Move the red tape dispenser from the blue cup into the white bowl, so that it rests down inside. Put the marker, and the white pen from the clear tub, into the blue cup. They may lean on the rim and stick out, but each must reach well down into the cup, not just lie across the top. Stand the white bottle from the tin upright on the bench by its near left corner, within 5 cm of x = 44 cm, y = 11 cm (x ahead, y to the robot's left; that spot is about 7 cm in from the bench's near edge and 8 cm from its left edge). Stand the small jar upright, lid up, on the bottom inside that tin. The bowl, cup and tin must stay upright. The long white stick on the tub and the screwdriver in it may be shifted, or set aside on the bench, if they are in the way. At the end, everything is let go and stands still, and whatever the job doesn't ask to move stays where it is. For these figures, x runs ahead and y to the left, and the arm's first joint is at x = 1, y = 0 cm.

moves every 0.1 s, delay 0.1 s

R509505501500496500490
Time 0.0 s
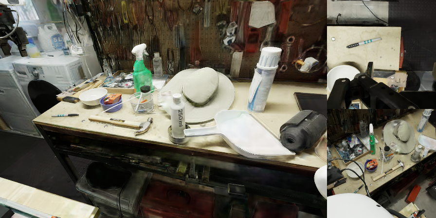C534 R354536412493599492404496529088e354455299

R518509501501492500490
R531516503501486500492
R541521504502481500500
R539520504502483499500
R540521504503482499500
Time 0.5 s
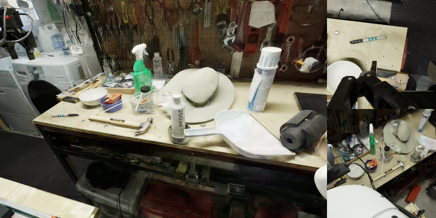C534 R361540412493599491402494517078e355455300

R541522504503480498500
R539520504503481498500
R542521504503480498500
R544522504503479499500
R541521504503480499500
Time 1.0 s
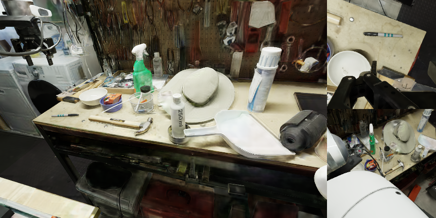C534 R374547413494599492400494494078e357455303

R543522504503480499500
R544522504503479498500
R541520504503480498500
R542521504502480498500
R544522504502479498500
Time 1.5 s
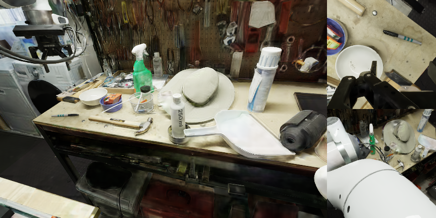C534 R390555414495600493405494468078e361455308

R541520504502480498500
R543521505503480498500
R544521506503479498500
R541519506503480498500
R543519506502479498500
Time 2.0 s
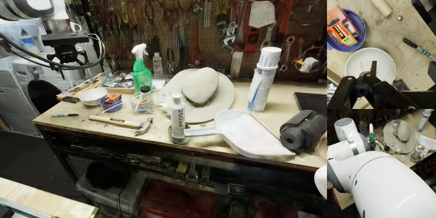C534 R403563414497600495415495448078e363456313

R545520507502478498500
R543517508502480498500
R545518508502480499500
R547519509503479499500
R543518510503481499500
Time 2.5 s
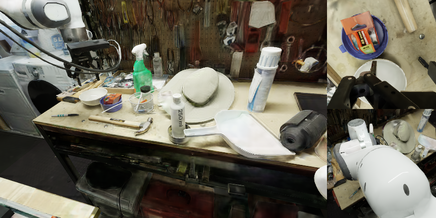C534 R419571415499600496432496427078e367458321

R539517510503482500500
R533515511503484500500
R528512511503486501500
R524510510503489501500
R520507510503491501500
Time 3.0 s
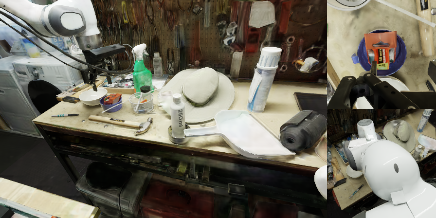C534 R430577415500600497446497416078e371460327

R517505509503492501500
R515504509503493500500
R514504508503494500500
R513504508503495500500
R513504507503495501500
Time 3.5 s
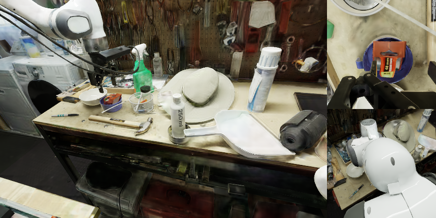C534 R435579416500600497453498412078e373461330

R513503507503495501500
R511502507503496501500
R509500507502498501500
R506499507
R505499506
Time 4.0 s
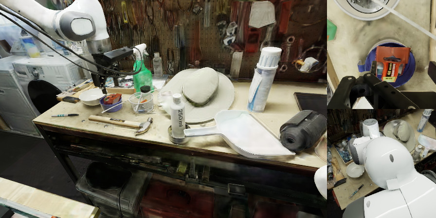C534 R437581416500600498457498410078e374462331

R504499505
R503499505
R503499504
R503499503
R502500502
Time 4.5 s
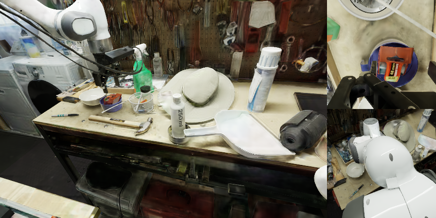C534 R438580417499600499457499410078e374462332

hold
hold
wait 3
R499508500501502499500
R500516501501503499500
R499523501500504499500
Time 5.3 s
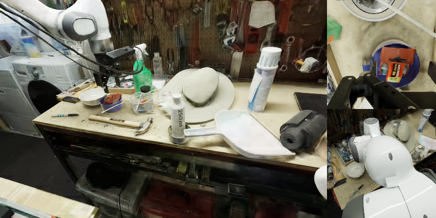C534 R439581418499600500457499410078e375463333

R498526500500505500500
R498525499500505500500
R498520499500505499500
R497513498500504499500
R497510498500504499500
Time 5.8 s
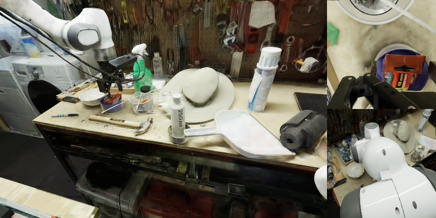C534 R440590419499600500455499411078e377465337

R496509498501503500500
R495509498501503500500
R495510497
R496511497
R496508497
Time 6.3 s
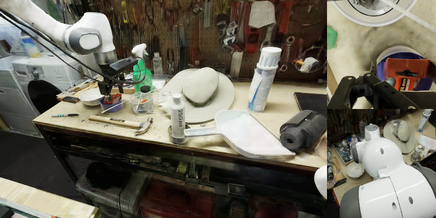C534 R440592419499600500454500411078e377466339

R496506497
R496503497
R495502497
R495501497500502500460
R495501497500502500460
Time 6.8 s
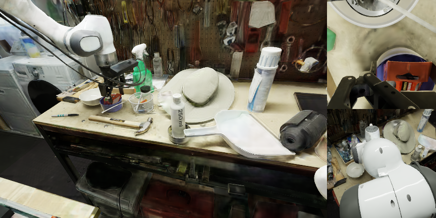C534 R440594419499600500454499411077e377467339

R495500498500502500460
R496499498500502499460
R497499498500501499460
R497499498500501499460
R497499498500500500460
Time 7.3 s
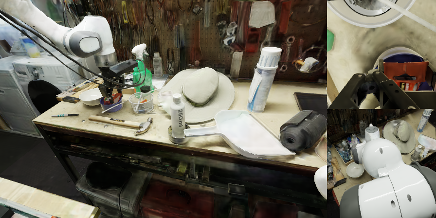C534 R439594419499600500452500412060e377466339

R498499498
R499499498
R501499498
R501499498
R502499498
R502499498
R502499499
R502499499
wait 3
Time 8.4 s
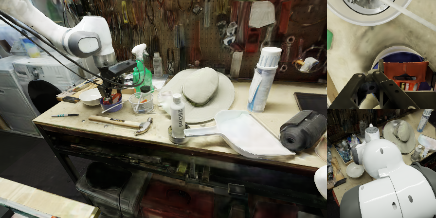C534 R439594418499600500452500412060e377466338

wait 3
R500489500
R500479500
R501461499
R502447499
R493440504
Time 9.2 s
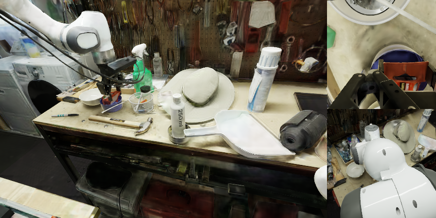C534 R439587418500600500454500411060e376464335

R483439510
R470457516499500500490
R460475522
R457491524499499500490
R456499525
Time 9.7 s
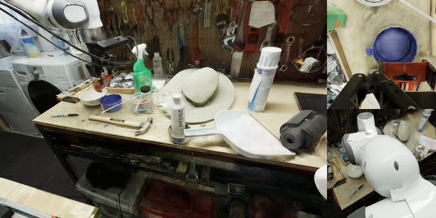C534 R431570422500600501454501411060e371460328

R457502524499499500490
R460501522
R466508519
R473513516
R480517513499500500490
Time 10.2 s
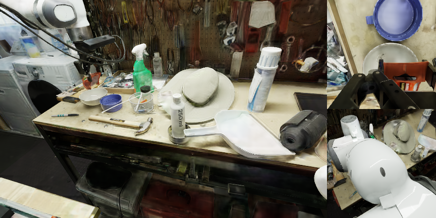C534 R416570430500600501457501410060e369460329

R486519512
R490518512
R494518511
R497517511
R499517510
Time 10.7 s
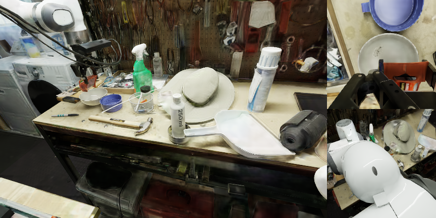C534 R411574431499600499457499410060e368461331

R500517510
R499518510
R499517509
R499515509
R499511509
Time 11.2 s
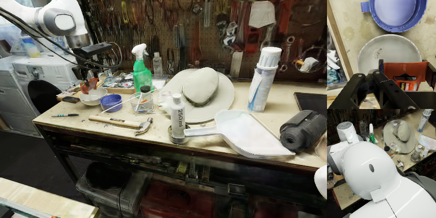C534 R411578432499600499457499410060e369461333

R499509509
R499507509
R499507509
R499507509
R499507508
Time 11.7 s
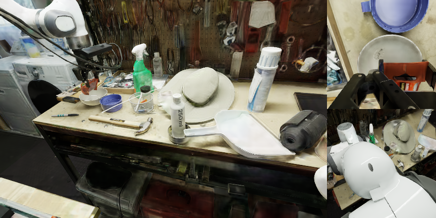C534 R411578432500600499457499410060e369462333

R499506506
R500503504
R501500502
R502498501
R501497501
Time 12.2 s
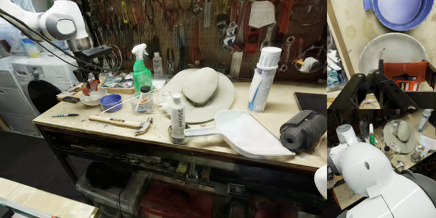C534 R410581434500600500457500410060e369462335

R501497501
R499498501
hold
hold
hold
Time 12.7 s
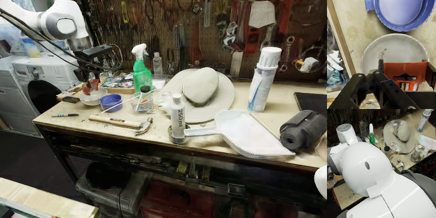C534 R411580434501600500456501410060e369462335

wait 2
R499507499
R500514499
R500520500499500502490
R500523500
R501522502
R502518503
R502515503
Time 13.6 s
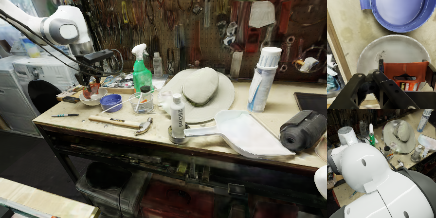C534 R410586433499600498456498410060e370464338

R502512502
R502512502
R502512502
R502511502
R501509501
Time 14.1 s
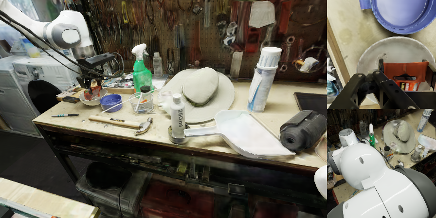C534 R410589434499600498455498411060e370465340

R501506501
R501504501
R501503501
R501503501502499501517
R501503500501499501517
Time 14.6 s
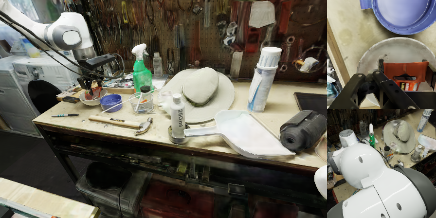C534 R410591435499600499455499411060e370465340

R501503498501499500517
R501502498500499500510
R499502498
hold
hold
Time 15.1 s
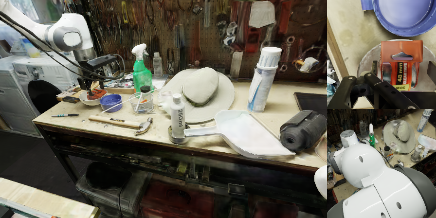C534 R411591434499600499456499410076e371466341

hold
hold
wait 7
R501489500
R501478500
R498459497500499501460
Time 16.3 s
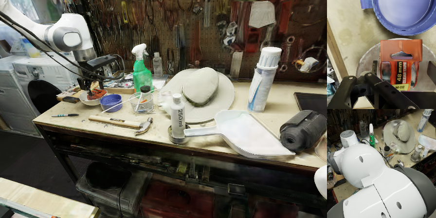C534 R411591434499600500456499410076e370465339

R495442493500498502460
R485444482500493505461
R476451472501489509471
R472465468501489510482
R467483462501487512492
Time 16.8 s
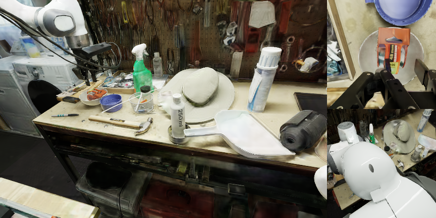C534 R408576433495600502462500407038e368461331

R464496458501486513500
R466502461501487512500
R466506461501487512500
R465508461501486512500
R467507464502487512500
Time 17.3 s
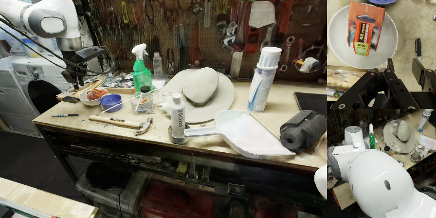C534 R397576421481598503478498402034e366458322

R469509466502488511500
R473508470502489510500
R477507474502491508500
R481505479502493507500
R485503484502494506500
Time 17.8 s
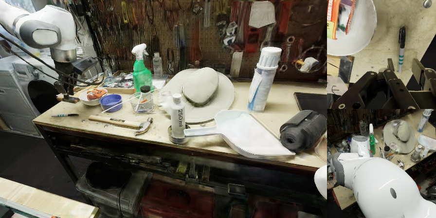C534 R387583411470595500493498400034e365457319

R489503489502496505500
R492503493501498504500
R495503495501499503500
R496504497
R497505498
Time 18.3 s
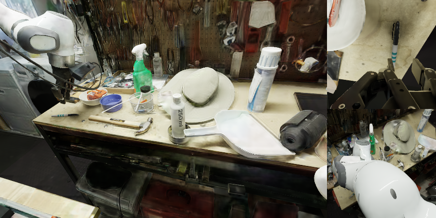C534 R384585408467594499496498400034e365457318

R498507499
R498505500
R499503502
R499502503
R499501503
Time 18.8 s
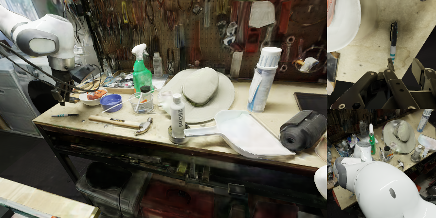C534 R384587407466594500497498400034e365457318

R499501503
R499501503
R499501502
R499500502
R499500502
R499499502
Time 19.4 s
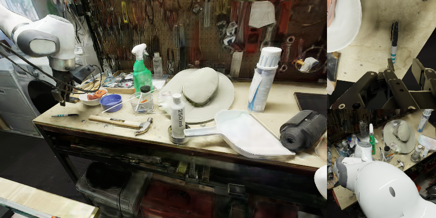C534 R384588407465594500496499400034e365457318

R499499502
hold
hold
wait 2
R498510502500499500500
R495520503
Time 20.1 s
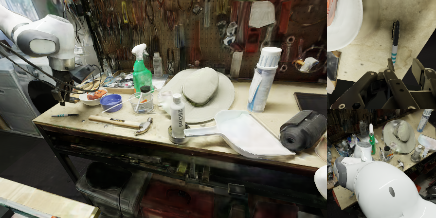C534 R384588407465594501497499400034e365457319

R492529503500498500500
R491533502
R491531500
R493523499
R493518498
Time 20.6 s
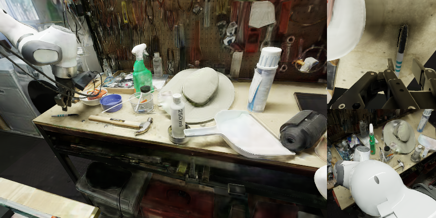C534 R382597409465594500498499400034e366459325

R493513498
R494509498
R494509497
R494509497501498500500
R494508497
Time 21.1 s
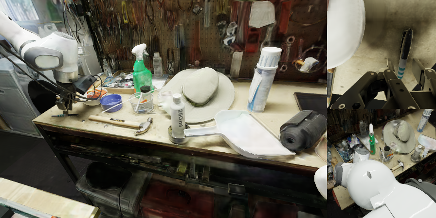C534 R380601410465594500498499400034e367460329

R494509496
R493510496
R493509496
R494506496
R495504496
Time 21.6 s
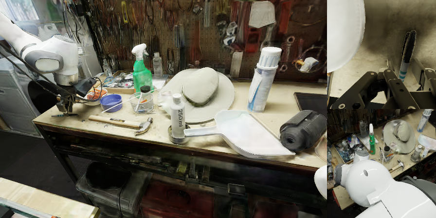C534 R379604410465594500499500400034e367461331

R496502496
R496501496
R496501496
R497500496
R498500497500500500466
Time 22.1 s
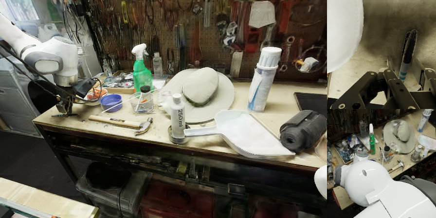C534 R378605409465594500500500400034e367461332

R500498498500500500466
R501498498500501500469
R501497499500501500479
R501497499500501500488
R501497499500500500488
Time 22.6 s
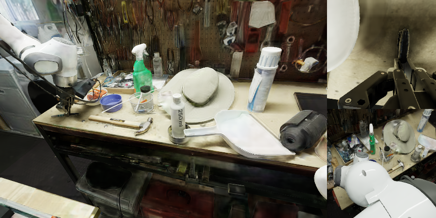C534 R378605409465594500500500400012e367461332

R500497499500500500488
R499498499
R499499499
hold
hold
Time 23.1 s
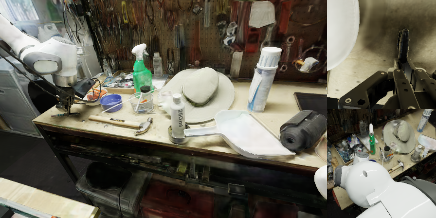C534 R378605409465594500499500400012e367460330

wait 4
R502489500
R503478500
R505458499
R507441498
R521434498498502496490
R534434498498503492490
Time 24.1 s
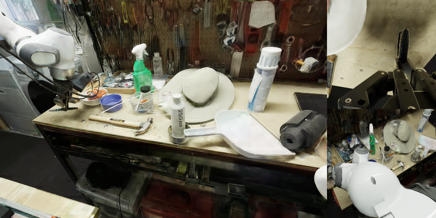C534 R380592410466594501500501400011e365458323

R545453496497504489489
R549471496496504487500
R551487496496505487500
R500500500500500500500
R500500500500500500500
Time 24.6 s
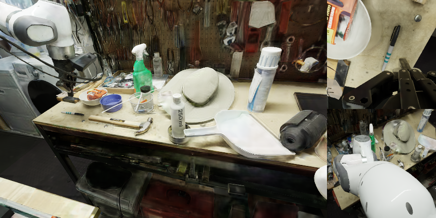C534 R394579408478598502496501400000e363456313

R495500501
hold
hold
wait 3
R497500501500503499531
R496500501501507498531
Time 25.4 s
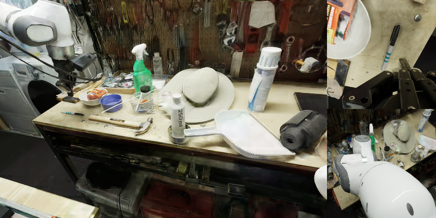C534 R393579408478597502496502400003e363456312

R492502502502515496528
R488504503503520495518
R486518503502517495508
R486531503502513497500
R488541504501509498500
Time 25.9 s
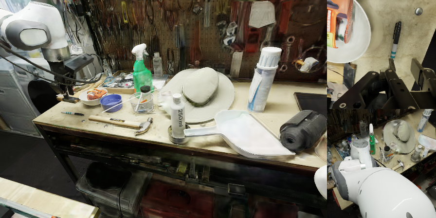C534 R390581409482598507481504402031e362455311

R491545506501506499500
R493544508500505500500
R495540509500504500500
R497532509
R498527509
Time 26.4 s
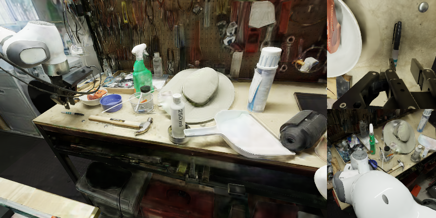C534 R387594409484598509476505403031e363456318

R498523509
R498518509
R498517508
R498516508
R499515508
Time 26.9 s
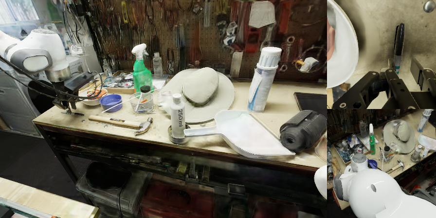C534 R386600410484598509474504403031e364458323

R499515508
R499516508
R499515508
R499513508
R499510508
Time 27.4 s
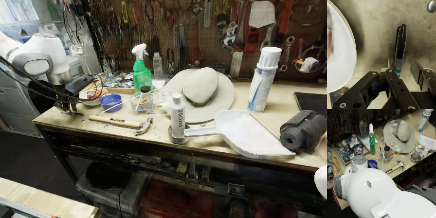C534 R386603410484598509474505404031e365458326

R500508508
R500507508
R500506507
R500505506
R501503504500499500469
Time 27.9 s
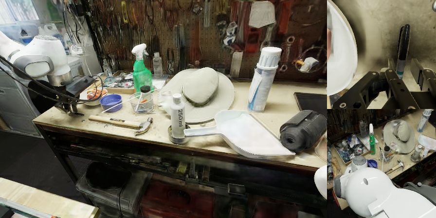C534 R385605411484598509474505403031e365459328

R501501502500499500469
R501499500500500500473
R500497498499500500483
R500498497499500500489
R500498497499500500489
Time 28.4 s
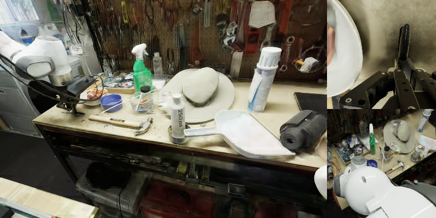C534 R385605412484598510475506403011e365460329

R500498497499500500489
R500498497
R500498497
R500498497
R500498497
R500498497
R500498497
R500498497
R500498497
R500498497
R500498497
R500498498
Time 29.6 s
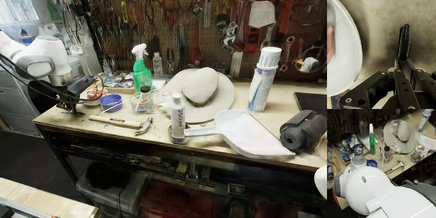C534 R385605412484598509476505403011e365460329

R501498498
R501498499
R500498499
hold
hold
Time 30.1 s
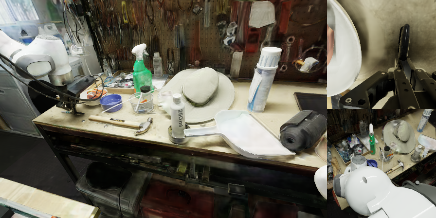C534 R386604412484598509475505403011e365459328

hold
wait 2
R500490498
R501480499
R502462499
R503447498
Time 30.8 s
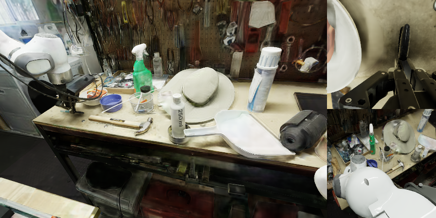C534 R385602411484598508475504403011e365459325

R513438499500500498490
R523435500500500495490
R535450501499500491490
R543468503497500488490
R544484504496500487490
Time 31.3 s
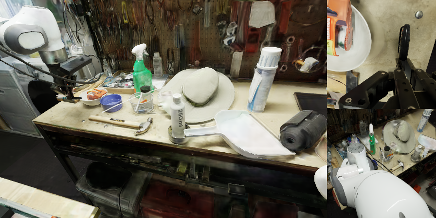C534 R393582410491599507476505403011e362455311

R545494507495499487490
R546497509495499486490
R546499512495499487490
R547500515495499487490
R548500517495499486490
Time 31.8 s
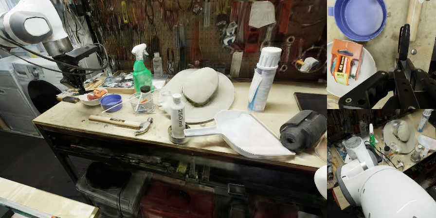C534 R410576408511599502478504403011e362455310

R547501518495499487490
R546501522495499487490
R546501526495499487490
R544502528495499487490
R539505531495499488490
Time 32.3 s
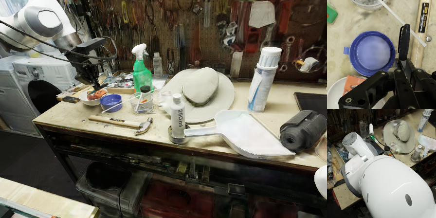C534 R428573410530595497479503402011e365456316

R533507532495499490490
R527509531496499492490
R522510529497499494490
R517510526497499495490
R511510522498499497490
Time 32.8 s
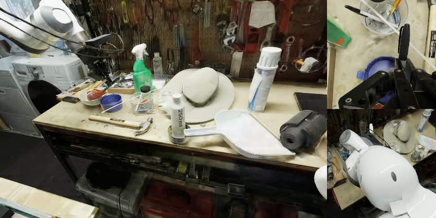C534 R439572416542590493480501402011e368458324

R507513519
R504515517
R504517516499499500490
R504519516
R504520516499499499490
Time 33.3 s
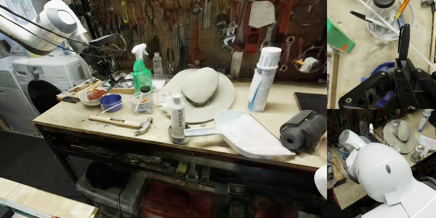C534 R442573418545589491480500402011e370460327

R503519516
R502516516
R500514516
R500512516
R499511515
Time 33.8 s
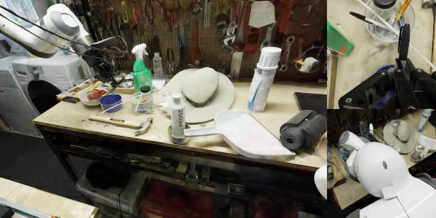C534 R443575418546588490479500402011e371461330

R499511515
R499510514
R498508511
R498505507
R499502503
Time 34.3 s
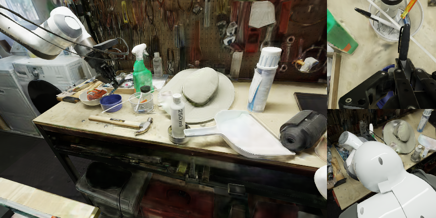C534 R444578421546588490481499402011e372462333

hold
R499498499
R499498498
R499498498
R499498498
R499498498
R499498498
R498498498
R498498498
R498499498
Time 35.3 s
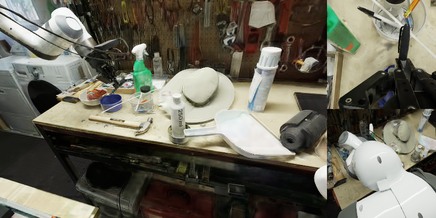C534 R444578422546588491481500402011e372462333

R498500498
R498501498
R498501497
R498501497
R498501498
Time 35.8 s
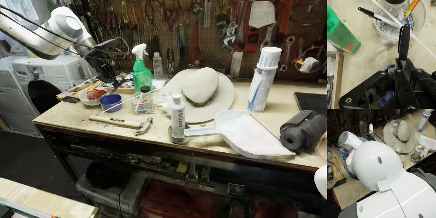C534 R444578422546588491481500402011e372462333

R499500498
hold
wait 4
R497510501
R494519501
R492526502
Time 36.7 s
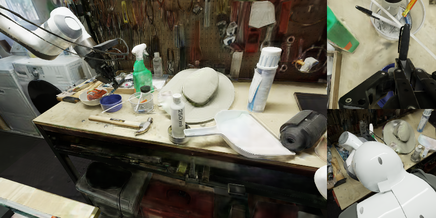C534 R442579421545589491481500402011e372462333

R492528504
R495527505
R499522506
R502518506
R504515506
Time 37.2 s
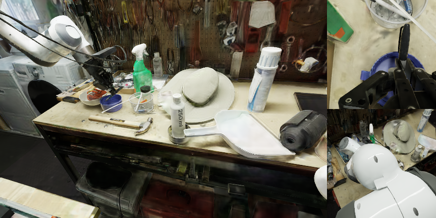C534 R438586421543590491480499402011e373463335

R504514506
R503514506
R503515506
R503515506
R504512506
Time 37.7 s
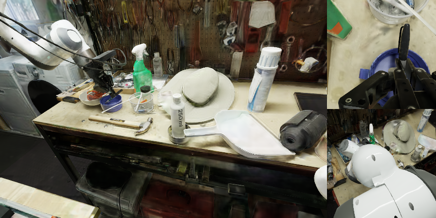C534 R437590421543590491480499402011e373464337

R505509506
R506507506
R506505506
R506505505500499498517
R505504505500499499517
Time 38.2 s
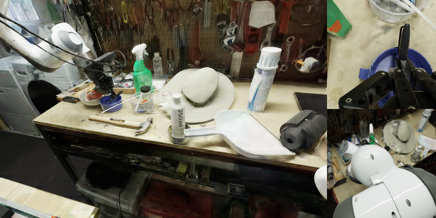C534 R437592421545589491481500402011e374465338

R504501505500500499517
R503500504500500500508
R501499503
hold
hold
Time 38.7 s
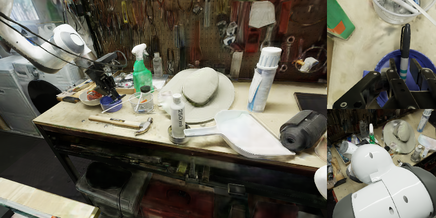C534 R438593423546589492481500402028e374466339

hold
R499500498
R499500498
R499500498
R499500498
R499500498
R499500498
R499500498
R499500498
R499500498
R499500498
R499500498
R499500498
R499500498
hold
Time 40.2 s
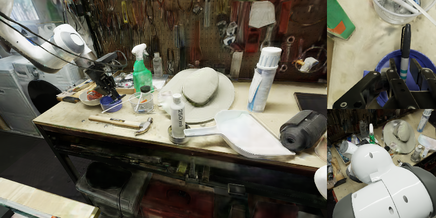C534 R438593423545589491481500402028e374466339

hold
hold
R497488500
R493477501
R494457498500502500540
R497439495501503501540
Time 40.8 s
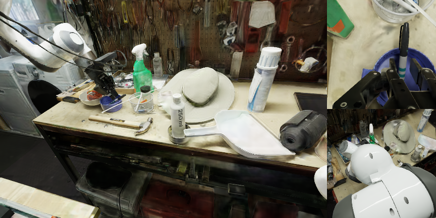C534 R437590422544589490480499402031e373464337

R511443486503505502540
R523453479504507503540
R532467472504508504532
R526482477503506504522
R526489476503507504513
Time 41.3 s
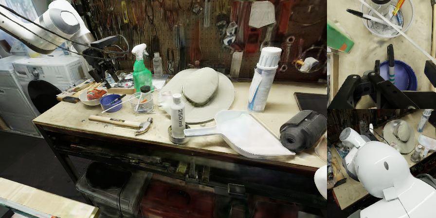C534 R444573416539591490472501404079e371460328

R526490476503508504500
R530488473504509505500
R525489479503506504500
R528486479504507504500
R530485479504507504500
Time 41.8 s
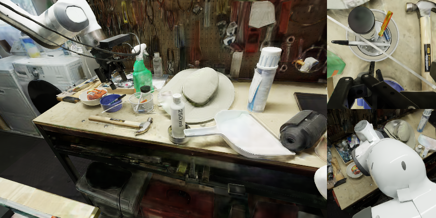C534 R453572408533594489464502407082e373460325

R534484477504509504500
R528486482503507503500
R530485481503507503500
R531485480503508504500
R535484477503509505500
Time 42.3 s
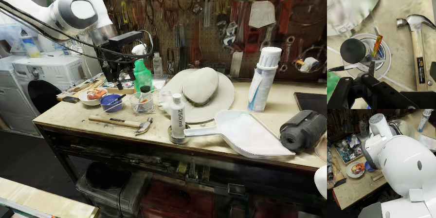C534 R464568399525596490454503411082e374459323

R530486483503507503500
R532487482503507503500
R534488482503508504500
R538487479503509505500
R534490484502507503500
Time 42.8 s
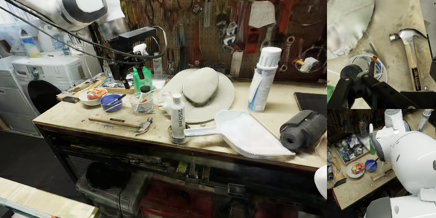C534 R475563389518598493444504417082e377459321

R536491484501507503500
R537492483501508504500
R542491480502509505500
R537492485502507503500
R539492483502507503500
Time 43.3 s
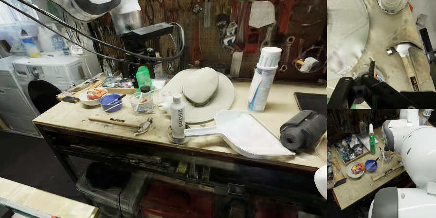C534 R484560382512599495437503422082e380461322

R539491482501508504500
R543490479502509505500
R537492484501507503500
R537493484501507503500
R534495486500507503500
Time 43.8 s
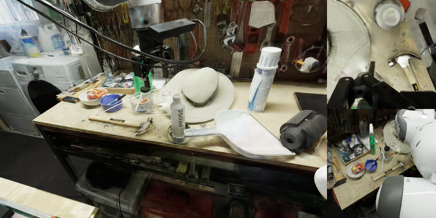C534 R495556373506600498430502429082e386463323

R533495487500506503500
R532496488500506502500
R529496490500505502500
R523498493500504501500
R520500494499503501500
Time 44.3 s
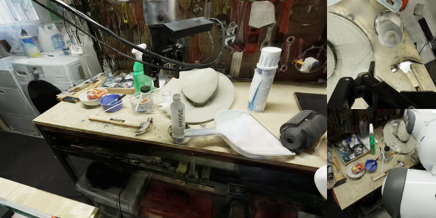C534 R503554368501600500425501434082e392466325

R518503495
R517505495499502500500
R517506495499503500500
R516506494
R516505494499503500500
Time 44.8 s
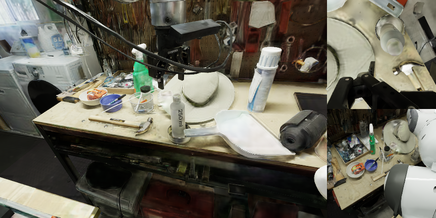C534 R506556367500600501423500436082e395468326

R514503495
R512501496
R510500498
R509499498
R508500499
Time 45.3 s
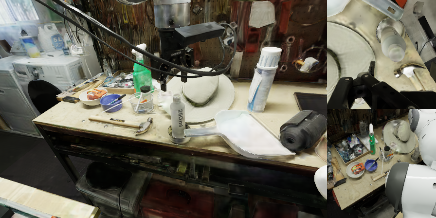C534 R508557366499600501422500437082e396469326

R506500499
R503501500
hold
hold
R498499501
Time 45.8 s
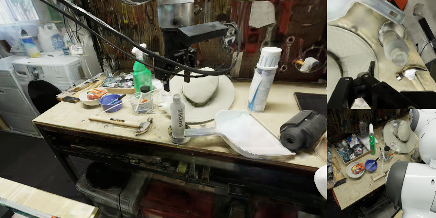C534 R510557365500600500422499437082e398470327

R498499501
R498499500
hold
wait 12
R499512500
R499524499501500501500
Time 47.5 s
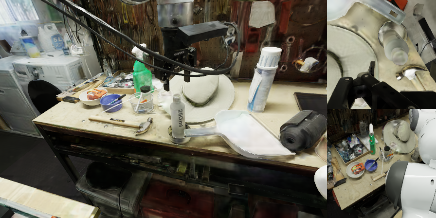C534 R510557365500600499422499437082e398470327

R500534499
R504538500
R508537501
R510533503501498497500
R510525504501498497500
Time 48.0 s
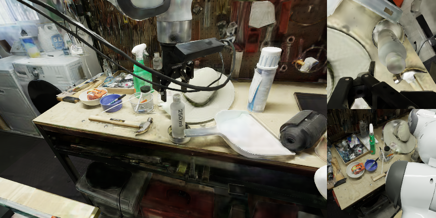C534 R507567364497600500421497439082e398471328

R510521504501498497500
R510518504501498497500
R510517503501498497500
R511517503501498498500
R511517503501497498500
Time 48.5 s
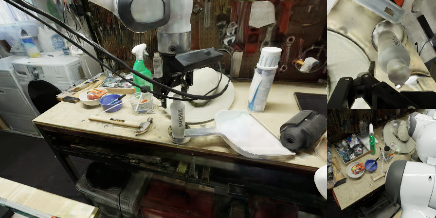C534 R507572364497600500421497439082e399472329

R511517504501497497500
R511517504501497497500
R511514503501497497500
R511511503501497498500
R511508503501497497500
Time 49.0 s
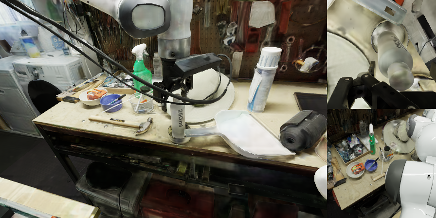C534 R507575364497600499421497439082e400472329

R511507503501497497500
R511507503501497497460
R511507503501497498460
R509507502501498498460
R507505501501498499460
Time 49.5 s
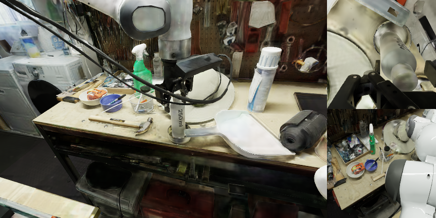C534 R508576365498600500422498438064e400473329

R505503500501499499460
R503500500500500500460
R503500500500500500460
R502500500500500500460
R502501500
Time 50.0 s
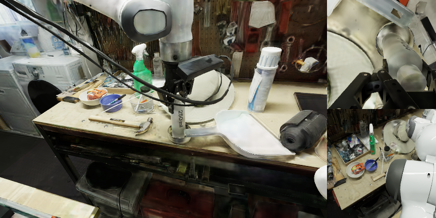C534 R509577365499600500422499437049e401473329

R502501501
R502501501
hold
hold
hold
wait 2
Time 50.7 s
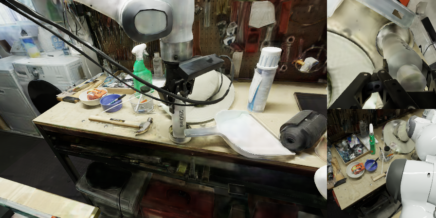C534 R510577365499600500422500437048e401474329

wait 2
R500489498
R501477497
R501455496
R499435494
R483434498499502501490
R467441500499504501490
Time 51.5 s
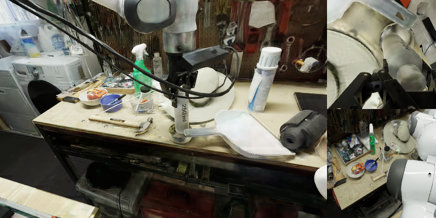C534 R512569366500600501422501437048e401473329

R454452502498506501490
R444466503497508501490
R437477504497509501490
R433484503497509501490
R444487498497507500490
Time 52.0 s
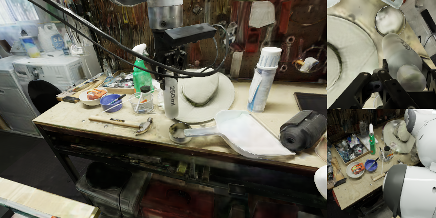C534 R501557371499600503419501442048e393467326

R446487498497508499490
R447487498498508498490
R444487501498509498490
R452487499499507497490
R451487499499508497490
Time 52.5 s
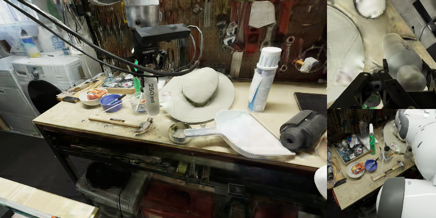C534 R484556377496600501415498448048e383461321

R449487499499508497490
R445488500498509497490
R454488498498507497490
R453489499499507496490
R452489499499508496490
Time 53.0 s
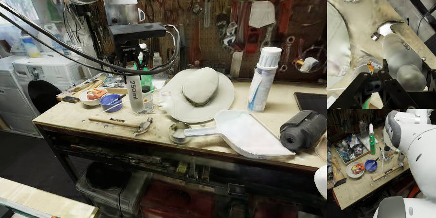C534 R471555381496600501411497454048e376458316

R448490500499509496490
R456490497499507496490
R455491498499507496490
R454491498499508496490
R449492499499509496490
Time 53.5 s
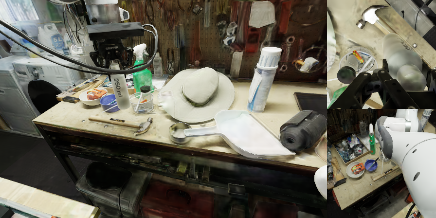C534 R456554386496600501408497460048e369456312

R458492497499507496490
R457493497499507496490
R456493498499508496490
R452494499499509496490
R460494497499507496490
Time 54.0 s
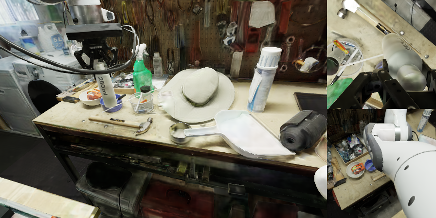C534 R440553391495600501405496468048e363455307

R459494498499507496490
R458495498500508496490
R453496500500509496490
R461496498500508496490
R459496498500508496490
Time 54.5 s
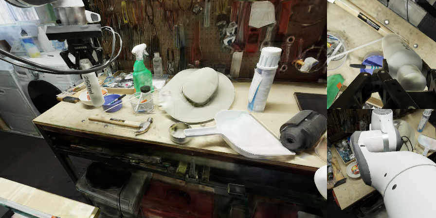C534 R425554395496600500403496475048e358455304

R458496499501509496490
R453497501501509497490
R461496499501508497490
R459497500501508497490
R457498500502509498490
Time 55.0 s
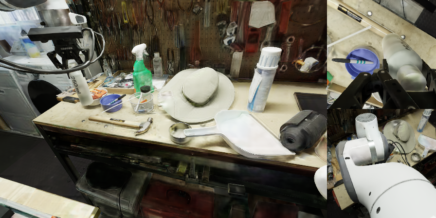C534 R413555399498600499402497481048e355455302

R452499502502510498490
R461498499502508498490
R460498500502508498490
R459499500502509498490
R454500502501510498490
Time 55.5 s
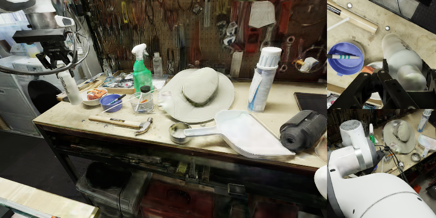C534 R397556404497600499401497488048e352455300

R463499499501508498490
R462499500502508498490
R461499501502509498490
R457500502502510498490
R465499499501508498490
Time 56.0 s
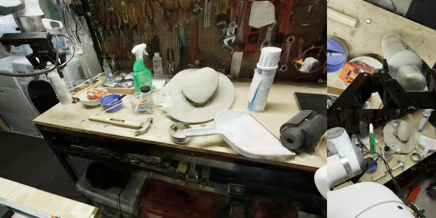C534 R384558408497600499400497495048e351455301

R464500500501509498490
R463502502501509498490
R458504504501510498490
R466504502501508498490
R469513502501508498490
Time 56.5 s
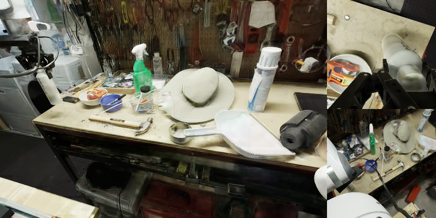C534 R368559413498600499400498503048e349455302

R473519502501508498490
R479520500501507499490
R484524498500506499490
R491523496501505499490
R494522495501504498490
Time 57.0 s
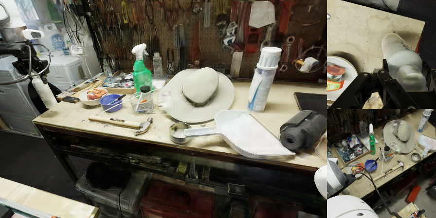C534 R360567415498600500400498507048e350455306

R496518494501504498490
R497514494500503498490
R499511493501503497490
R500509493501503497490
R501508493501502497490
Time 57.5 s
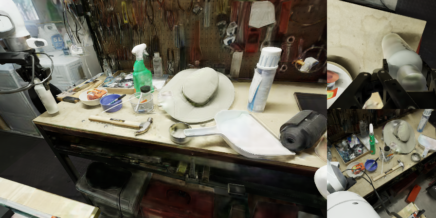C534 R359573416497600500400497509048e352455309

R501507492500502497490
R501507493500502497490
R501506493501502496490
R502504493501502496490
R502501492501502496490
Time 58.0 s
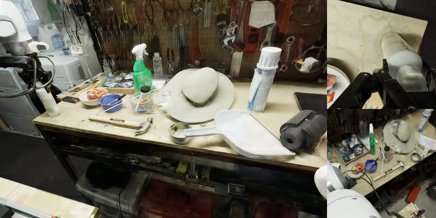C534 R358577416496600500400496509048e352455311

R503499492500502496490
R503498491500502496490
R503499491500502496490
R503499491500502496490
R503499491500501496490
R503499491500501497490
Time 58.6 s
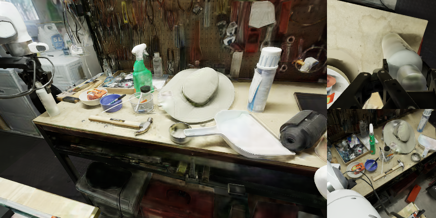C534 R358577416497600500401497510048e352455311

R504499492
R504499494
R504499497
R502499499
hold
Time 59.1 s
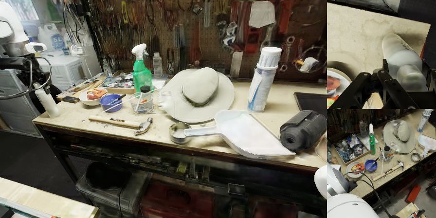C534 R359577414500600500401500511048e352455309

R499499502
R499499502
R499499502
R499499502
R499499502
R499499502
R499499502
R499499502
R499499502
R499499502
R499499502
R499499502
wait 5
R500501500500500500534
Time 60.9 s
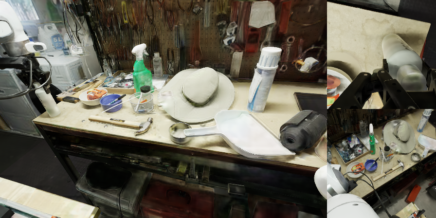C534 R359577414500600501401500511048e351455309

R500501500500500500534
R500501500500500500534
R500501500500500500526
R500502499500500500516
R500502498499500500506
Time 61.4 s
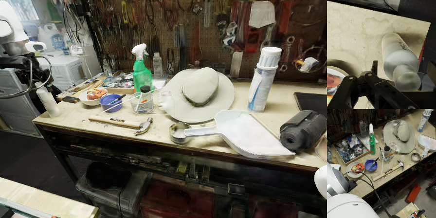C534 R359576414500600501401500511083e352455309

R500502498
R500502498
R500502499
hold
hold
hold
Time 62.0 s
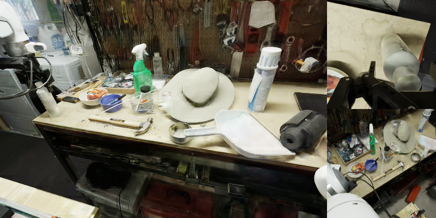C534 R359577414499600500401499511082e352455309

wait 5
R500488500
R500477500
R501457500
R503441499
R520438498504499501490
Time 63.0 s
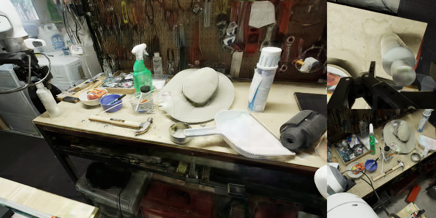C534 R359569415500600498401500511082e351455307

R536443496505497502490
R546464494506496503493
R548482494505496504500
R546496495505496505500
R529502496503497504500
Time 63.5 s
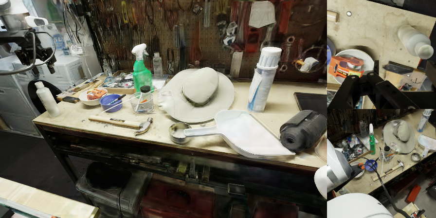C534 R374555414500600503400500507072e350455300

R528504498504497504500
R530505500505497504500
R538506502506496505500
R530506503506498504500
R533506505507498504500
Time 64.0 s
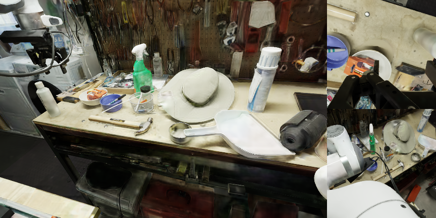C534 R388555412497600505400497503072e352455300

R535505507507497504500
R540505508508496504500
R531504508507498504500
R534504509507498504500
R537504510507497503500
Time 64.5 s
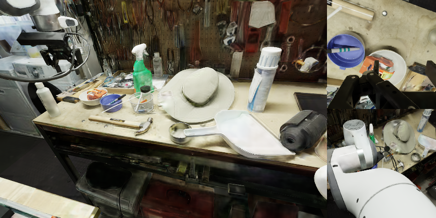C534 R401557410494599508400494499072e356455302

R543504510508497503500
R534503510507498503500
R536504510507498503500
R539504511507497503500
R545504511508497503500
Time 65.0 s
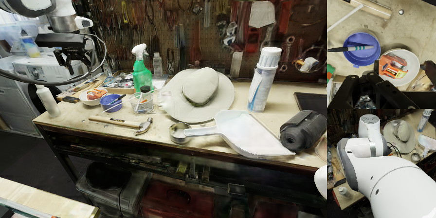C534 R415557410490599512401491495072e360455307

R536503510507498502500
R538504510506498502500
R539504510507497503500
R545504510507497503500
R536503508506498503500
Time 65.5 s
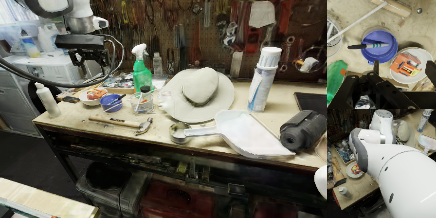C534 R428558410488598516401489491072e365456311

R538503507506498503500
R539503508506497503500
R544503507506496504500
R534502506505497503500
R537503506505497503500
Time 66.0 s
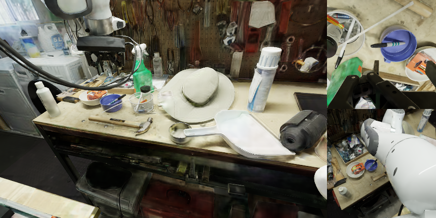C534 R443559410486597521402488487072e371457317

R539503507505497503500
R545502507506497504500
R536502507505498503500
R539503507505497503500
R540503508506497503500
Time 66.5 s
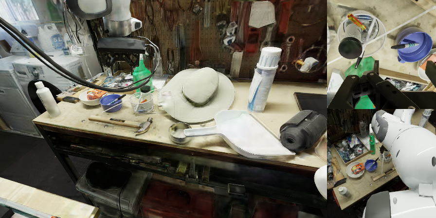C534 R457560410483596523402486483072e379461324

R546503508506496504500
R537502507506498503500
R537506508505498503500
R533508509505498502500
R531508510505497502500
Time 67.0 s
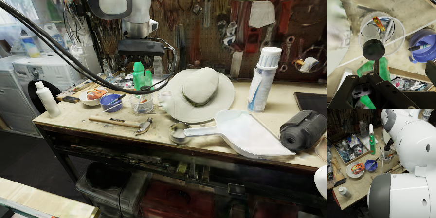C534 R470562410479594526403484479072e388466330

R529508509505498502500
R525506509505498502500
R518507509505499502500
R511508510504499501500
R507508510504500501500
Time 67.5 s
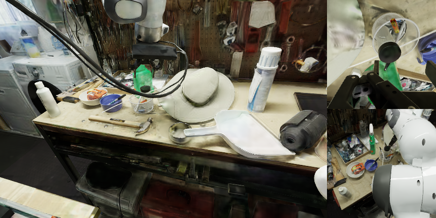C534 R478565411477593527404483477072e393470334

R504508509504500501500
R503508509504500501500
R503509509504500500500
R504507509504500500500
R504504509504501500500
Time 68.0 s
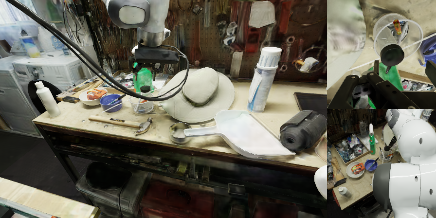C534 R477568411475593527405482476072e395472335

R505502509504501500500
R505500508504501499500
R505500508504501499500
R505500508504501499500
R505500506503501499500
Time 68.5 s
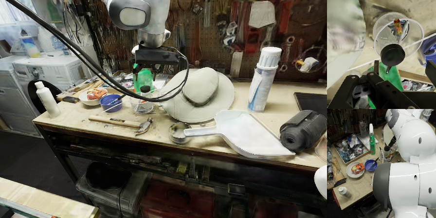C534 R477569412475593528405482476072e395472335

R505501504
R504501502
R503501501
hold
hold
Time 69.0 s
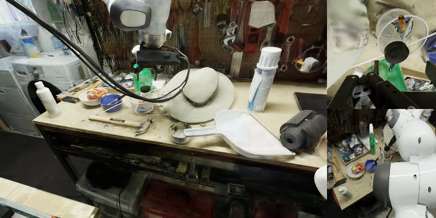C534 R479569413476592530404483476072e396473336

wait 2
R499500499501497498500
R498500499502495496500
R497501498503491492500
R494503497503488489500
R489514498503488489500
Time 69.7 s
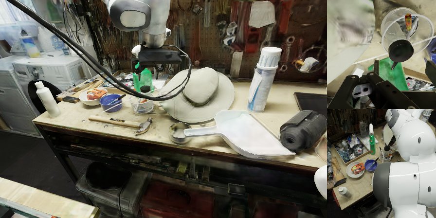C534 R481569415480593532406491469072e395473336

R484522499502489490500
R483518497501492493500
R483519497500495496500
R485516498499497498500
R487515499
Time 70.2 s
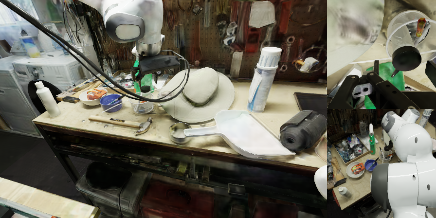C534 R479577417485593532408499460072e395473336

R489515500
R492511499
R493511499
R493510500
R493510501
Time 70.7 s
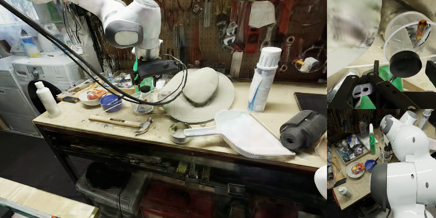C534 R478581418485594532409499459072e395473337

R492511501
R492511501
R493510500
R493507499
R494505499
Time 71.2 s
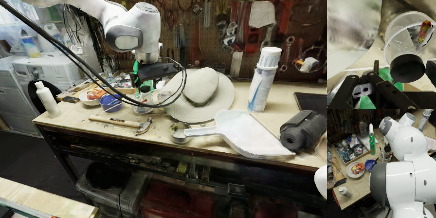C534 R477584419485594532409499459072e395474338

R494503498
R494502498
R494501498
R494501498
R494501498500500499460
R496500497500500499460
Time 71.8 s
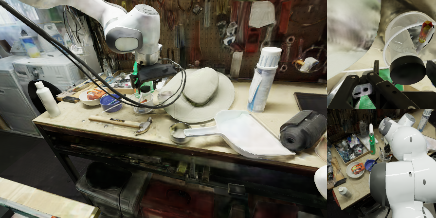C534 R476586419485594532409499459069e395474339

R497498497500500500460
R498496496500500500460
R499495497500501500460
R499495498500500500460
R499496500500500500460
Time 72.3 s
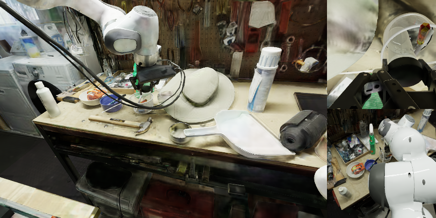C534 R476586418485594531409500459049e395474339

R499497501
hold
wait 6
R500490500
R500480500
R500461499
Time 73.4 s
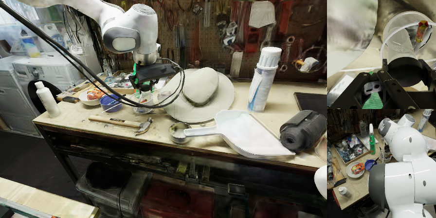C534 R476584419486594532409500459049e394473338

R499445499
R503434494
R506430489498502500490
R514450477498504500490
R521472467497505501490
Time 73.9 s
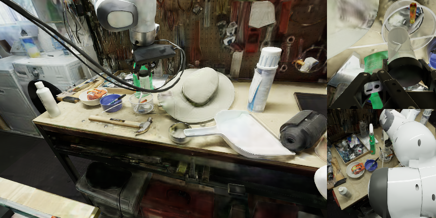C534 R476565418486593534409501459049e390468333

R525491460497506501490
R528503457496506501490
R528507457496506501490
R526507459497505501490
R526507459497504501490
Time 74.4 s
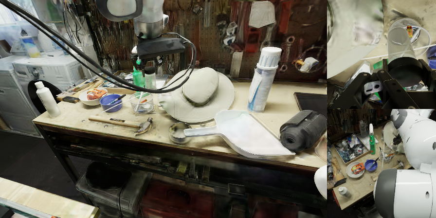C534 R485560404489593535405501468049e390466328

R526507459498503500490
R527507460498503500490
R527507460498503501490
R528507460499504501490
R528508462499504501490
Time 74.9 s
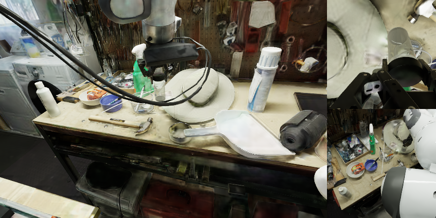C534 R496561386492594534403500475049e393466325

R529508463499504501490
R530508464500503501490
R531507466500503501490
R529512472501503501490
R526516479
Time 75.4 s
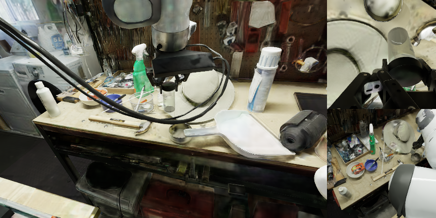C534 R504563371494594534402500483049e396467323

R522519485501501501490
R520519490
R518515494
R516514498
R514512501500500499490
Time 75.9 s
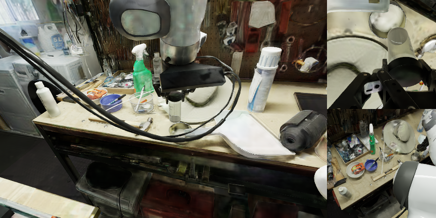C534 R507569365493594534401499484049e399469322

R513512502
R513512502
R513513502
R513514502
R513512502
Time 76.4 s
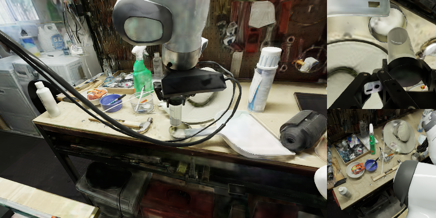C534 R508572364493594534401498485049e400470323

R512509502
R512506503
R512505503
R512504503
R511504503
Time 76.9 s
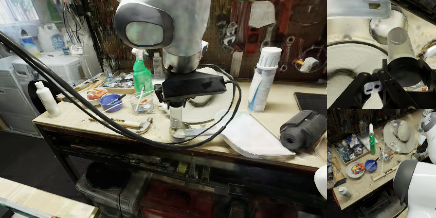C534 R508573364493594533401498485049e401471324

R510504502
R508503502
R505502502
R503500501
hold
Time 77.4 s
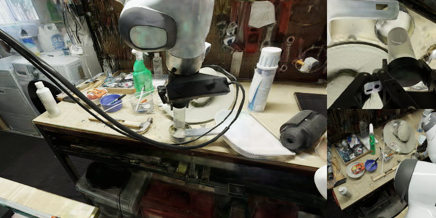C534 R511574365494594534401500484049e403472324

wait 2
R498499500
R498500500
R498500500
R498500500
R498500500
R498500499
R498500499
R498500499
R498500499
R498500500
R498500500
R498500500
R498500500
R498507499
R498514499
R499519499
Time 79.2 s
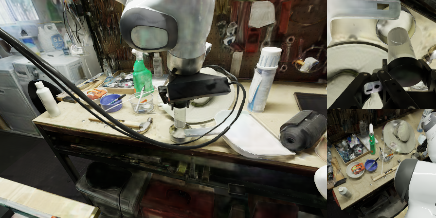C534 R510575365494594534401499484049e403473324

R501521500
R504520500
R505517500
R506514500
R506512500500500499490
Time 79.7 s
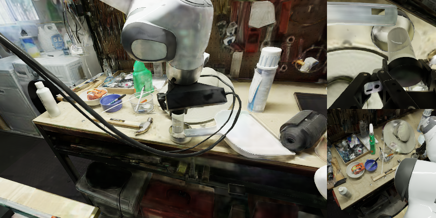C534 R509581365493594534401498484049e404474325

R506512500
R506512500
R506511500
R506508500
R506505501
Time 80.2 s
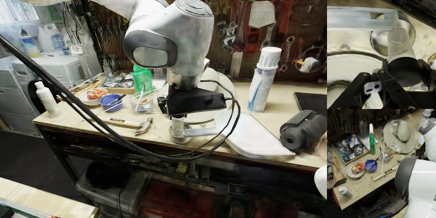C534 R509584365492594534401497485049e406475325

R506503501
R506503501
R505503500500500498523
R504503500500500499523
R502502500500500500523
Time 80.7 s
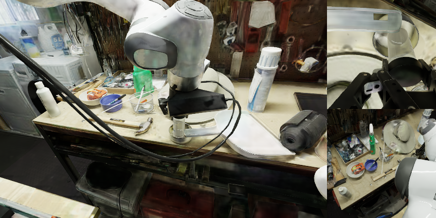C534 R510585365494594534401499485056e406475326

R501501500500500500516
R501500500500500500506
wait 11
R500489499
R500477497
R497458499500500501460
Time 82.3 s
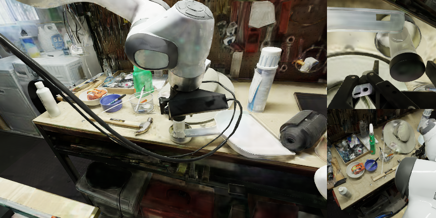C534 R511584365494594534401500485072e406475325

R490441501500501503460
R479449512500503505460
R471464521499505507465
R464482529498506509476
R467495524496505508486
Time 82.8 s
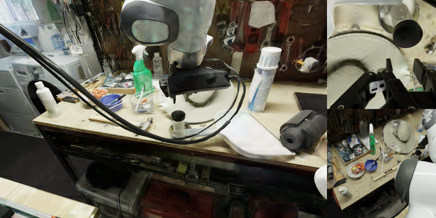C534 R510569372494592539401499487028e402472324

R466501525496505508500
R466502525496506508500
R464502528497507508500
R469501521497506507500
R469500523498506506500
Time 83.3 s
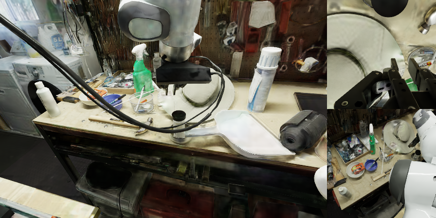C534 R502570386488591539401491492024e401472327

R468499526498507506500
R466499531498508507500
R471499524499507505500
R471499526499508505500
R471499528500508506500
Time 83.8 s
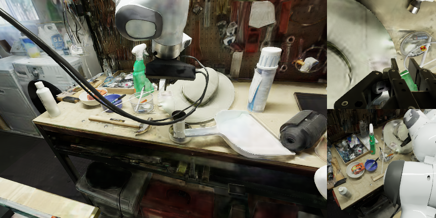C534 R494571398485591539401485497024e399472330

R468500532500509506500
R473499525499508505500
R473501527499508505500
R472501529499508505500
R471502533500509506500
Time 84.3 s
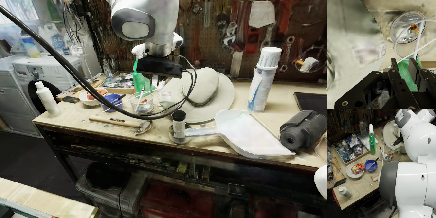C534 R487571409482589541402479502024e397472333

R476502525499508505500
R477505525499507505500
R480507523499507504500
R481508522499507504500
R482509520498506504500
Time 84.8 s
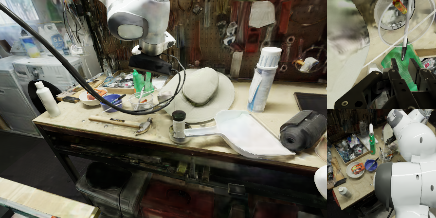C534 R479571421479587544404473508024e396473335

R485508517498506503500
R488508512498505502500
R491509509498504501500
R493509506498504501500
R494510505498503501500
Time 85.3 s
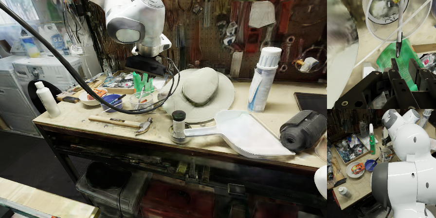C534 R475574427478587545405471510024e396474337

R494509505498503501500
R494509505498503501500
R494508505499503501500
R495506504499503501500
R495504502498503501500
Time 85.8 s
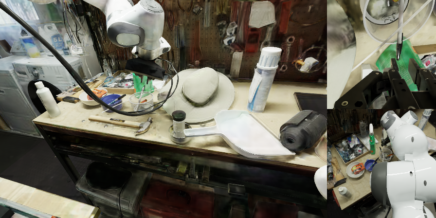C534 R474577428478587545405470511024e396475339

R496502501498503500500
R496501501498503500500
R496501500498503500500
R496501500498502501500
R496501499
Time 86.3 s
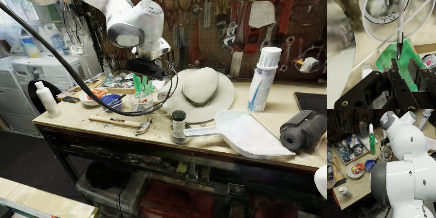C534 R474577429478587545405470512024e396475339

R497501497
R499501496
R499501496
R500500496
R499500497
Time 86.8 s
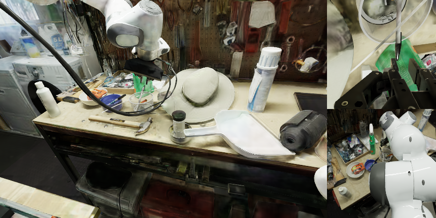C534 R474578429478587544406469514024e396475339

R499499498
R499499499
R499499499
R499499499
R499499498
R499499498
R499499499
R499498499
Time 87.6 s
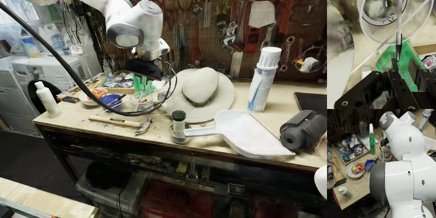C534 R474578429478587544406470514024e396475339

R499498499
R499498499
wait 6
R498507503
R497513507500501500500
R496518510
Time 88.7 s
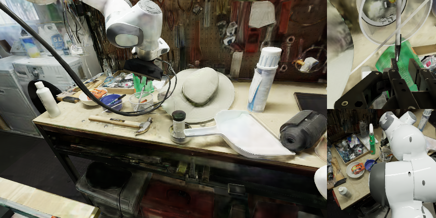C534 R473578428478587543406469514024e396475339

R497520513
R500520514
R502519514
R504517514502502498500
R505516514502502498500
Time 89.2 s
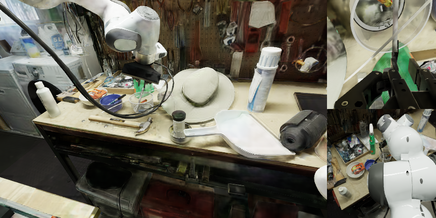C534 R470583430477588542406469513024e396476340

R504515514502502499500
R504515514502502499500
R505514513502502499500
R506511513503502499500
R506509512503502499500
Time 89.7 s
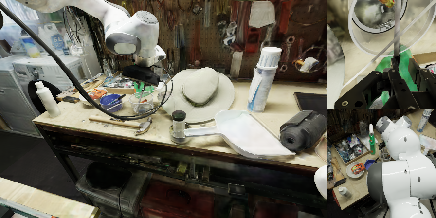C534 R469586431478588541406470514024e396477342

R506507512503502499500
R506506511503502500500
R506506511503502500500
R505506510
R505504508
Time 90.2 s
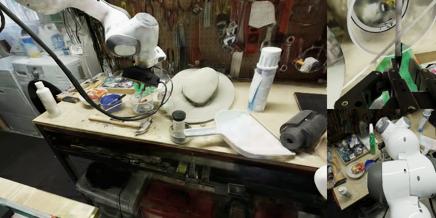C534 R470587432479588543406470515024e397477342

R505502506
R504499504501499499476
R503498502501499499476
R501498500501499499479
R500499499500499500490
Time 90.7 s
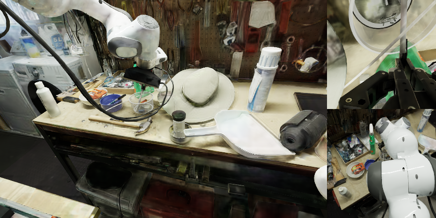C534 R471588434479587544406470515008e397479343

R500500498500500500492
R500500498500500500492
R499500498500500500492
R499500498
R499500498
R499500498
R499500498
hold
R498500499
R498500499
R498500499
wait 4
R503493505500504500493
R507487510500507500493
R511483511500515500493
R513480513499521501493
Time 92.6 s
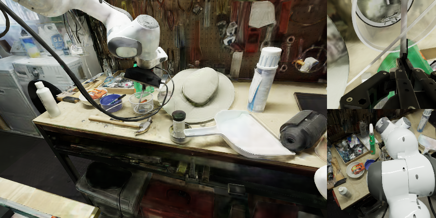C534 R472587435481587545406471518008e397478343

R513480512499525501492
R513481509499527501493
R512477504499528501493
R511473500499528501492
R508461494499525502493
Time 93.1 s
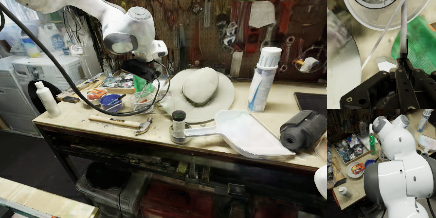C534 R479580439496587549415471544008e394476343

R505451489499523502493
R498450482498523501492
R491454477498524500493
R478470473498526499493
R468485471498527498493
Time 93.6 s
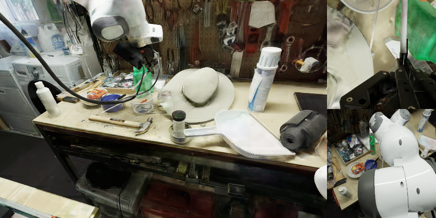C534 R481563436513586549434470569008e385469338

R461497470499527498493
R458502469499527497493
R458503469500527497493
R463500471500525498493
R469498477502520499493
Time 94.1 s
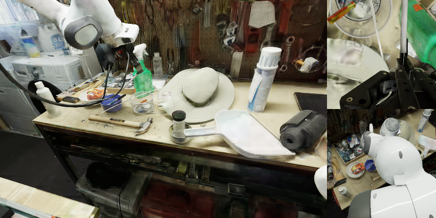C534 R471564428531586541457475586008e376462330

R474497479502518499493
R480496483503516499493
R480496483502517499493
R484496486502514499493
R489496489502511500493
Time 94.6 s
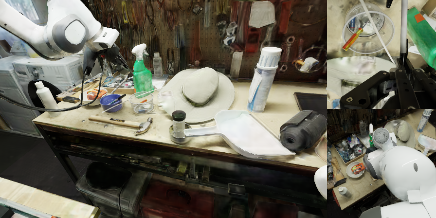C534 R461565422541585534474474593008e373459321

R490498487501513499493
R490500485501514498493
R489502483500515498493
R492501483499514498493
R497501486499512498493
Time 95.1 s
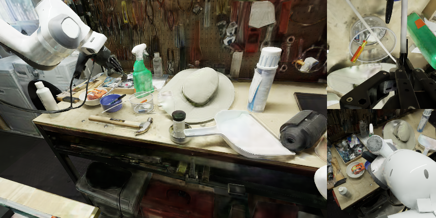C534 R454567419546583531487472595008e372457317

R501501489498509498493
R505502490498507498493
R506503491498507498493
R507504491498506497493
R508505492498506497493
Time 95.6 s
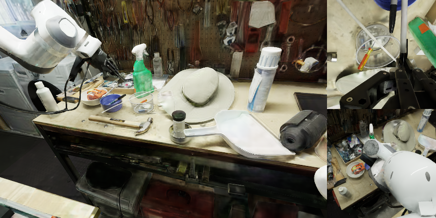C534 R451570417547583529492471595008e371457316

R509503493498506497493
R511501494498505497493
R512499495498505497493
R512498495498504497493
R512498496498504497493
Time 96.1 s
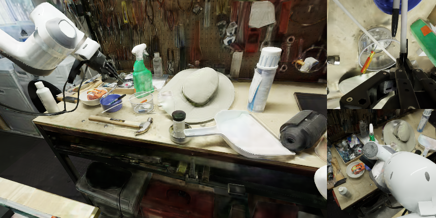C534 R451571417547583529494471595008e371457316

R512498496498504497493
R511498497498504497493
R509497500499503498493
R506497502
R504499503
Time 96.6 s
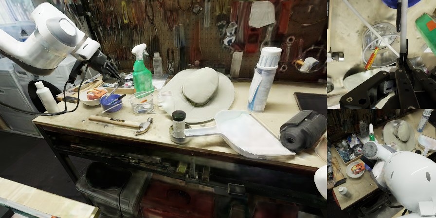C534 R453571415550583525497473596008e371457316

R502501502
R501502501
R500502500
hold
hold
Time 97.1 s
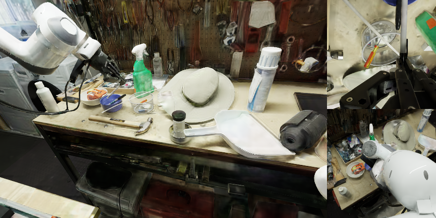C534 R454571415550583525497473596008e371457317

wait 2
R496508501
R492516502
R489523503
R488526503
R488524503
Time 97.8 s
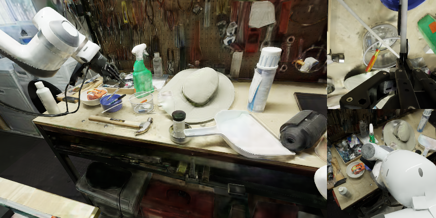C534 R452575416551582523498474597008e372458320

R490518503
R492514504502498501493
R492511504502498501493
R493510504502498501493
R493510504502498501493
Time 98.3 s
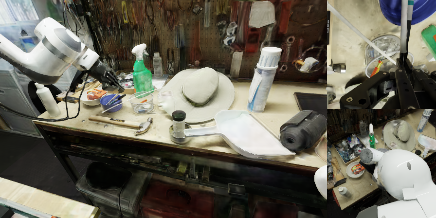C534 R450581416552582523497474597008e373459323

R493510504502498501493
R493509505502498501493
R494507505502498502493
R495504505
R496502505
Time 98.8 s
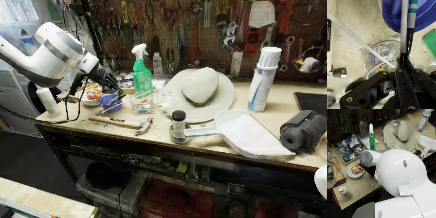C534 R449584416551582524497474597008e373460325

R496501504
R497501504502499501519
R496501504502499501519
R497501503501499501518
R499501502501499501508
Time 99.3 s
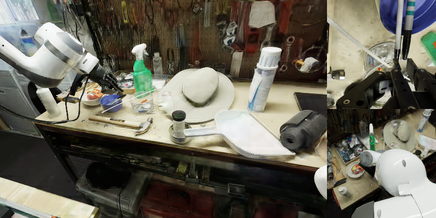C534 R448584417551582525496473596027e373460326

hold
hold
hold
hold
hold
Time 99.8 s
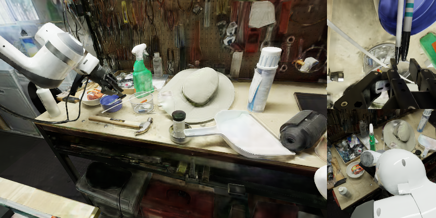C534 R448584417550583526496472596026e373460326

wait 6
R497492498
R494484496
R488469493499500501500
R484455489499500502500
R479443484498499506534
R474437479498498510534
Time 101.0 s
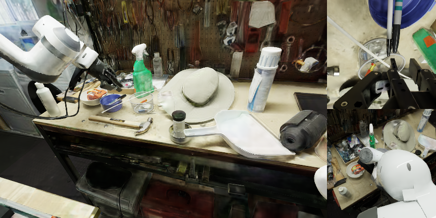C534 R447577419549583527495471596027e372458321

R472439476497496515531
R471444475497495517522
R473457477497495517512
R476467480498495515500
R482481485498496510500
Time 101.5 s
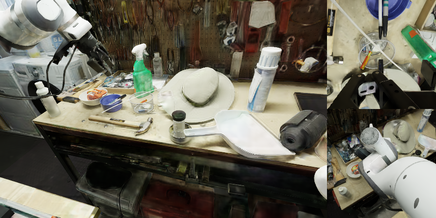C534 R442554415534590528497471596061e368455302

R486491489498497506500
R489498492497498504500
R489501493497499504500
R490501493498500504500
R492500493498500503500
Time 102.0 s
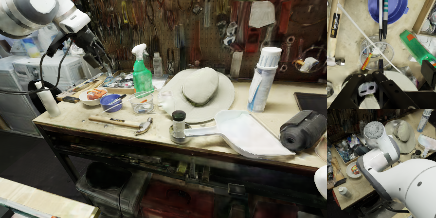C534 R440552414530591528496472596061e369456297

R494499494
R495498495
R496498497
R497499498
R498500499
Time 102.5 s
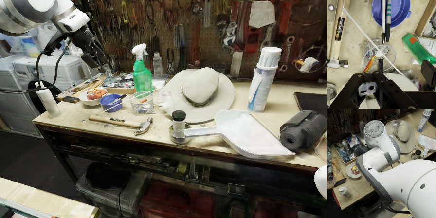C534 R439552413528592527496473596061e369456296

R498501500
R498502500
R499502500
hold
hold
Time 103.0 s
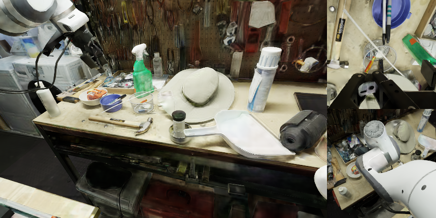C534 R438552412528592527496473596061e369456295

hold
hold
hold
hold
hold
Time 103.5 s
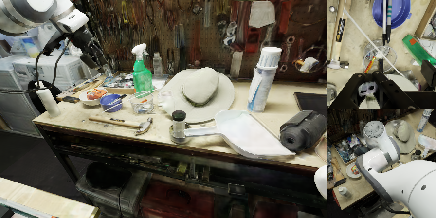C534 R438552412528592527496473596061e368456295

hold
hold
hold
hold
hold
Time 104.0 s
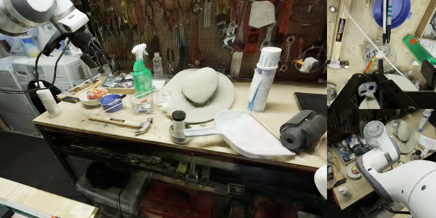C534 R438552412528592527496473596061e368456295

hold
hold
hold
hold
hold
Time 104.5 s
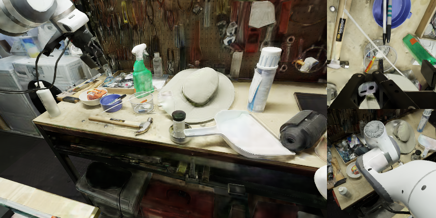C534 R438552412528592527496473596061e368456295

done
